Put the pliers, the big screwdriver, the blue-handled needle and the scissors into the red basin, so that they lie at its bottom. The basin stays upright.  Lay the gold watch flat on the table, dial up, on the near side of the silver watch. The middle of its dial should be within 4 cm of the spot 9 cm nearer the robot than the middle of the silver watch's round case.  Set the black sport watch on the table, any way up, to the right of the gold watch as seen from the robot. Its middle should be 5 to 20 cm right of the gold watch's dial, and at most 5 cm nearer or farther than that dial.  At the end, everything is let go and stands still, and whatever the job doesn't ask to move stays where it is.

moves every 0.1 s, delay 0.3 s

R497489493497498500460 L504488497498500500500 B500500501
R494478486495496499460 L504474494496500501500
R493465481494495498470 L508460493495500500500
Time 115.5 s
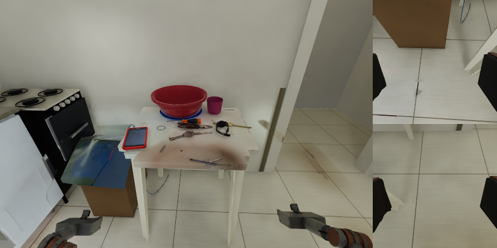C529 R615695385502568574600502496072e616650253 L383700385500569573600501499072e377649254 E500530

R491458476491494497485 L511452491493500500500
R490454475491493497494 L513448491493501500500
R490452475491493497500 L513447492493501500500
R490452475491493497500 L513447491493500500500
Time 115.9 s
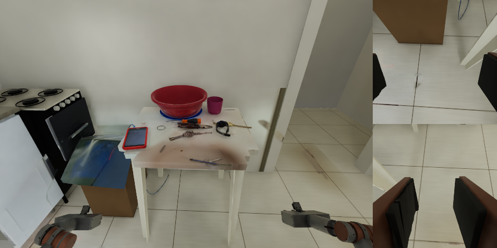C529 R612685377498574567600501502026e618649254 L387688381500575567600501500072e378649257 E500530

R490451476491493498500 L513446492493500500500
R490452476491493498500 L513446492493501500500
R493453477490493497500e685316586 L514445493494501500500
R505473479494495493500e639316575 L507466496497500500500e543488524
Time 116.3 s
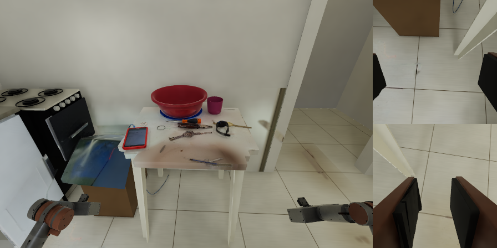C529 R607666365494584554599500511023e629643264 L392667376500583556600501499072e383648271 E500530

R518472469491497492500e581333558 L511468496496499498500e558483528
R517460463488497493500e539368539 L510457490493500501500e560471543
R511447467488496494500e515407526 L517446493493499499500
R503443473490495496500e502443517 L515447492493499499500e511466552
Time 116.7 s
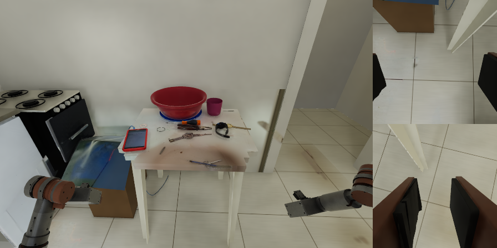C530 R602658358487588546597502525023e677610288 L401656365499587549600501501072e406648279 E500530

R503445481492493497500 L513446492493500500500e503464550
R509447485492492497500 L511447492493500500500
R519450492493493497500 L512446493493500500500
R527452497495493497500 L514453498497499500500
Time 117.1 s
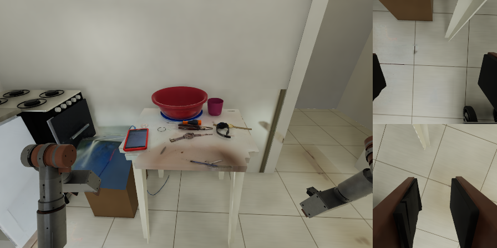C530 R604638344489595528595501533023e685575299 L408635360499593537600500501072e423633297 E500530

R519471499497497498500 L507472499499499500500
R507491500 L501490495497500500500
R504500498 L499496493496500499500
R518481498497497497500 L502481499500500501500
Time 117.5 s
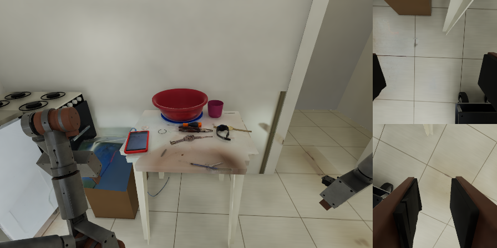C530 R609623339491598519591501542023e685567296 L413619361499595531600501500072e437616309 E500530

R517481498498497497500 L502481499499500501500
R507492500 L501490495496500500500
R504500497 L499496493496500499500
R518481498496497498500 L501482499500499501500
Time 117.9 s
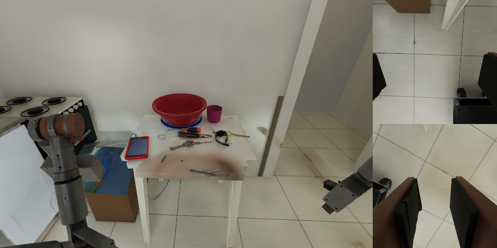C530 R611627339492598517590500544023e685566292 L413622361499596528600501498072e435618308 E500530

R517481499497497498500e505467491 L502482499499499501500
R508492501e503470494 L501489495496500500500
R504499498 L499496494496500499500
R518481498497497498500 L502482499500500501500
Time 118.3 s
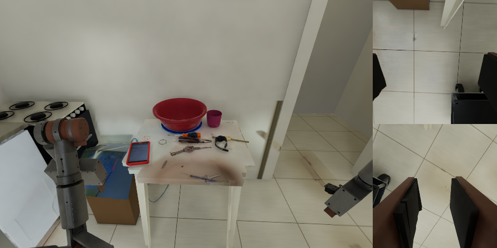C530 R615632340492599514588500548023e687567291 L415627357499597525600501500072e435622304 E500530

R517481498497497498500 L502482498499500501500
R508491500 L500489494496500500500
R504500497 L499495493495500499500
R517481497497497498500 L502482499500500501500
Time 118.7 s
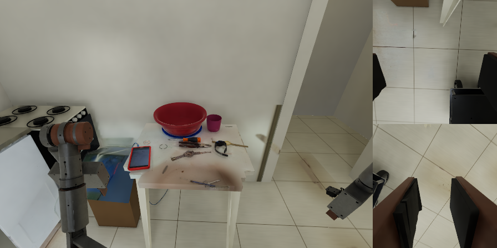C530 R621637339493599513587500550023e690566288 L419631356499598522600501499072e436624303 E500530

R517481498497497498500 L502482499499499501500
R508492500 L501489495496500500500
R504500497 L498495494496500500500
R518481498497497498500 L501484499500500501500
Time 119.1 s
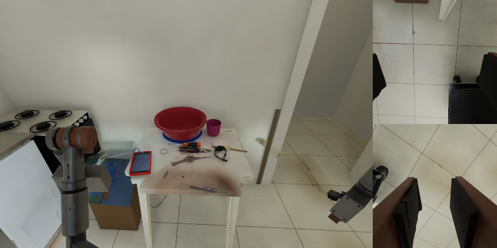C530 R621642340494599511586500551023e687568287 L417636357500598519600501499072e432627303 E500530

R517481498497497498500 L502484498499500500500
R508491500 L501489494495500499500
R517481498497497498500 L503482497498499501500
R517481498497497498500 L502482497498500501500
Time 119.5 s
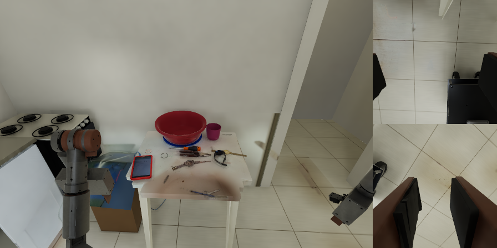C530 R625645341495599509584500555023e688566286 L419638355500599515600501499072e432627301 E500530

R508492499 L500488494495500500500
R516482497497497498500 L501486495496500500500
R517482497497497497500 L500488495497500500500
R521475500497497497500 L501486496
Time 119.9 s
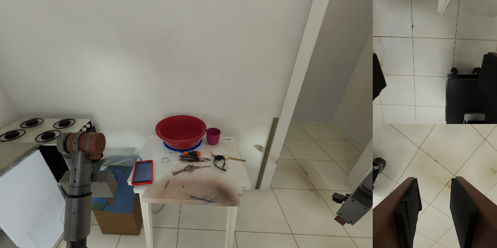C531 R624649337495600507582500557023e684566281 L416641351500599510600500499072e428628297 E500530

R515482498497497498500 L500488496498500500500
R509490500 L498494498
R506495497 L498500499
R506496498 L497502499
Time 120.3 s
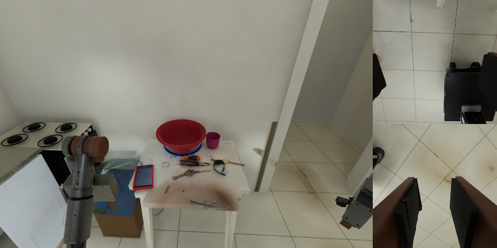C529 R637650341498600503578500562023e691566285 L424644351500600507600500500072e434630297 E500530

R506497498499500499500 L497501500
R505497498 L497501500
R505497498 L497501500
R505497498499499499500
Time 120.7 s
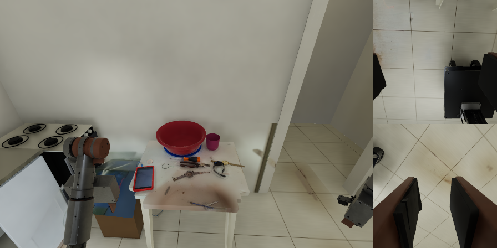C530 R636650340498600502579500562023e689566283 L422646351500600506600500499072e431631297 E500530

R505498499
R505498499
R505498498
R505498498
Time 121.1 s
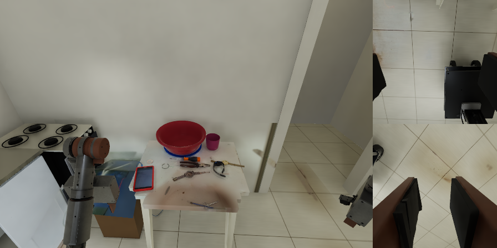C530 R636649340499600501578500563023e689566283 L421646351500600506600500499072e431631297 E500530

R504498498
R504498498
R505498498
R505498498499499499500
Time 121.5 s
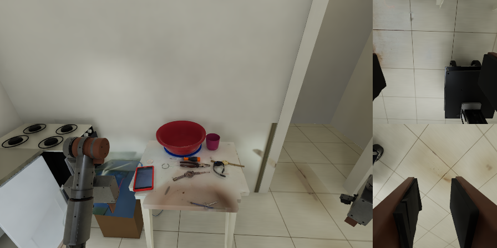C530 R637649340499600501578500563023e689566283 L421646351500600506600500499072e431631297 E500530

R505498498
R504498498
R504498498
R504499498
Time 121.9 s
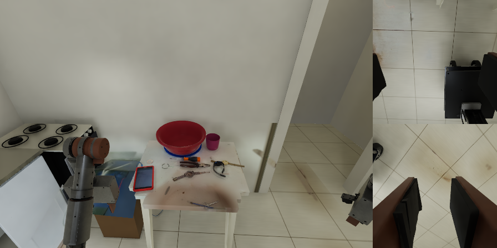C530 R638648340499600501577500564023e689565282 L421646351500600506600500499072e431631297 E500530

R503500498
R503500498
R503500498
R502500499
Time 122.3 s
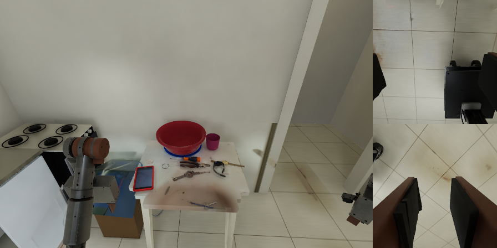C530 R638647340499600501577500564023e689565282 L421646351500600506600500499072e431631297 E500530

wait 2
B505499503
B510498505
B515497508
B518496509
B519495509
B519495510
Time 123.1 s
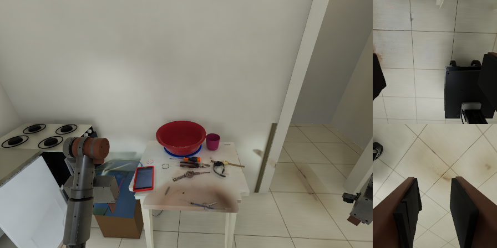C530 R638647340499600501577500564023e689565283 L421646351500600506600500499072e431631298 E500530

B519496510
B519496510
B519496510
B519495510
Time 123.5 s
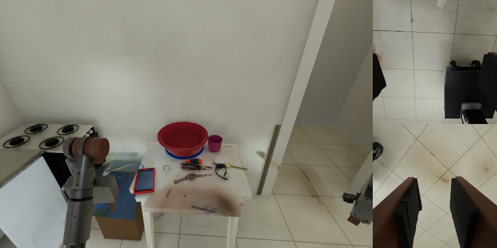C530 R639647342499600501577500564023e690565284 L422647351500600506600500499072e432631298 E500530

B519495510
B519495510
B519496510
B519496509
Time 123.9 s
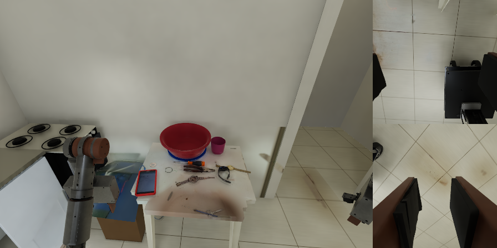C529 R639646340499600501577500564023e690564283 L422645351500600506600500499072e432629297 E500530

B519496509
B519495510
B519495510
B519495510
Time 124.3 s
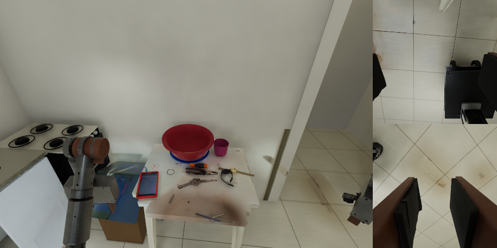C529 R639647342499600501577500564023e690564284 L422646351500600506600500499072e431630298 E500530

B519495510
B519496510
B519496510
B519496510
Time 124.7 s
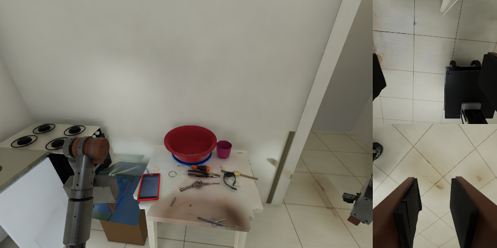C530 R642648340499600501577500564023e693566282 L425647351500600506600500499072e435632297 E500530

B518495510
B518495510
B518495510
B519495509
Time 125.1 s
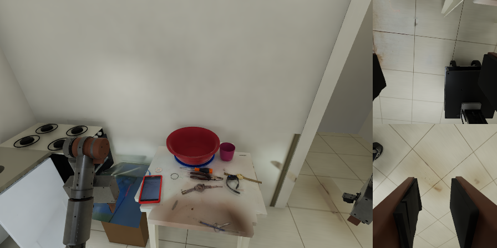C530 R642645342499600501577500564023e693563284 L425645351500600506600500499072e434629298 E500530

B519496509
B519496510
B519496510
B519495510
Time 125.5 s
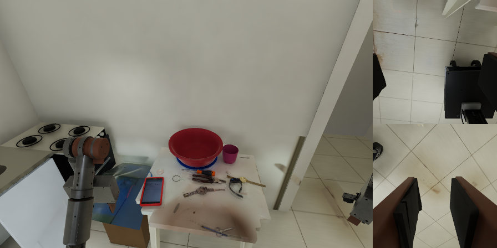C530 R636648344499600501577500564023e687566286 L419647354500600506600500499072e429631300 E500530

B519495510
B519495510
B519495510
B519496510
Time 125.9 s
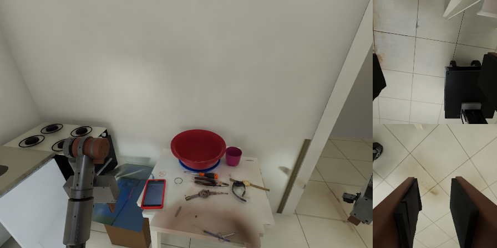C530 R639647342499600501577500564023e690565284 L422646352500600506600500499072e432631298 E500530

B519496510
B519496510
B519495510
B519495509
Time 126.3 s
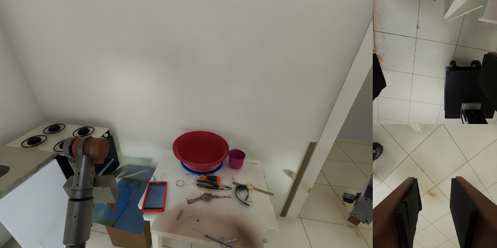C529 R641645342499600501577500563023e692563284 L424644353500600506600500499072e433629300 E500530

B519495509
B519495510
B518495510
B518495510
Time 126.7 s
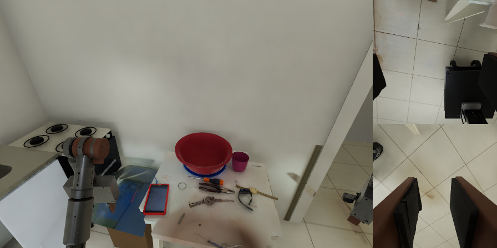C530 R640646343499600501577500564023e691564286 L423645353500600506600500499072e433630300 E500530

B518496510
B519496510
B519496510
B519496510
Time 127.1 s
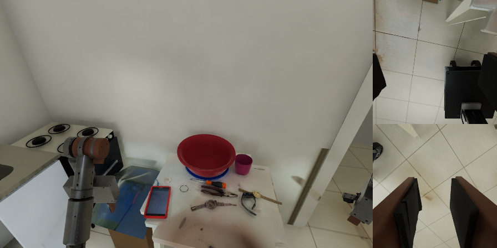C530 R639646338499600501577500564023e691564281 L422645347500600506600500500072e432630294 E500530

B519496510
B519496510
B519496510
B519496510
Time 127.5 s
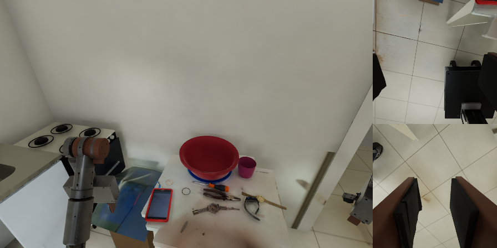C529 R640646344499600501576500565023e693564288 L423645350500600506600500501072e434629296 E500530

B519496510
B519496510
B519496509
B519496510
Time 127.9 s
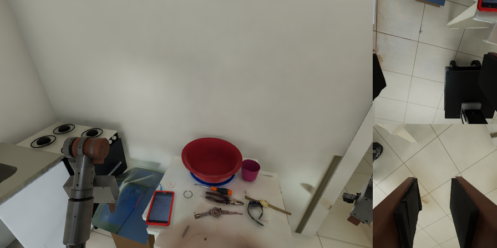C530 R642649341499600501577500564023e693566284 L425648351500600506600500499072e434632298 E500530

B519496510
B519496510
B519497510
B519497510
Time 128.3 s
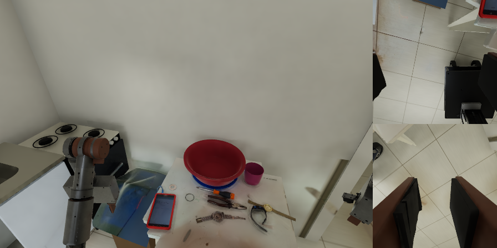C530 R640649342499600501577500564023e691566285 L423648351500600506600500500072e433632298 E500530

B519497510
B519497510
B519497510
B519497510
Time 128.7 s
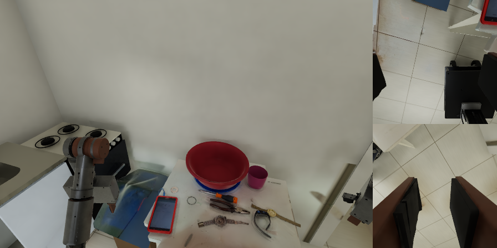C529 R639642347499600501576500564023e691560289 L422641355500600506600500500072e432626301 E500530

B519497510
B519497509
B519497510
B519497510
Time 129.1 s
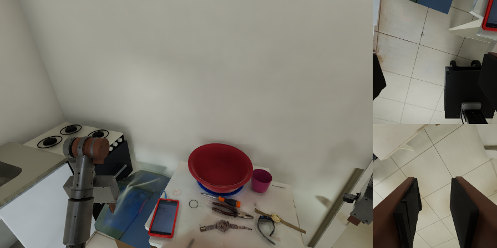C530 R644644342499600501576500565023e695562285 L426644349500600506600500500072e437628296 E500530

B519497510
B519497510
B519497510
B519497509
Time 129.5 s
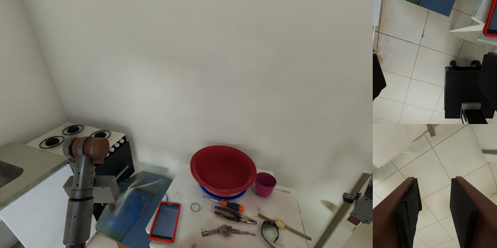C529 R641643345499600501576500564023e692561288 L424643354500600506600500500072e434627300 E500530

B519497509
B520497510
B520497510
B520497510
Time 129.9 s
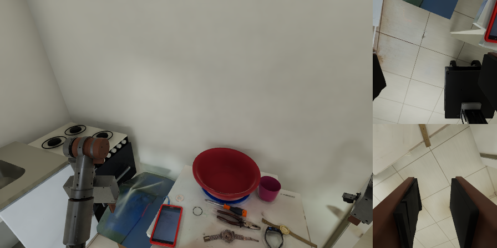C530 R639647341499600501577500564023e690565284 L422646351500600506600500499072e431631297 E500530

B519497510
B514498507
B509499504
hold
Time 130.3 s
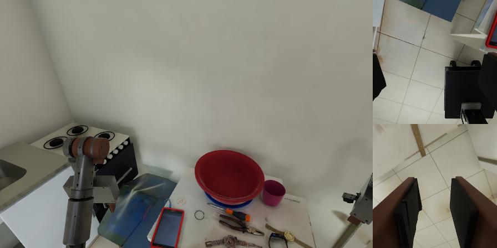C530 R641649337499600501577500563023e691567279 L423649349500600506600500498072e433633295 E500530

hold
hold
hold
E390610
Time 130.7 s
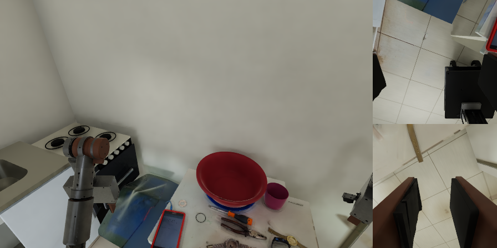C530 R640646339499600501577500563023e691564281 L423646350500600506600500499072e432630297 E499531

E390610
E432568
E482518
hold
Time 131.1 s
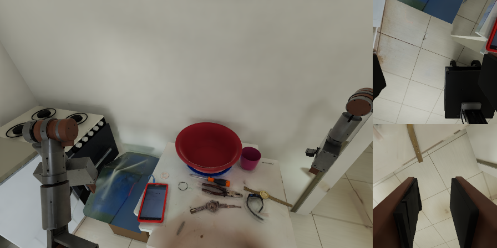C538 R625642359499600500567500574023e684560310 L409641337499600506599500514072e426626285 E488542

hold
R497502499e497502502
R490510494498499499500e491508508
R479520488497498498500e482517515
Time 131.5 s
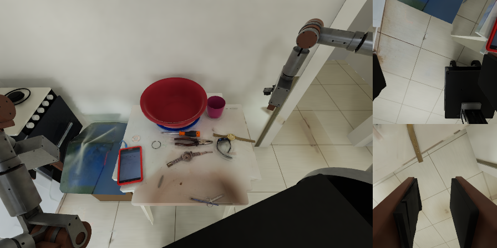C552 R589638383499600500548500588023e658557349 L384638311498600505593500536072e413622265 E478552

R467528482496498498500e473525521
R458535474496497497500e464532524
R451540466496495497500e455537525
R444541459496494497500e447541523
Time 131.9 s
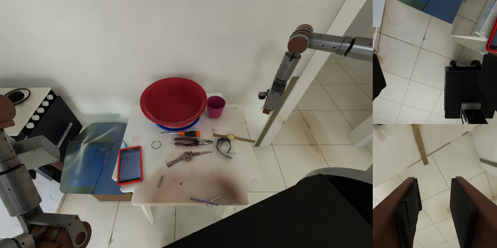C552 R583644380501600497547502588023e652562353 L384638311498600505593500536072e413622265 E478552

R440540452497494497500e439544520
R437538444498493498500e433545514
R436534438499492498500e428545507
R437528434501492499500e426542500
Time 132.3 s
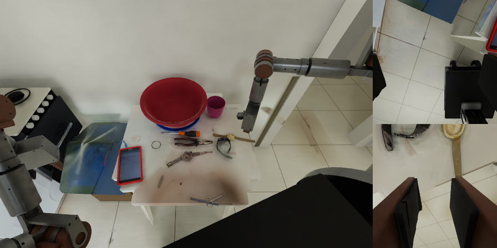C552 R562660365506600492542504591023e633577362 L384638311498600505593500537072e413622265 E478552

R438522432502493502500e427538492
R442516432502493503500e430533486
R448510433502493504500e434528481
R453504437502494505500e441522479
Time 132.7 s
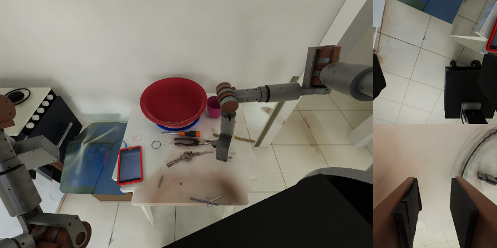C552 R536674340509599494534503594023e604595364 L384638311498600505593500537072e413622265 E478552

R461500444502495505500e449517478
R469498453501496505500e458512480
R478498465501497504500e470508484
R487498479e482505490
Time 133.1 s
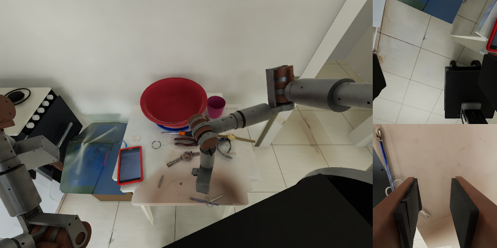C552 R516678313504600498526501596023e578606357 L384638311498600505593500537072e413622265 E478552

R495499491e492502495
R499499498
hold
hold
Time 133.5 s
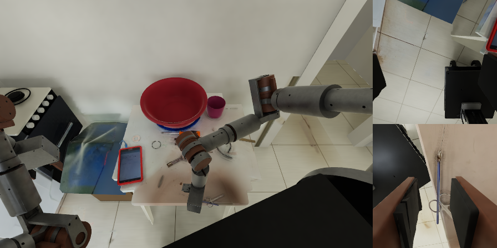C552 R508677301499600499523501597023e567609351 L384638311498600505593500537072e413622265 E478552

hold
R501511502e505504499
R506530505e515511496
R509534505e517512495
R507518502e509506498
R502504500
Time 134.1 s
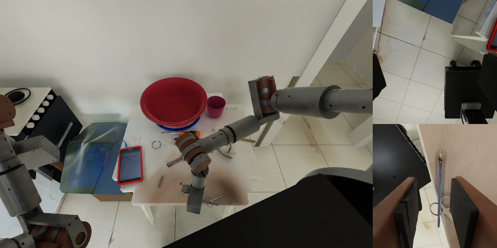C552 R508681301499600499523501597023e568610351 L384638311498600505593500537072e413622265 E478552

hold
hold
hold
R500500500500499500491
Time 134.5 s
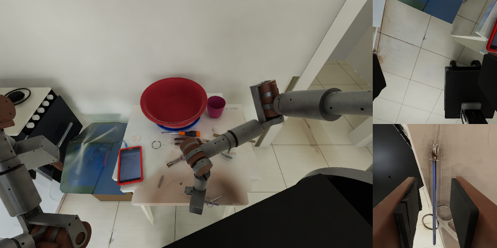C552 R510687302500600499523501597023e571613350 L384638311498600505593500537072e413622265 E478552

R499501500500499500491
R498502501
hold
R500501500
R500502500
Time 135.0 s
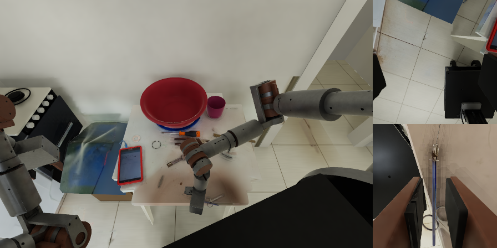C552 R510688302500600499523501597015e571613350 L384638311498600505593500537072e413622265 E478552

R500502500
R500502500
R500503500
hold
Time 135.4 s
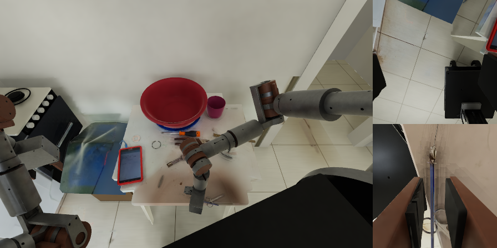C552 R509688303500600499523501597015e571613350 L384638311498600505593500537072e413622265 E478552

R500501500
R500502500
R500502500
R500502499
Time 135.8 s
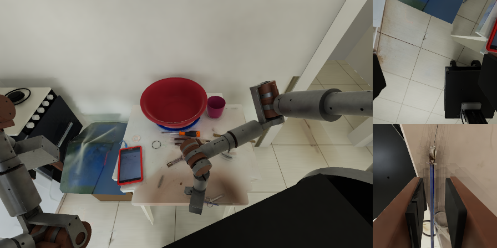C552 R509689303500600499523501597015e571613349 L384638311498600505593500537072e413622265 E478552

R500502500
hold
R500502500
R500502500
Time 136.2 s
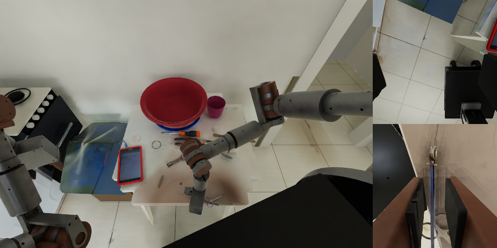C552 R509690303500600499523501597015e572614349 L384638311498600505593500537072e413622265 E478552

R500502500
R500502500
R500503500
hold
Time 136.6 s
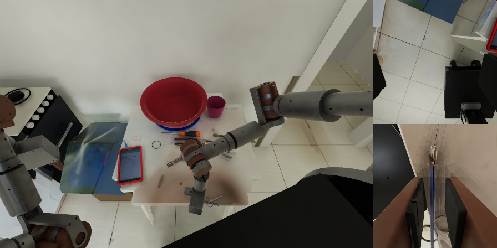C552 R509691303500600499523501597015e572614349 L384638311498600505593500537072e413622265 E478552

R500501500
hold
hold
R500499500
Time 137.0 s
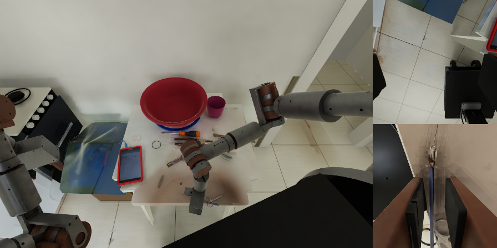C552 R509692303500600499523501597015e572614349 L384638311498600505593500537072e413622265 E478552

R500498500
R501498500
hold
R500499500500500500490
R499499500500500500490
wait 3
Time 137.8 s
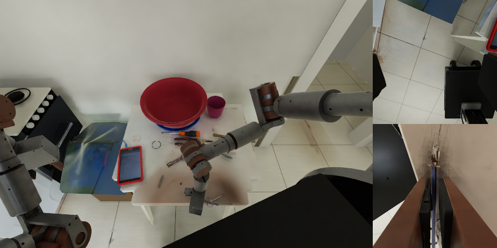C552 R509692302499600499523501597005e572614349 L384638311498600505593500537072e413622265 E478552

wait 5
R499489505
R498479510
R496477517500506502500
R495479520499512503500
R493474529498515504500
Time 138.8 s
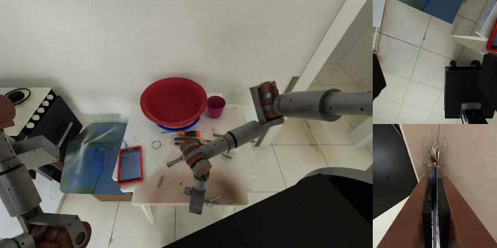C552 R509689303500600499522501597004e572613350 L384638311498600505593500537072e413622265 E478552

R491468537498516504500
R491466541499516504500
R491466541499516504500
R491466541498516504500
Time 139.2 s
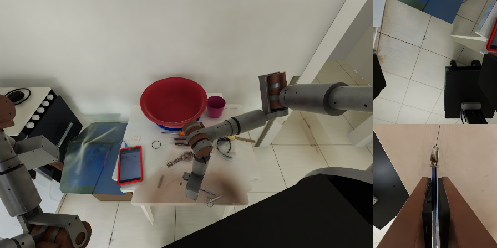C552 R507678313495600497539504592004e576608355 L384638311498600505593500537072e413622265 E478552

R491466540498517505500
R491466540499517505500
R491467540499516504500
R491468539498515504500
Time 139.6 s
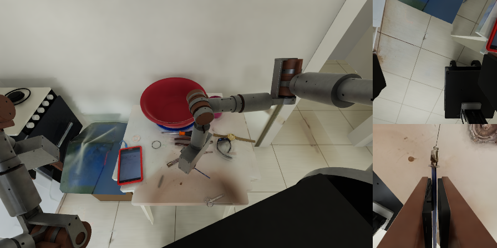C552 R503664330488599497559510580004e582600362 L384638311498600505593500537072e413622265 E478552

R492468537498515504500
R494475529499512503500
R494481522500509502500
R497490511500505501500
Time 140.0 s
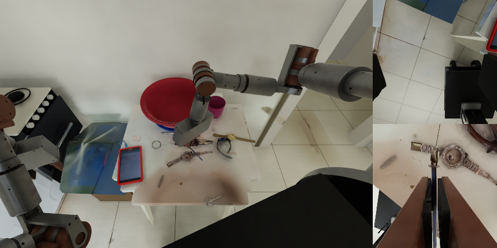C552 R499650346482598497576516564004e586594366 L384638311498600505593500537072e413622265 E478552

R499496503
hold
hold
R495499505500501502500e499501499
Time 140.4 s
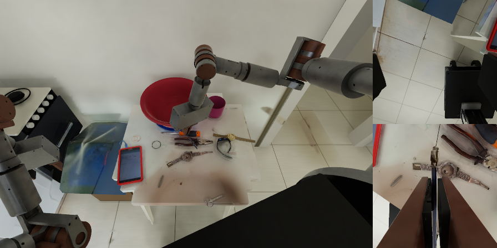C552 R497644354479598499582518555004e586590367 L384638311498600505593500537072e413622265 E478552

R481497518500506505500e495505497
R465495536500512509500e488509495
R453493552500518513500e483514492
R452495566499522514500e479517489
R458501576498525514500e476519486
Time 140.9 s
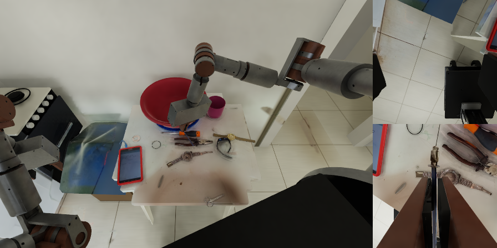C552 R492643360474597501584522549004e585591367 L384638311498600505593500537072e413622265 E478552

R470511581497528512500e475520484
R485525579495528510500e474521482
R499540570493527507500e475520481
R512554555492526504500e477518481
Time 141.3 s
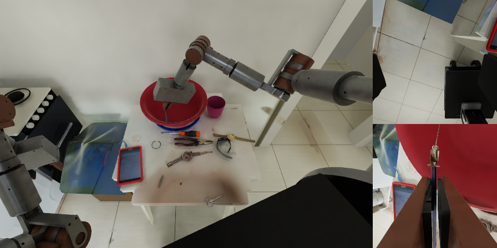C552 R472643395456588514590543513004e575599361 L384638311498600505593500537072e413622265 E478552

R519563537491522501500e479517481
R522567520490518499500e481514483
R519561505491514498500e485511485
R515547497493510498500e489508489
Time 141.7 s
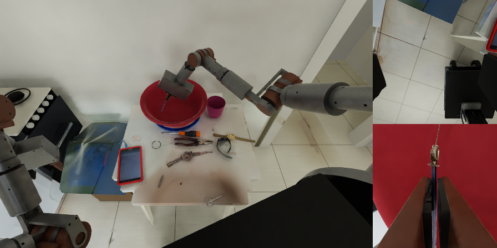C552 R476663421457587523584548475004e566607354 L384638311498600505593500537072e413622265 E478552

R509528495495506499500e494505493
R503511498e498502497
hold
hold
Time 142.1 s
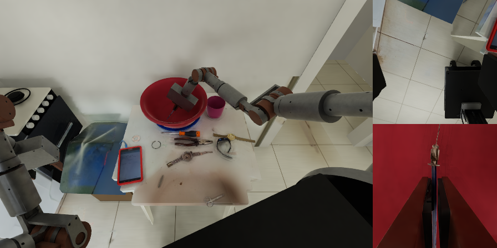C552 R482682422462590520580543458004e561610349 L384638311498600505593500537072e413622265 E478552

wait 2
R500505500501499500500
R499511500
R499508499500500500511
R499502500500500500511
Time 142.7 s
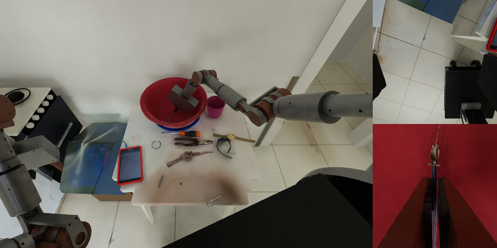C552 R482685422463591520580542457004e560611349 L384638311498600505593500537072e413622265 E478552

hold
hold
hold
hold
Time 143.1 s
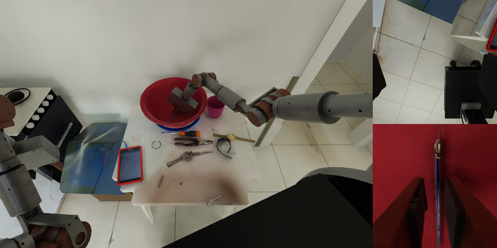C552 R482687421463591520580542458014e559611348 L384638311498600505593500537072e413622265 E478552

R501486498
R502473496
R504468491501495500508
R507468485502490499508
R510465478503486497500
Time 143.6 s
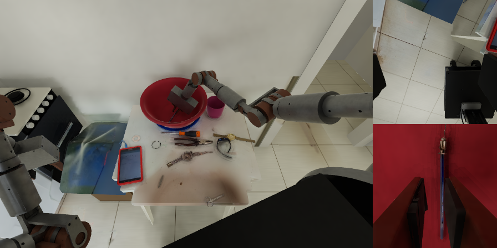C552 R481680421462590520580543458014e562612348 L384638311498600505593500537072e413622265 E478552

R512461472503483497500
R514458470503483497500
R515458470503483497500
R513457470503483497500
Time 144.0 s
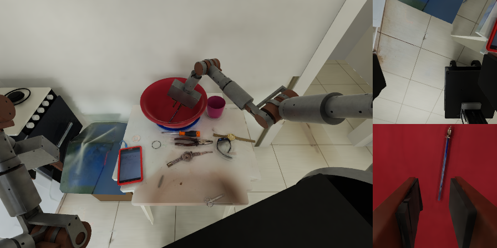C552 R485668413461591516587542473022e568614349 L384638311498600505593500537072e413622265 E478552

R513457470503483497500
R512458471504483498500
R512459472504484498500
R510468478503487498500
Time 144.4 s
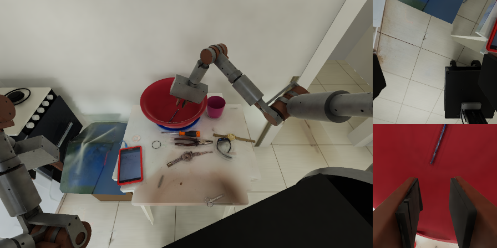C552 R491650399463592509593538498022e576614352 L384638311498600505593500537072e413622265 E478552

R507475484502490498500
R503487492501496499500
R500496499
hold
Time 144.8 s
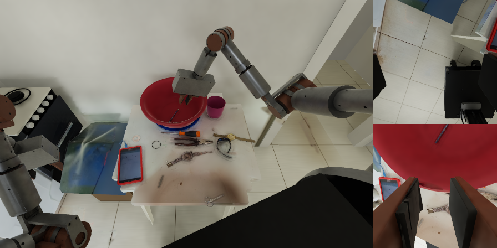C552 R495635388464593505592534520022e579610356 L384638311498600505593500537072e413622265 E478552

hold
R501504497501498499500e501501499
R503514489503492497500e503505496
R506528478505485493500e506510492
R510541466506478490500e508514489
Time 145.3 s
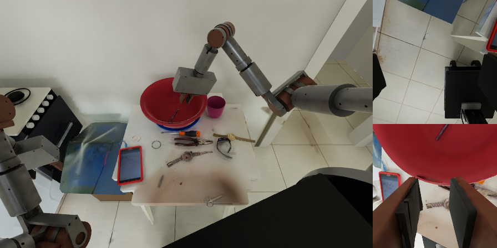C552 R496633386465593505591534523022e579609357 L384638311498600505593500537072e413622265 E478552

R513549456507472488500e511518485
R517554447508467487500e514520483
R522556438507462488500e517521480
R527556431506459488500e519522478
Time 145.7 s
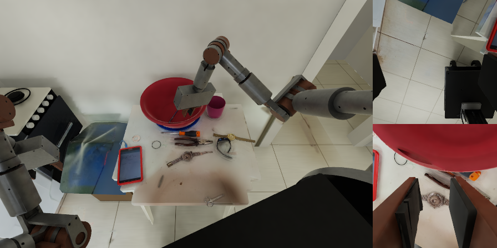C552 R499646376474597505585520549022e582613353 L384638311498600505593500537072e413622265 E478552

R531552427504458489500e519521477
R532545425502458490500e519518478
R534539426501459492500e518516479
R534531429499461494500e518514480
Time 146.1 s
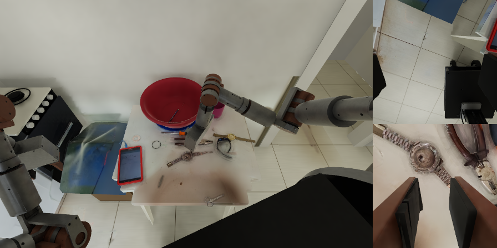C552 R509669349489599505545501589022e589622345 L384638311498600505593500537072e413622265 E478552

R532523436498466495500e516512482
R527516447498472497500e512509485
R520510460498479498500e510506489
R513506476498488499500e506504493
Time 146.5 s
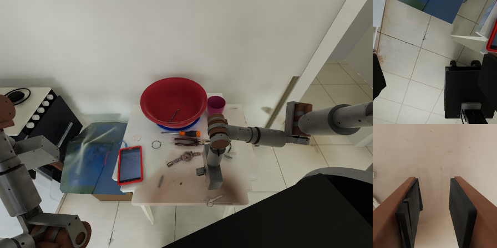C552 R522684319498600502487498599022e596628337 L384638311498600505593500537072e413622265 E478552

R505502491499496500500e503501497
hold
hold
hold
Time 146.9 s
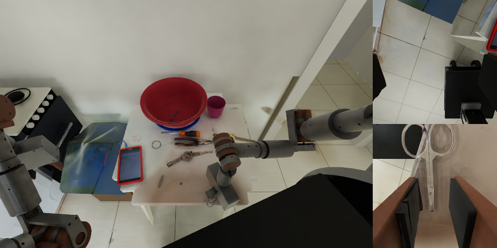C552 R529688305499600499462501592022e600631332 L384638311498600505593500537072e413622265 E478552

hold
R500501500
R500502500
R500502499
R500502499
R500503500e497496506
R500503500e497495508
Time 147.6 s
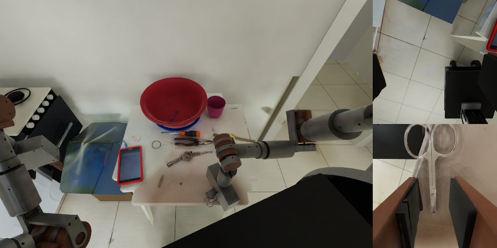C552 R529688305499600499461500592022e600631332 L384638311498600505593500537072e413622265 E478552

R500502501
R500502500501499499500
R500502499
R499502499
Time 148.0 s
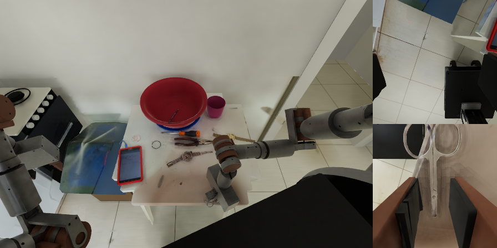C552 R529689305499600499461500592022e600630333 L384638311498600505593500537072e413622265 E478552

Re500496506
R500502500e500495507
R500502501
R500502500
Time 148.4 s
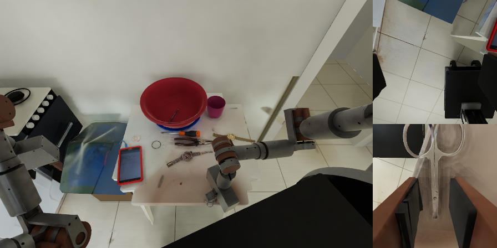C552 R530690304500600500461500592022e600630334 L384638311498600505593500537072e413622265 E478552

R500502500
R500503500
R500503500e500496506
R500502500e499495507
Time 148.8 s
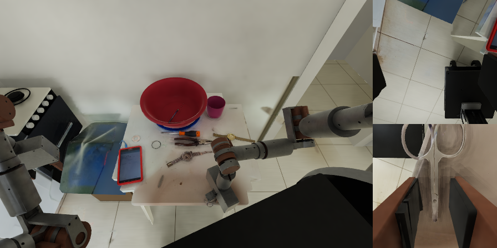C552 R529691304500600500461500592022e599629335 L384638311498600505593500537072e413622265 E478552

R500502501
R500500500
R500500500
R500500500
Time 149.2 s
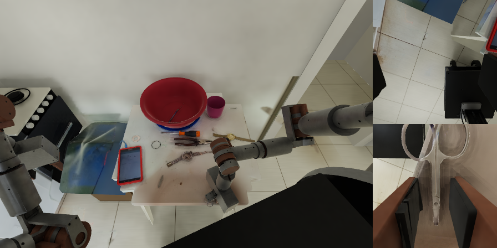C552 R529692304500600500460500592022e599628336 L384638311498600505593500537072e413622265 E478552

R500498500
hold
R500500500500500500485
R500500500500500500485
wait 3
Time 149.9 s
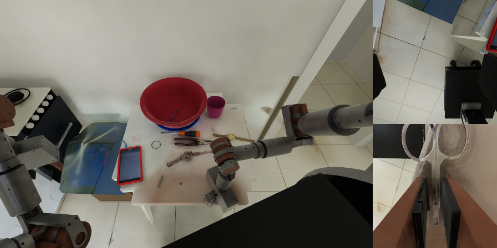C552 R529692304500600500460500592007e598628337 L384638311498600505593500537072e413622265 E478552

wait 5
R499489504
R497477507
R492467517502498502500
R490462525504496503500
R488459529505496503500
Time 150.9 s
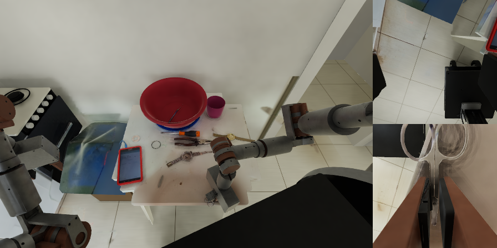C552 R529689305500600500460500592006e598627338 L384638311498600505593500537072e413622265 E478552

R487458530505496503500e485472530
R487458530505496503500e486468531
R487457532505496503500
R488460530504496503500
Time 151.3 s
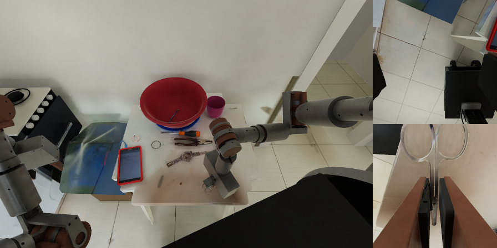C552 R525673315497600505456494590006e593620346 L384638311498600505593500537072e413622265 E478552

R488461529504497503500
R491469522504498502500
R493477516503498502500e495476516
R496488509e499483511
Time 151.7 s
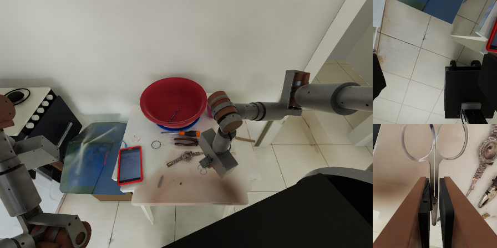C552 R521656327493599511451487586006e588609357 L384638311498600505593500537072e413622265 E478552

R499496505
hold
hold
R497500502e499500500
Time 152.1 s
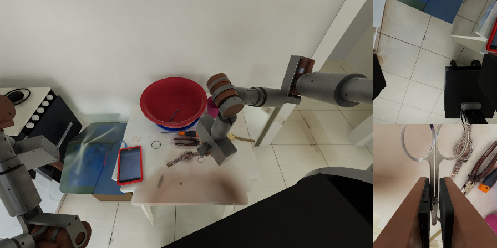C552 R518648333490599514450483585006e587601362 L384638311498600505593500537072e413622265 E478552

R487499508500500502500e496501499
R474499516500501504500e494502498
R463498525500501506500e490503497
R455498535501501507500e488504496
R450498545501502508500e485505495
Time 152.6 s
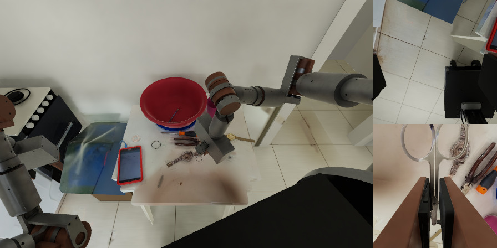C552 R515648335489598514450482585006e586601362 L384638311498600505593500537072e413622265 E478552

R448497553502502508500e484505495
R451498562503502508500e482505494
R456501568504501507500e481505493
R465506572505501505500e481505492
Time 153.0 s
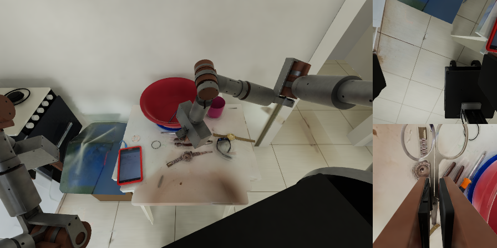C552 R495647352478596516453476585006e581603360 L384638311498600505593500537072e413622265 E478552

R474511573505501503500e480505492
R484517571504501501500e480504491
R493524565504500500500e480504491
R501531557503499498500e482504491
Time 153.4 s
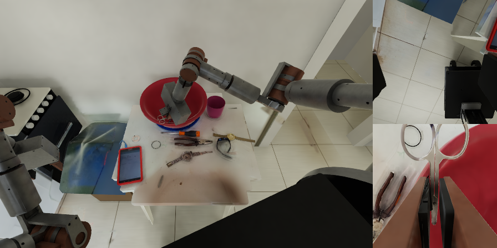C552 R478648382470592523456465583006e573605357 L384638311498600505593500537072e413622265 E478552

R508537547502498496500e482502491
R512540537501497495500e483502492
R515542526500496494500e484501492
R515541516500496494500e486501493
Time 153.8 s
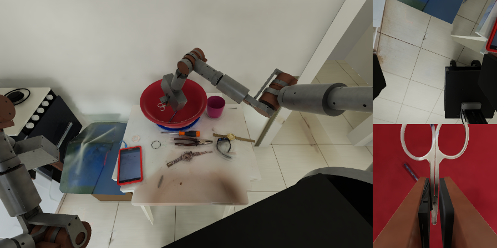C552 R476659410471591528454460580006e565607353 L384638311498600505593500537072e413622265 E478552

R513537509499496494500e488501494
R511532503499496495500e490500495
R508523500499497497500e494501496
R505513499499498498500e497501498
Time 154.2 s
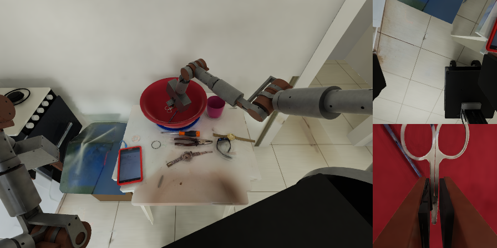C552 R482677420477593528446464576006e559607351 L384638311498600505593500537072e413622265 E478552

R502505499e498500499
hold
hold
hold
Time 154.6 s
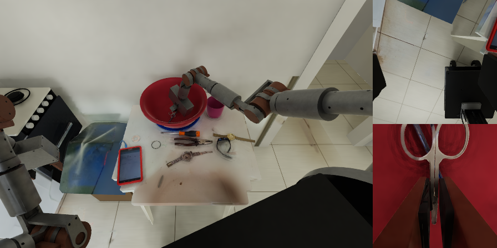C552 R485685421480595526442468574006e556607349 L384638311498600505593500537072e413622265 E478552

hold
R499506500
R498512501
R499508500
R500501500500499500511
R500500500500499500511
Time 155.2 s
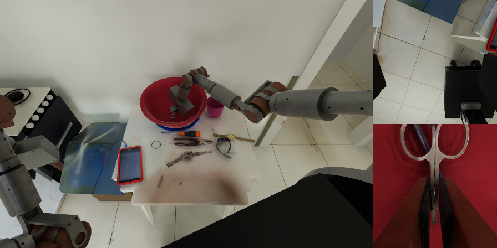C552 R485689421480595526441468574006e555607349 L384638311498600505593500537072e413622265 E478552

hold
hold
hold
hold
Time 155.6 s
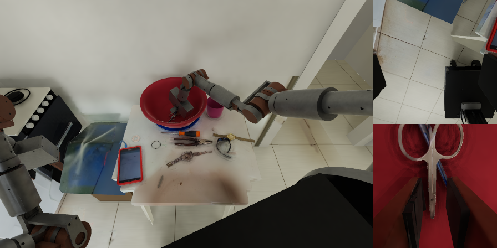C552 R485689421480595526441468574017e555607349 L384638311498600505593500537072e413622265 E478552

R501487498
R503474497
R509467494498504499517
R515465489496508498517
R520461484494510498505
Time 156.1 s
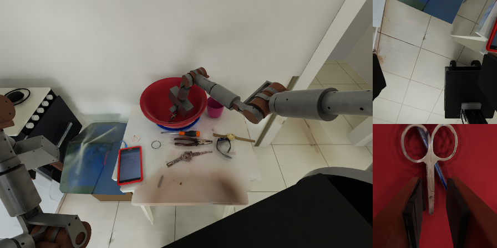C552 R485684420480595526441467574017e556608349 L384638311498600505593500537072e413622265 E478552

R525459480493511497500
R526458480493511496500
R525458480493511497500
R525457480493512497500
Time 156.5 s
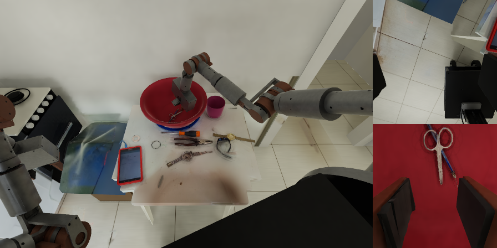C552 R492669414486597520450476583034e561609351 L384638311498600505593500537072e413622265 E478552

R526458480493512497500
R524459481493511497500
R523460481493510497500
R518467485495508498500
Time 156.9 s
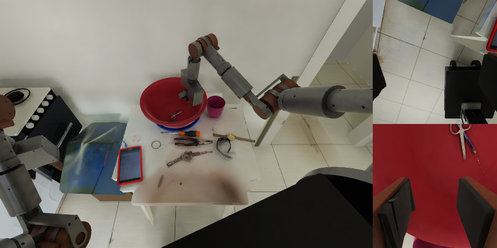C552 R504652404495599510464489593034e565607354 L384638311498600505593500537072e413622265 E478552

R513476489496507499500
R507488495498503499500
R501496500
hold
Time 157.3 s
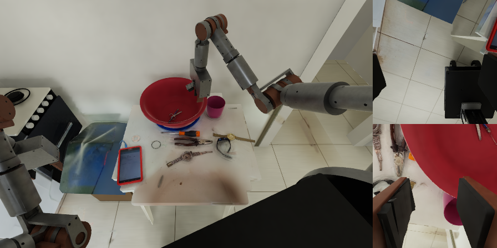C552 R513637396499600501477499597034e566604357 L384638311498600505593500537072e413622265 E478552

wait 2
R506510501502501500500e511506499
R521537500505502500500e538520497
R539567490506502499500e570532492
R554585469503501498500e592532485
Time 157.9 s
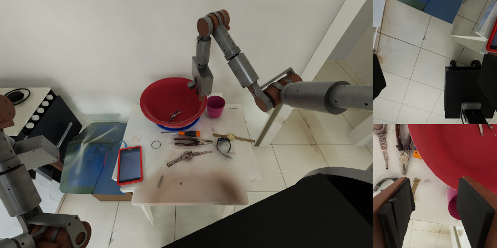C552 R514635396499600500479499598034e569604357 L384638311498600505593500537072e413622265 E478552

R561586445497499498500e597522480
R558572433493498498500e584511479
R542545448493498498500e555503484
R520517477497499499500e523500493
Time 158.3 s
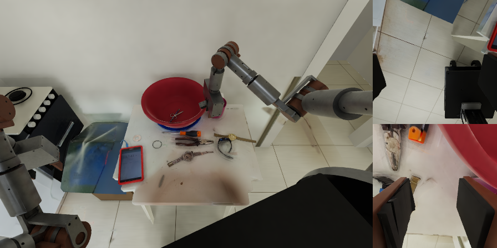C552 R532666384498600506481494598034e597614352 L384638311498600505593500537072e413622265 E478552

R505503496
hold
hold
hold
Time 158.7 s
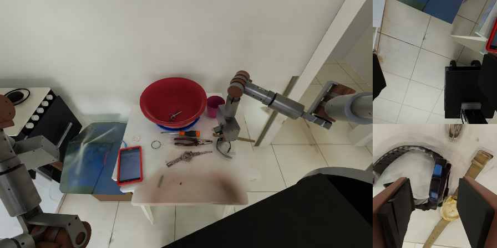C552 R543678371500600500479500598034e615616348 L384638311498600505593500537072e413622265 E478552

R499503500500503500500
R499507501500506500500
R500510501499508500500
R499511502499509500500
R499510501500508500500
R499508500500507500500
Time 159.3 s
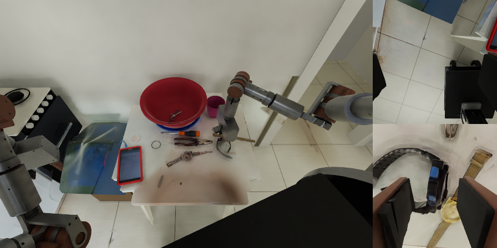C552 R542680371500600500485500599034e615617347 L384638311498600505593500537072e413622265 E478552

R500504500500503500473
R500501500500500500473
R500500500500500500491
hold
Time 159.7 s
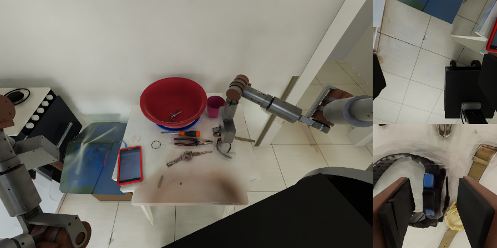C552 R542683372500600499496501600025e614619345 L384638311498600505593500537072e413622265 E478552

hold
hold
R500489494500499500504
R500477489
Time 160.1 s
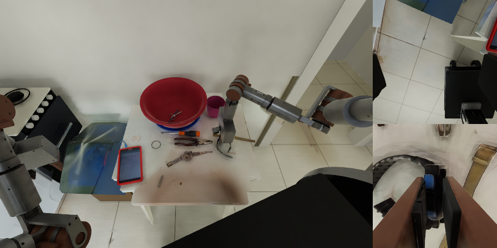C552 R542683372500600499496501600011e614619345 L384638311498600505593500537072e413622265 E478552

R499471478500493500500
R499468469500487500500
R499474472500489500500
R499480478501492500500
R500489489501496500500
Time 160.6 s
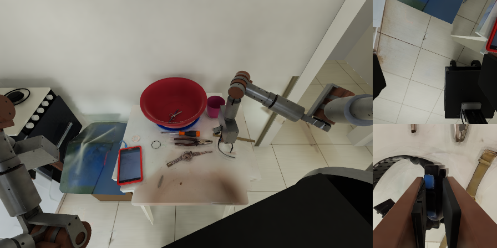C552 R542674364500600499489501599011e614618347 L384638311498600505593500537072e413622265 E478552

R499497498
hold
hold
hold
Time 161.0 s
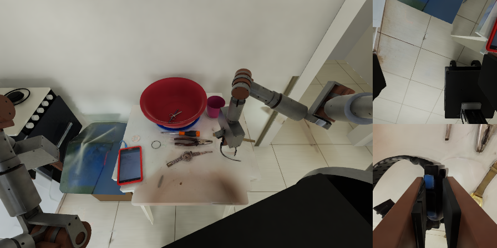C552 R541667356500600499479500598011e615617347 L384638311498600505593500537072e413622265 E478552

hold
R500511487e503505493
R501530461e507515481
R502533454e508518477
R501517474e504509487
R500504494
hold
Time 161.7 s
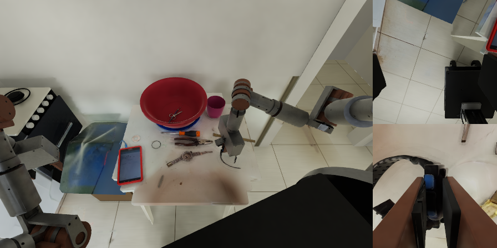C552 R542674348500600500480500598011e616619344 L384638311498600505593500537072e413622265 E478552

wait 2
R500505500
R500510500
R500510500
R501509499
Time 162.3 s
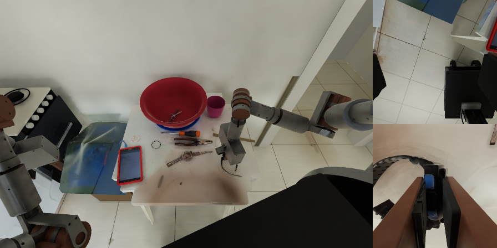C552 R542677344500600500479500598011e617622341 L384638311498600505593500537072e413622265 E478552

R501508500
R500508500e504496502
R500506500e504495504
R501502501500500501520
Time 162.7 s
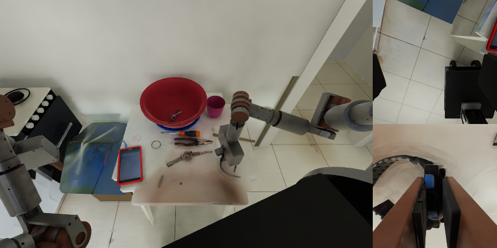C552 R542681344500600500479500598011e617622340 L384638311498600505593500537072e413622265 E478552

R500500500500500501520
R500499501500500500507
hold
hold
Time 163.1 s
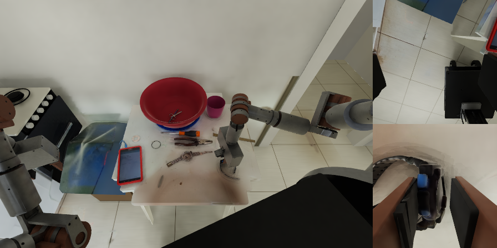C552 R541683344499600500479500598027e618621341 L384638311498600505593500537072e413622265 E478552

hold
R500493500500502500524
R500486500500505500524
R499484500500505500506
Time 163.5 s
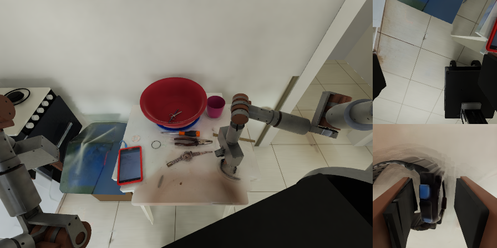C552 R541683344499600500479500598030e618621341 L384638311498600505593500537072e413622265 E478552

R499485500500504500500
R499492500
R499498501
hold
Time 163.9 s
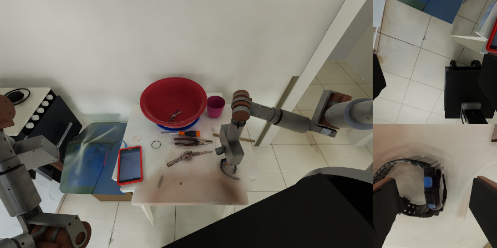C552 R542678344500600500485500599054e617621342 L384638311498600505593500537072e413622265 E478552

hold
R503491506500502500500
R506483513500504500500
R509477524500510500500
R511473530500515500500
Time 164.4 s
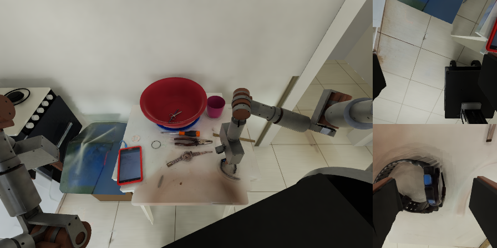C552 R542676344499600500487500599054e617620343 L384638311498600505593500537072e413622265 E478552

R509476527501513500500
R508480522500510500500e506483513
R504489512500505500500e505488509
R501496505
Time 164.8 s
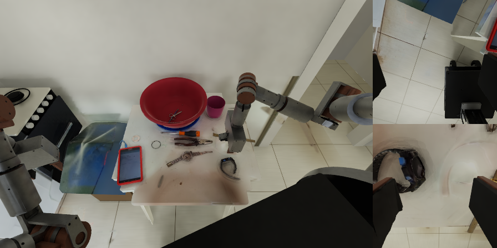C552 R545667353499600500502500600054e619616347 L384638311498600505593500537072e413622265 E478552

hold
hold
hold
R500507507499501501500e503500499
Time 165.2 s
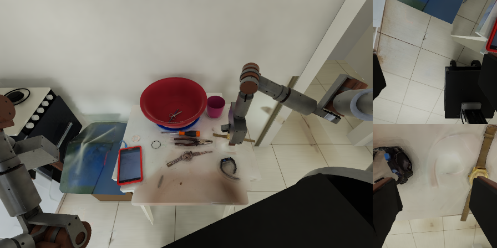C552 R547663358500600500509500600054e621612350 L384638311498600505593500537072e413622265 E478552

R502524523499502501500e506502496
R509543539499503500500e508504492
R519554548500504499500e510505491
R527552544500504498500e510504491
R524536528500503498500e507503494
R511515511e504501497
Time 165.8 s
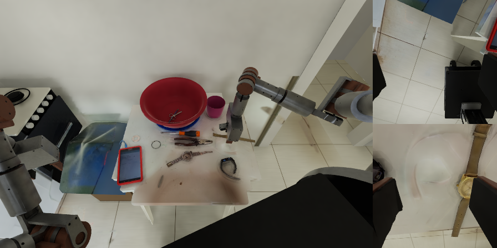C552 R548676370498600499511501599054e623613348 L384638311498600505593500537072e413622265 E478552

R503503502
R500500500
hold
hold
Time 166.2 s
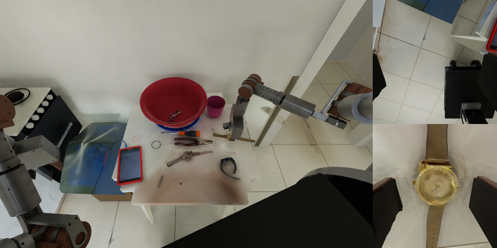C552 R556688380500600500515500599054e625614346 L384638311498600505593500537072e413622265 E478552

R500505501
R500512501500501501500
R499511501
R500505499500501500479
R500501500500500500479
R500500500500500500493
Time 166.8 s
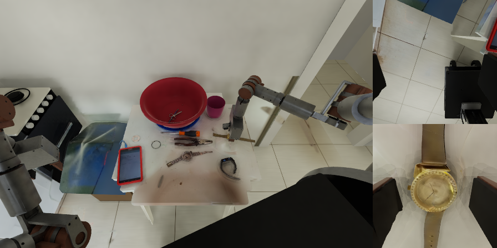C552 R556690381499600500516501599054e625614345 L384638311498600505593500537072e413622265 E478552

hold
hold
hold
R500488500500500500506
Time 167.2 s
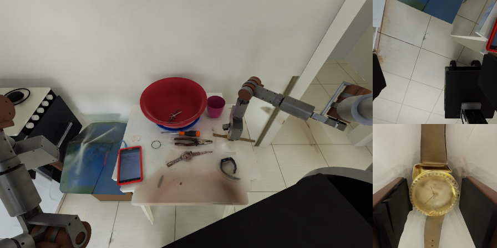C552 R556691381499600500516501599038e625615345 L384638311498600505593500537072e413622265 E478552

R500476500
R500464501
R500456501
R498451501
R497449500
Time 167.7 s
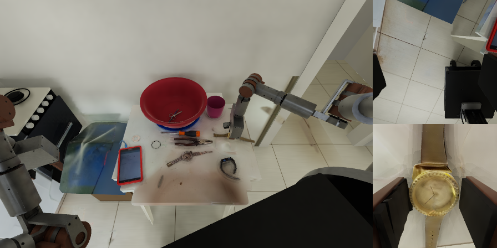C552 R556685380499600499516501599038e625613347 L384638311498600505593500537072e413622265 E478552

R491452494501498500500
R485455487501496500500
R479458481501494501500
R476461478501493501500
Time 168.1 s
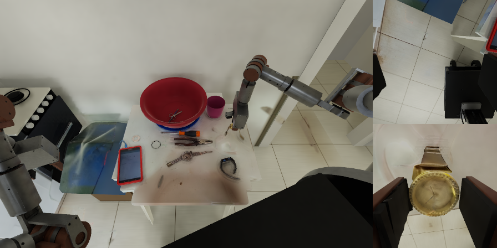C552 R555662379500600500515500599038e624606353 L384638311498600505593500537072e413622265 E478552

R475462477500493501500
R475462477500494501500
R476464477501494501500
R477465478501494501500e470482516
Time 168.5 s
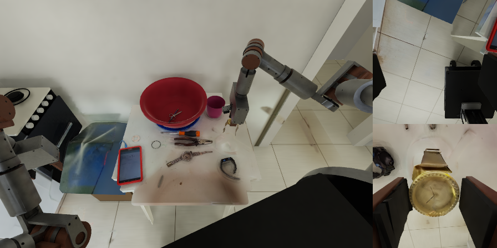C552 R547648371500600500508500600038e617603358 L384638311498600505593500537072e413622265 E478552

R481472483500495500500e478477516
R486478489501496500500
R493489494
R498497498
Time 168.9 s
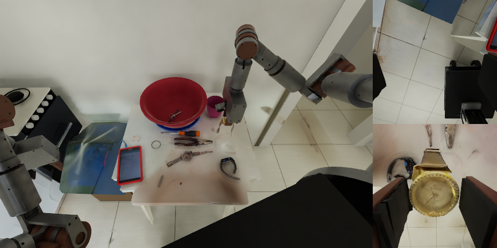C552 R538633361499600500500500600038e605600363 L384638311498600505593500537072e413622265 E478552

hold
hold
hold
R493508496499501500500e495505498
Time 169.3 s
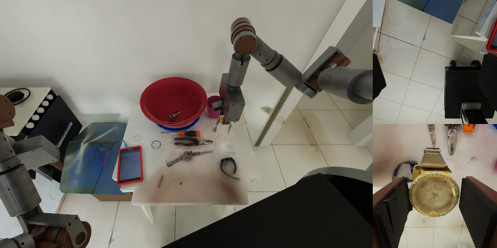C552 R535629359498600500497499600038e600597365 L384638311498600505593500537072e413622265 E478552

R478531484498501499500e483518491
R462555466498501499500e470533481
R454569450e463541472
R455569442e462540467
R463557445501498500500e467533469
R477535461e478521478
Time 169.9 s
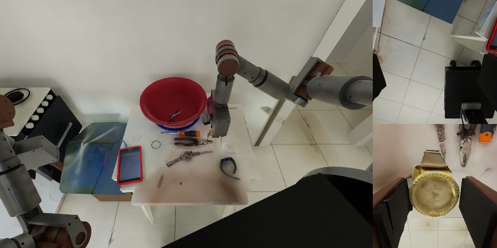C552 R524645349499600499499501600038e593605360 L384638311498600505593500537072e413622265 E478552

R491513483e491508491
R499502497
hold
hold
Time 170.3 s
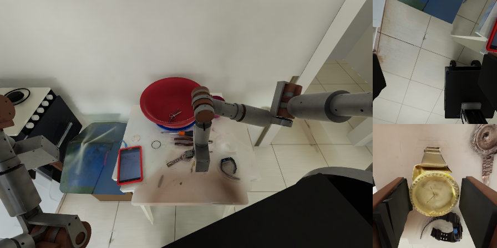C552 R511665330499600499497501600038e582617349 L384638311498600505593500537072e413622265 E478552

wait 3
R494502500
R488504499
R486504498
R488503499
R488503499
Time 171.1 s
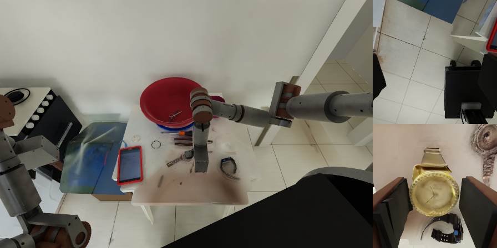C552 R509666331500600499498501600038e580617348 L384638311498600505593500537072e413622265 E478552

R487503500
R486503499
R486504499500499500500
R486504499
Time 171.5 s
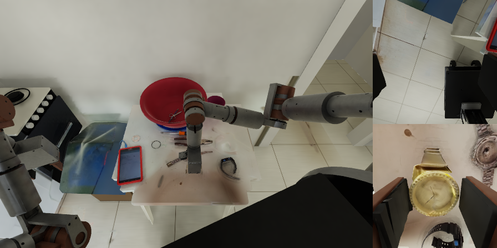C552 R504667331500600499498501600038e576617347 L384638311498600505593500537072e413622265 E478552

R486504499
R490502499
R493505499
R493510500
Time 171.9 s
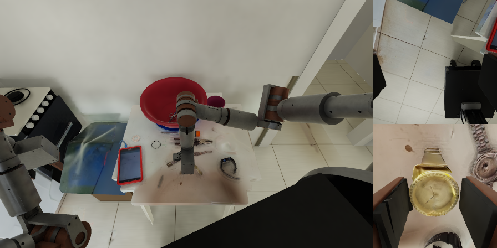C552 R498669330500600499497501600038e571617346 L384638311498600505593500537072e413622265 E478552

R492512500
R492512499
R496506499
R505503499
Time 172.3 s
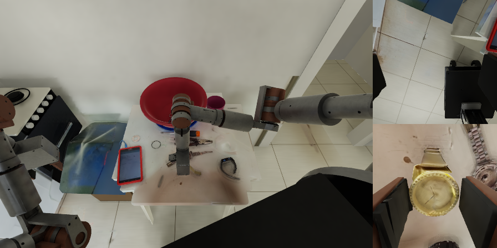C552 R494672331499600500497500600038e568618345 L384638311498600505593500537072e413622265 E478552

R511504500
R514505501
R514505501
R514505501
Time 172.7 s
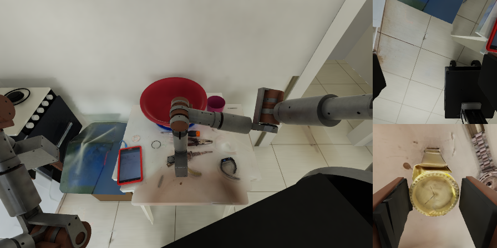C552 R494675330499600500497500600038e568618344 L384638311498600505593500537072e413622265 E478552

R514505500
R513505500
R508509500
R503512500
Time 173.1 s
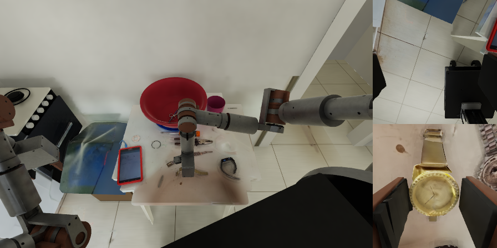C552 R500677331499600500497500600038e574620344 L384638311498600505593500537072e413622265 E478552

R502514500
R502514500
R502514499
R502513499
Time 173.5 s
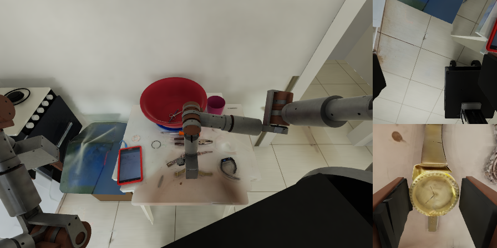C552 R502681331499600500497500600038e578621344 L384638311498600505593500537072e413622265 E478552

R502513500
R501514500
R500515500
R500509499
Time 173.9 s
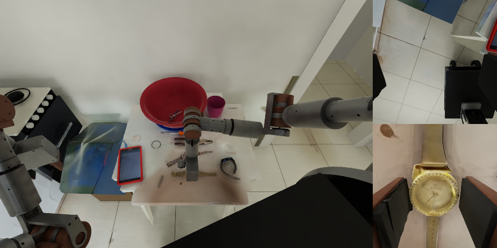C552 R503686331499600500497500600038e579623342 L384638311498600505593500537072e413622265 E478552

R501503499500500499514
R500500500500499500514
R500500500499499500505
hold
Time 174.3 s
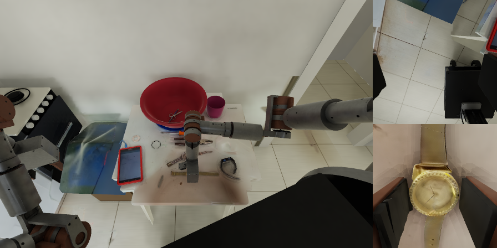C552 R503691331500600500497500600042e580624341 L384638311498600505593500537072e413622265 E478552

hold
hold
R501490501
R501480502
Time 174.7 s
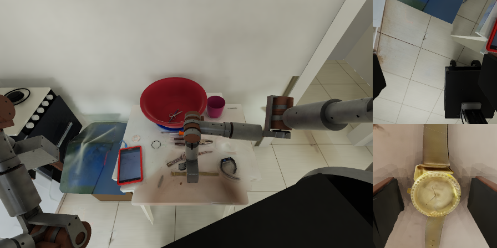C552 R503691331500600499496501600051e580624341 L384638311498600505593500537072e413622265 E478552

R503472512501501503490
R507468520500502506490
R510470526500503507500
R511474528500503508500
R510480523500503506500
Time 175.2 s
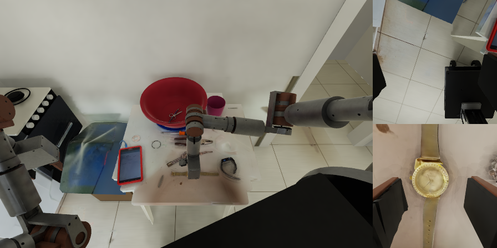C552 R504683333497600499497501600044e582621344 L384638311498600505593500537072e413622265 E478552

R509486518500502504500
R504493509
R502498503
hold
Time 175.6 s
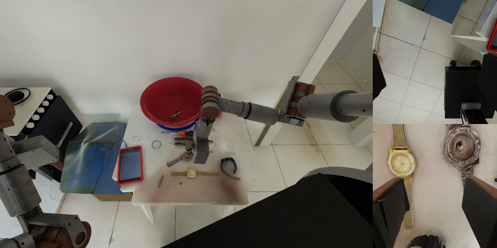C552 R509672344487599499501501600043e592617350 L384638311498600505593500537072e413622265 E478552

hold
R502504508e504501499
R508514528e512502498
R518524549e521502497
R528529560e526501497
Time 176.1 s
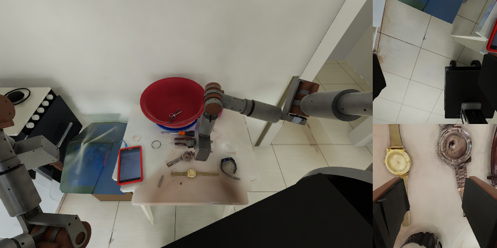C552 R509672345486599500501501600043e595616351 L384638311498600505593500537072e413622265 E478552

R532527557e524501497
R525519538500502500500e517500498
R511508515e508500499
R503501503
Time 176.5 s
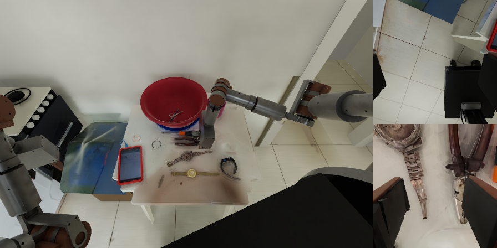C552 R517681366486599500500500600043e602617350 L384638311498600505593500537072e413622265 E478552

hold
hold
hold
R499506500
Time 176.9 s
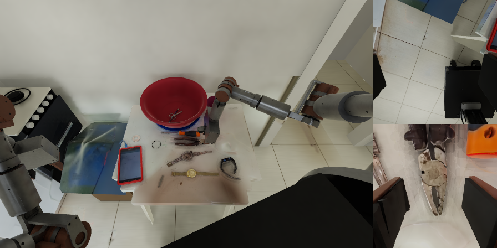C552 R522685373486599500502500600043e606617349 L384638311498600505593500537072e413622265 E478552

R497512500500498500500
R498510500
R498509500
R497512500500498500500
R497509499
R499503499500500500470
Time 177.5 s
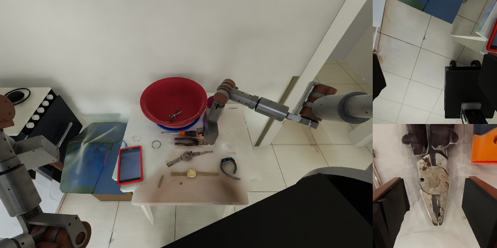C552 R521688373485599500501500600043e605618349 L384638311498600505593500537072e413622265 E478552

R500500500500500500470
R500500500500500499485
R500500500500500500485
R500500500500500500485
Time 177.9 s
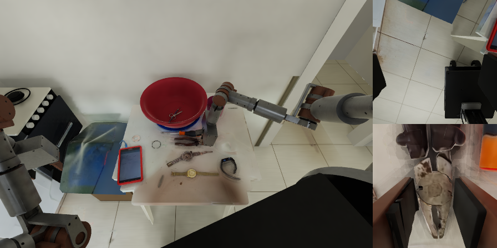C552 R520691373485599499499500600028e603619348 L384638311498600505593500537072e413622265 E478552

R503489496
R504477492
R508466488
R511460484
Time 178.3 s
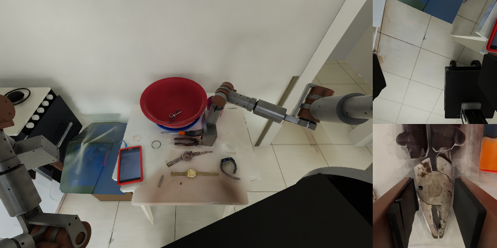C552 R520690371486599499499500600028e604618349 L384638311498600505593500537072e413622265 E478552

R507454490
R502449498
R500448502503500501490
R499450502505500501490
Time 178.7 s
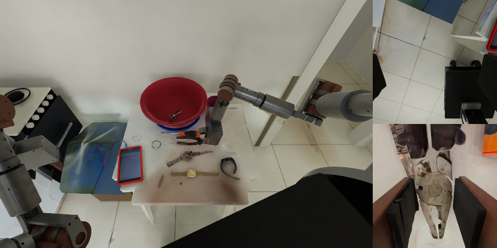C552 R524676366487599499499501600028e608615351 L384638311498600505593500537072e413622265 E478552

R499461502506500500490
R498470502507500501490
R498485501504500501490
R499496501
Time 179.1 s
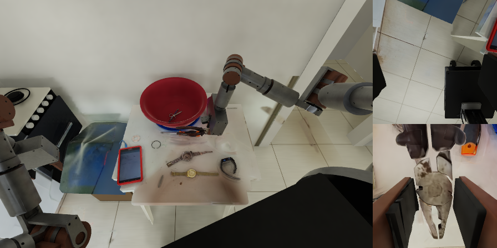C552 R524656366486599503499497600028e607608357 L384638311498600505593500537072e413622265 E478552

hold
hold
hold
hold
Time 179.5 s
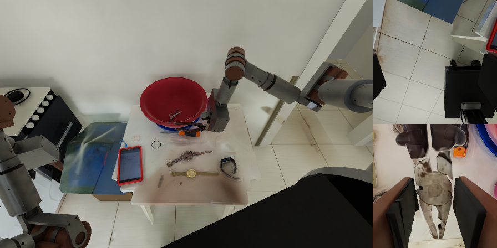C552 R524650366486599507499493600028e606606358 L384638311498600505593500537072e413622265 E478552

R498500503e498500500
R490500513501501502490e494501500
R480499527503502504490e489502500
R472500539504503506490e483503500
R467501548505504507490e478504500
R467502556505505506490e474504499
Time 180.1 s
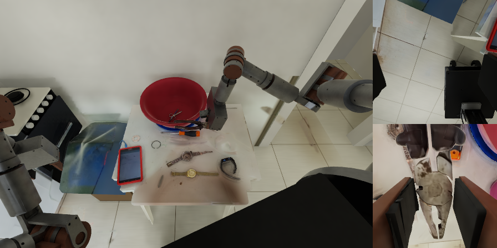C552 R521650370484598509500491600028e604606359 L384638311498600505593500537072e413622265 E478552

R468504561506505505490e470503499
R471507563506505505490e468503498
R476512561506504503490e466503496
R482518557506503500490e465501496
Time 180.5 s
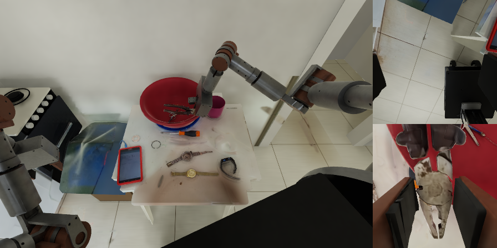C552 R508651392476595518507483598028e594608358 L384638311498600505593500537072e413622265 E478552

R487523550505501499490e465500495
R491528541504500497490e466499494
R493532530503499495490e467497494
R494533520502497494490e469496494
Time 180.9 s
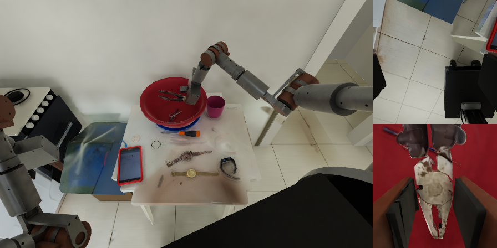C552 R499658419475593528512474596028e581609357 L384638311498600505593500537072e413622265 E478552

R496532512501496494490e473497493
R496529505500496495490e477497493
R496525500500496496490e482497495
R497519498500496496490e487498496
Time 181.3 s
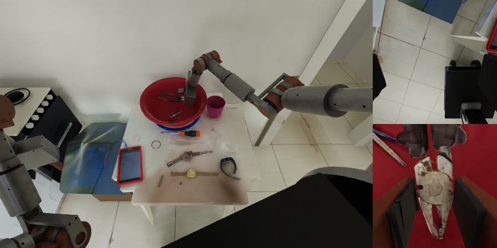C552 R498672431482593532507469595028e568608354 L384638311498600505593500537072e413622265 E478552

R498511498500498498490e491498497
R498503498e497499499
hold
hold
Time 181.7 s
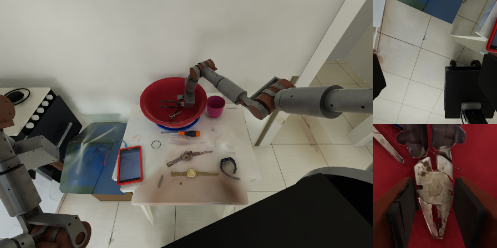C552 R497682431486594531499468595028e561607352 L384638311498600505593500537072e413622265 E478552

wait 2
R500506501500499499490
R499512501
R499507500499500500514
R499501500499500500511
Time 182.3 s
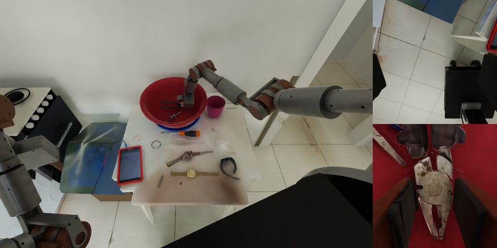C552 R497683431486594532499468595028e560607352 L384638311498600505593500537072e413622265 E478552

hold
hold
hold
hold
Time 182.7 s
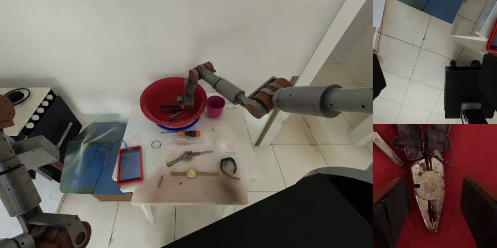C552 R497685432486594531498468595039e559605352 L384638311498600505593500537072e413622265 E478552

R501487498
R502473496
R505468492501499505505
R509468487500498510505
R516467479499498513500
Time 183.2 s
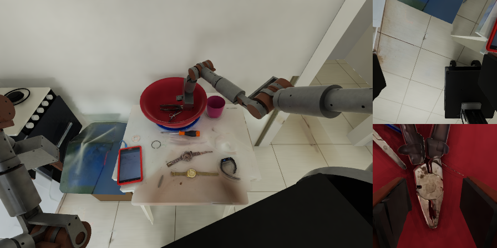C552 R496681431486594531498468595039e561607352 L384638311498600505593500537072e413622265 E478552

R518462474499497516500
R520461471499497517500
R520461471499497517500
R520460471499497517500
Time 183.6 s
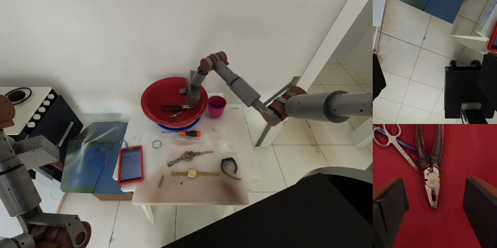C552 R499665424469590530500469595044e576615350 L384638311498600505593500537072e413622265 E478552

R520460471499497517500
R519461471499497516500
R519462472499498516500
R515470478499498513500
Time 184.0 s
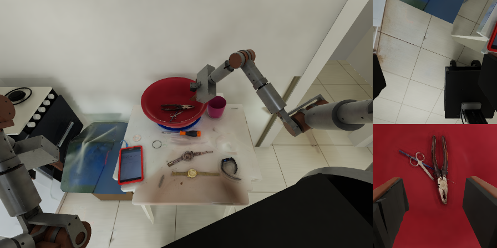C552 R506646412445579527504471596044e596623345 L384638311498600505593500537072e413622265 E478552

R512479484499498509500
R506490492499500504500
R502498498
hold
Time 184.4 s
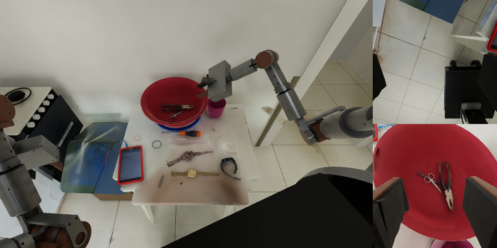C552 R512631401428566523506474596044e609627339 L384638311498600505593500537072e413622265 E478552

hold
hold
R500503498500499501500e500503496
R499513493500498502500e498510486
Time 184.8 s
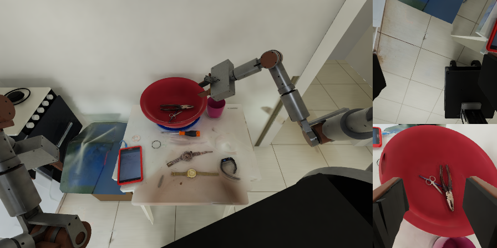C552 R513629400427564523507474596044e610628337 L384638311498600505593500537072e413622265 E478552

R500525486499497503500e495519473
R502535479498496505500e493525460
R506543475498496506500e493528449
R511550471498498506500e494527441
R516552470498500506500e494524436
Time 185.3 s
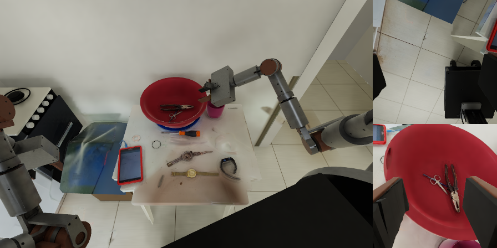C552 R513637396424562520504474596044e609633329 L384638311498600505593500537072e413622265 E478552

R522552469498501505500e494518435
R525549470498503503500e495513439
R524542473498504502500e497507446
R521533478499503501500e497504459
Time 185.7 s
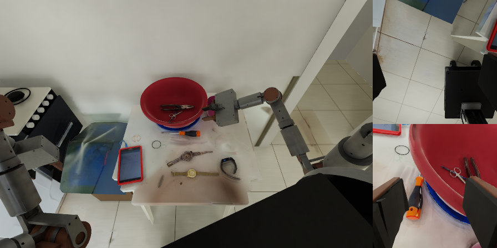C552 R519656384418555517503475597044e606643306 L384638311498600505593500537072e413622265 E478552

R514520486e498501474
R505507494e500500489
hold
hold
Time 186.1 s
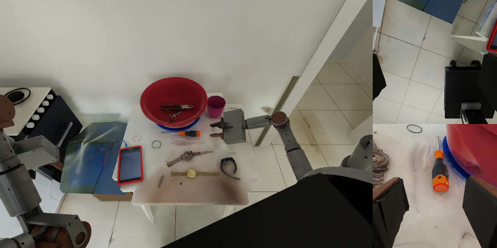C552 R528672374418553519507476597044e605646287 L384638311498600505593500537072e413622265 E478552

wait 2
R493508508e496500506
R479522522e489500519
R476524523e488499522
R487511512e494499511
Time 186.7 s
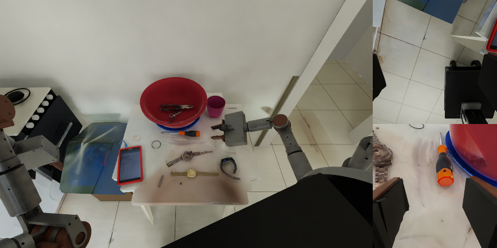C552 R528674374418553520508477597044e604646286 L384638311498600505593500537072e413622265 E478552

R497501503
hold
hold
hold
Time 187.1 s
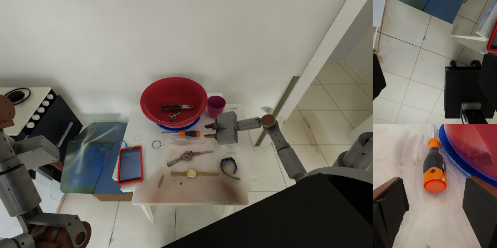C552 R522681381418553520508477597044e601646291 L384638311498600505593500537072e413622265 E478552

R486507503e494500504
R462521509e485498516
R458523509500498500500e484497520
R478510503e491498512
R494501501
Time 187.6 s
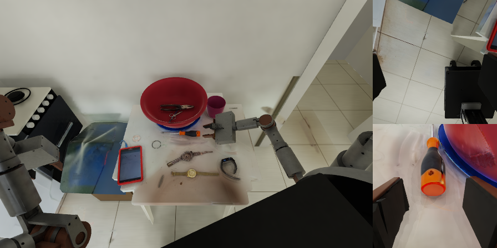C552 R518683382418553520509477597044e600646293 L384638311498600505593500537072e413622265 E478552

hold
hold
hold
hold
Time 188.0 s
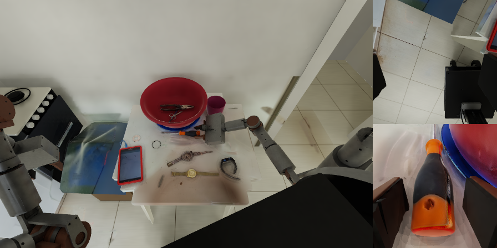C552 R509687384417553518507477597044e596646298 L384638311498600505593500537072e413622265 E478552

R500501500
R500502500
R500502500
R500502500
R500500500
R500500500
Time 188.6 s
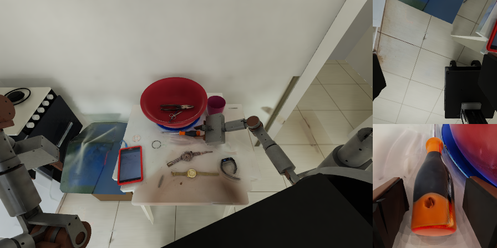C552 R509688384417553518507477597044e596646298 L384638311498600505593500537072e413622265 E478552

hold
hold
R500500500500500500476
R500500500500500500476
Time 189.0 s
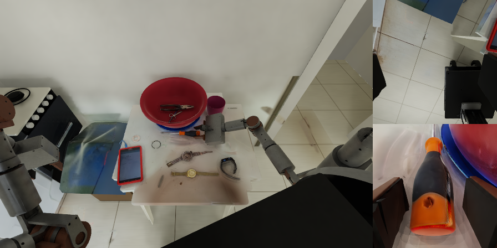C552 R509688384417553518507477597044e596646298 L384638311498600505593500537072e413622265 E478552

R500500500500500500488
R500500500500500500488
R500500500500500500488
hold
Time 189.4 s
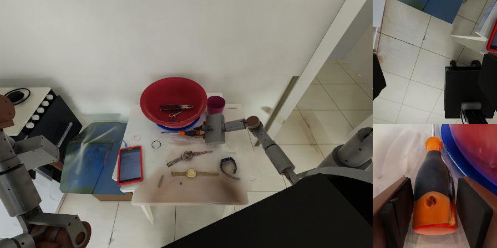C552 R509688384417553519507476597033e596646298 L384638311498600505593500537072e413622265 E478552

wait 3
R501497500500500503490
R501494500500500507490
R502494499500500507490
R502494499500500506490
R507496499500500503490
R511497498
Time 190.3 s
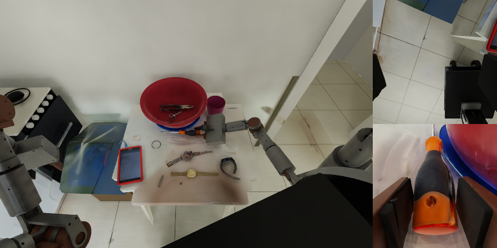C552 R509687384414548519508476597033e596646297 L384638311498600505593500537072e413622265 E478552

R513497497
R514497497
R511498497
R511499497
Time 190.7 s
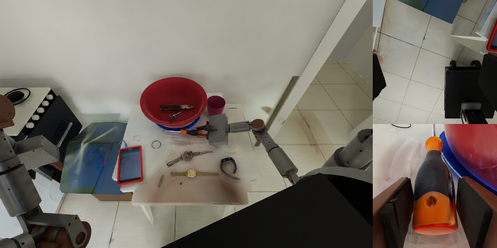C552 R512685383412545519509477597033e597646295 L384638311498600505593500537072e413622265 E478552

R513500497500501499490
R514500497
R514499497
R514499497500500499490
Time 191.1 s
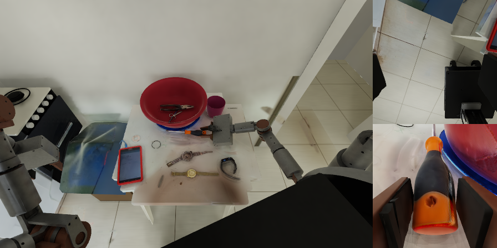C552 R517685382413545519509477597033e601646294 L384638311498600505593500537072e413622265 E478552

R514500497
R514499497
R512499498
R512500497500500499490
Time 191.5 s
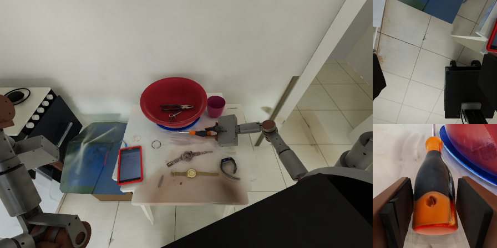C552 R523684381413546519509476597033e605646292 L384638311498600505593500537072e413622265 E478552

R513500497
R514500497
R514500497499500499490
R514501497
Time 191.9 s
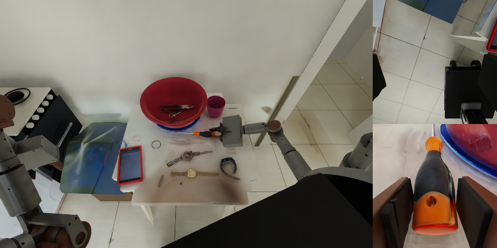C552 R528684380414547519509476597033e608646290 L384638311498600505593500537072e413622265 E478552

R514500497
R514500497500500499490
R510500498
R508504498500500498490
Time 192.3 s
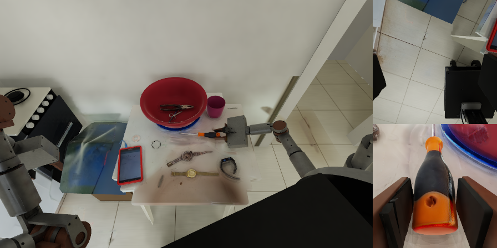C552 R534684378414548519509477597033e612645289 L384638311498600505593500537072e413622265 E478552

R508509498500500496490
R509511498500500496490
R507508498500500497490
R503504499500500498514
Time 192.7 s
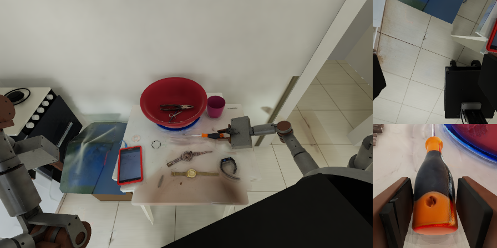C552 R538685377415550519508477597033e615645288 L384638311498600505593500537072e413622265 E478552

R501501500500500499514
R500500500500500500506
hold
hold
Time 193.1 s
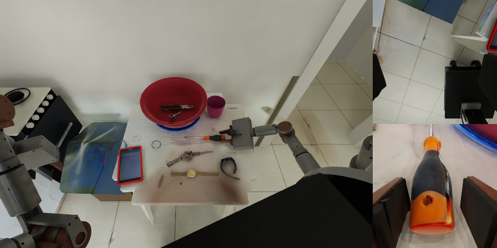C552 R541688378417553520508476597046e616644287 L384638311498600505593500537072e413622265 E478552

hold
R498486500
R497472500
R491463502498500494500
R486460503497501488500
R485464505499501488500
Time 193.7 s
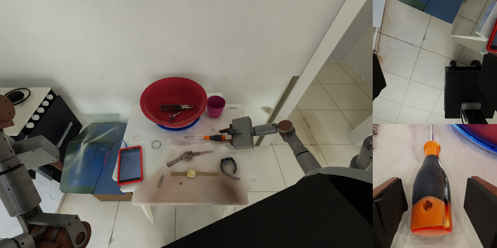C552 R540684377417553519507477597046e617644288 L384638311498600505593500537072e413622265 E478552

R486471504499501491500
R492484503499500495500
R497494502
hold
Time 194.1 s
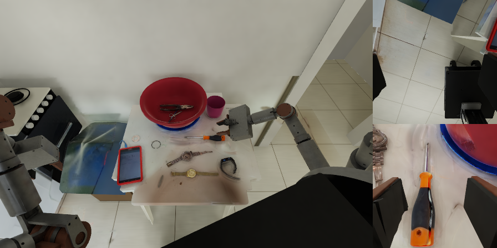C552 R535670378426565518506481598046e619643296 L384638311498600505593500537072e413622265 E478552

hold
hold
R500489500499500498500
R500478499499501495500
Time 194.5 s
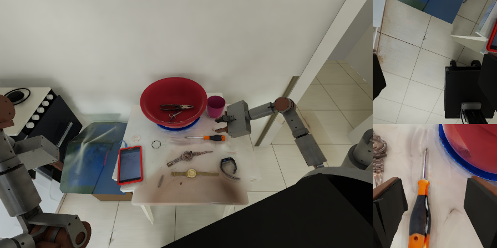C552 R534667378428567517505481598046e618642300 L384638311498600505593500537072e413622265 E478552

R500472502499501493500
R500472502499501492500
R499483503500500496500
R499495502
hold
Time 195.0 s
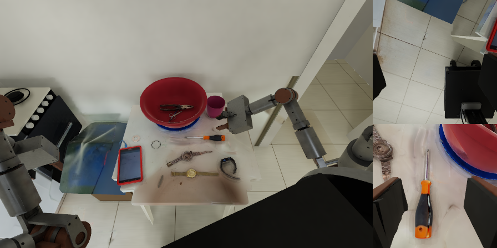C552 R534659378434573516505484599046e618641307 L384638311498600505593500537072e413622265 E478552

hold
hold
R499503500499500498500e498500502
R497512500497501495500e491500506
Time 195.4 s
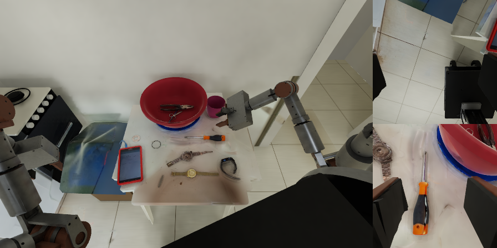C552 R534656379435575516505483598046e617640311 L384638311498600505593500537072e413622265 E478552

R494523500494501491500e484500511
R492531499491501487500e476499517
R491534499491501483500e471497521
R492533498492501480500e468495522
R495529498493501478500e467493523
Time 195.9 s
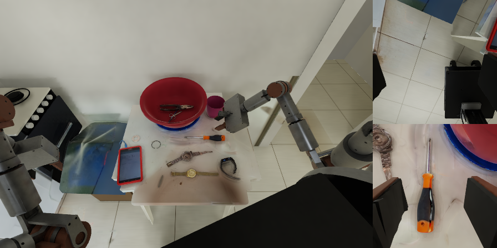C552 R533664378444582511504490599046e613640314 L384638311498600505593500537072e413622265 E478552

R498523499495501478500e468491523
R502516501498501479500e471490521
R504509503500501481500e475490518
R503503504501501485500e480491515
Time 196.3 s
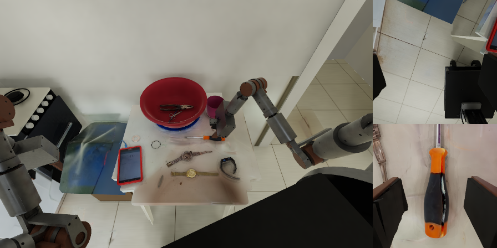C552 R532678377473596501505501600046e600637323 L384638311498600505593500537072e413622265 E478552

R502500503501500491500e487494509
R500499502500500497500e494497504
hold
hold
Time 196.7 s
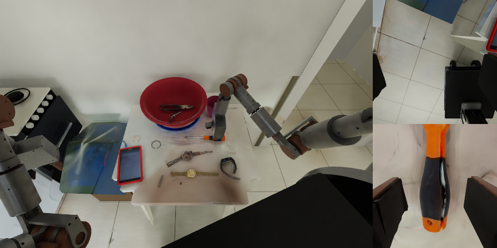C552 R533682377498600500507500600046e591634330 L384638311498600505593500537072e413622265 E478552

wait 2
R500506500
R501512499
R502514499500501500500
R501509499
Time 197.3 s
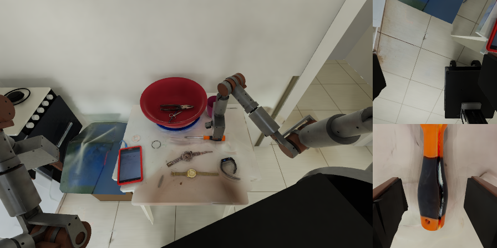C552 R534683378499600500507500600046e590634331 L384638311498600505593500537072e413622265 E478552

R501509499
R501512499500501500500
R502514498
R501508499500501500476
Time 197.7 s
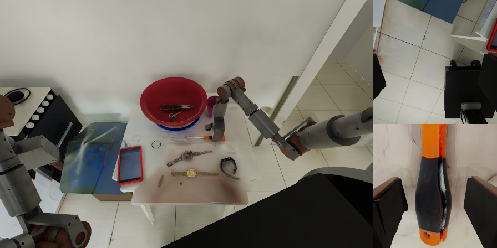C552 R534687378499600500508500600046e590635329 L384638311498600505593500537072e413622265 E478552

R500502499500500500476
R500500500500500500490
R500500500500500500491
R500500500500500500491
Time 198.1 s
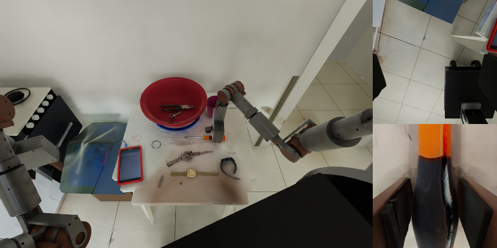C552 R534691377499600500509500600032e591635327 L384638311498600505593500537072e413622265 E478552

R500488495
R499476490
R497465485
R496458481
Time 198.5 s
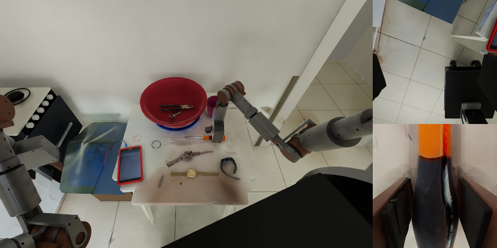C552 R534690377500600500509500600032e591635328 L384638311498600505593500537072e413622265 E478552

R497452489
R498447498
R493447508502500500490
R489448515503500500490
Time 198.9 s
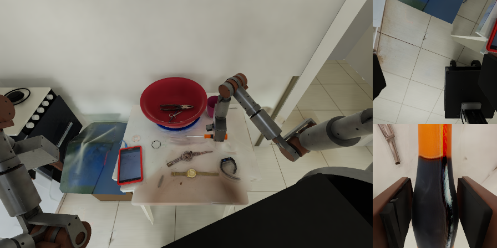C552 R534675370500600500509500600032e590634329 L384638311498600505593500537072e413622265 E478552

R483452523506500500490e482472533
R478456528508500500490e482469533
R478458530509500500490
R477458531509500500490
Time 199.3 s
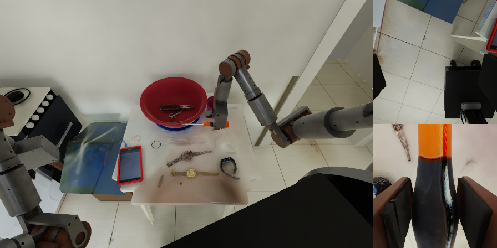C552 R531654373501600502509498600032e582627339 L384638311498600505593500537072e413622265 E478552

R477459529508500500490
R477460528507500500490
R482469522506500500490e488470519
R487476517505500500490e494475516
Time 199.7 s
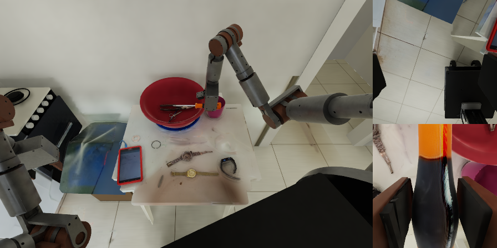C552 R521637386501599514509486599032e574615351 L384638311498600505593500537072e413622265 E478552

R495487509
R498495502
hold
hold
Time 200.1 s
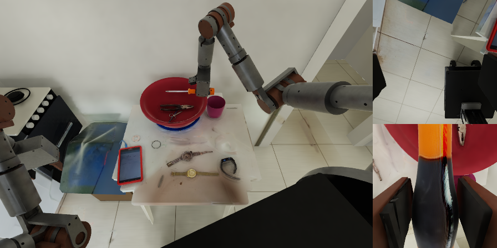C552 R515625393501598522509478597032e569605357 L384638311498600505593500537072e413622265 E478552

R498502503e499499500
R492508508e497499499
R485517515499500501490e494500498
R479525521498501502490e491500496
R476533525498501502490e488500496
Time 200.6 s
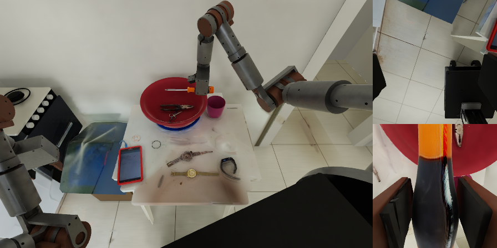C552 R514626395501598522509478597032e568604357 L384638311498600505593500537072e413622265 E478552

R475541527499501502490e487500495
R477548526e486499494
R481553523e485499494
R485556520e484498494
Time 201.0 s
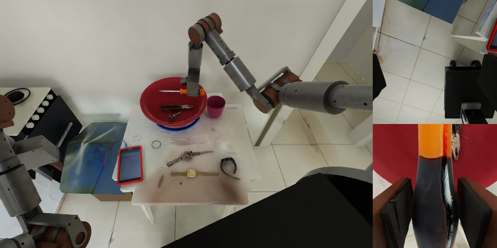C552 R503640407498598520512480597032e563604356 L384638311498600505593500537072e413622265 E478552

R489556516500500498490e484498494
R494553510e485497494
R496548506500499498490e488498494
R500541503500498497490e489498495
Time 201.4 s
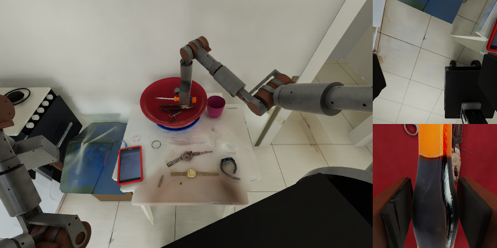C552 R497664416499598521512479597032e558603353 L384638311498600505593500537072e413622265 E478552

R500529500e493499496
R500516499e497500498
R500506499e500501499
hold
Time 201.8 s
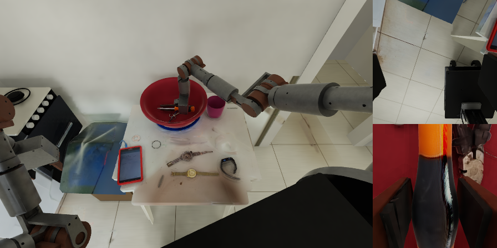C552 R496680418502598521510479597032e553603351 L384638311498600505593500537072e413622265 E478552

hold
hold
hold
R500505501501499500490
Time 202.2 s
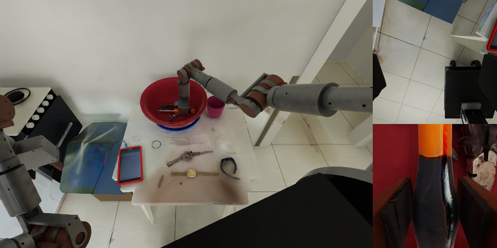C552 R496683418502598521509479597032e552602351 L384638311498600505593500537072e413622265 E478552

R500511501
R500507500501500499514
R500502500500500499511
hold
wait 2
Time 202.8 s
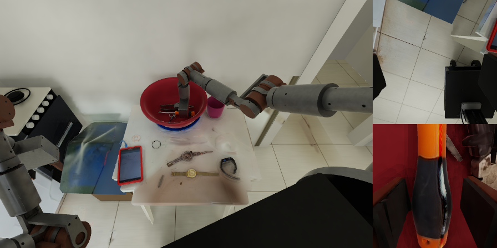C552 R496686418502597522508478597042e552603350 L384638311498600505593500537072e413622265 E478552

hold
R498488500
R496476501
R494463503
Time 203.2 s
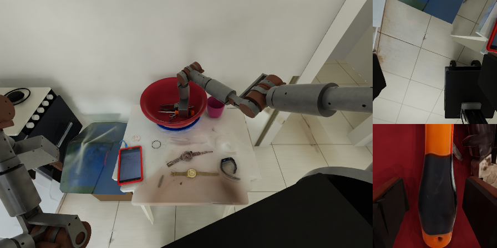C552 R496686418502598522508478597043e551602351 L384638311498600505593500537072e413622265 E478552

R493455503
R494451503
R497450501
R511455493
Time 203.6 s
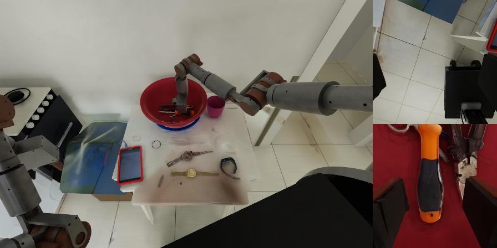C552 R494674418502598522508478597043e552600352 L384638311498600505593500537072e413622265 E478552

R524461486
R532468482
R534470481
R534472482
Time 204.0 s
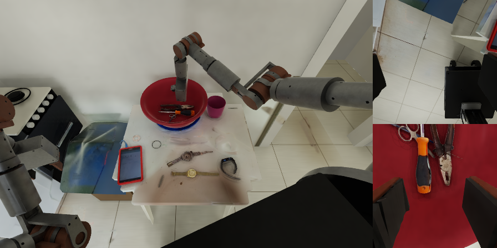C552 R496654416502597522508477597043e555598355 L384638311498600505593500537072e413622265 E478552

R532473482
R525479486
R518484490
R509492495
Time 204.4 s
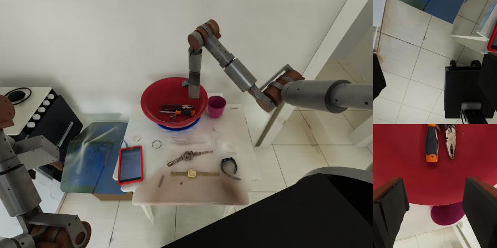C552 R510641408502597523508477597043e568603358 L384638311498600505593500537072e413622265 E478552

R503498500
hold
hold
hold
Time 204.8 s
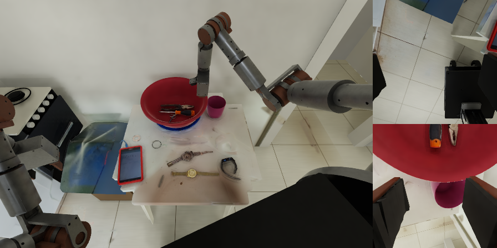C552 R516635404502597523508477597043e574604359 L384638311498600505593500537072e413622265 E478552

hold
hold
hold
hold
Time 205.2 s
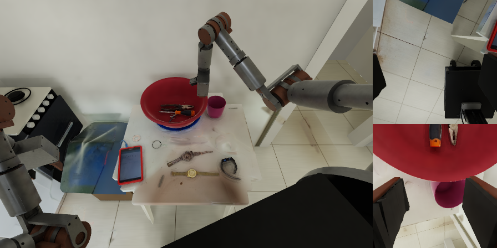C552 R516635404502597523508477597043e574604359 L384638311498600505593500537072e413622265 E478552

hold
hold
hold
hold
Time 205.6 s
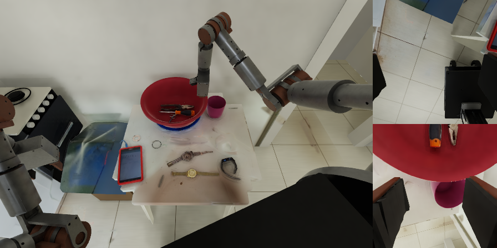C552 R516635404502597523508477597043e574604359 L384638311498600505593500537072e413622265 E478552

hold
hold
hold
hold
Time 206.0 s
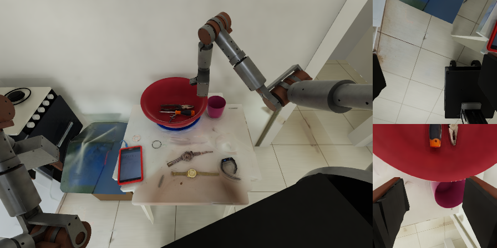C552 R516635404502597523508477597043e574604359 L384638311498600505593500537072e413622265 E478552

done
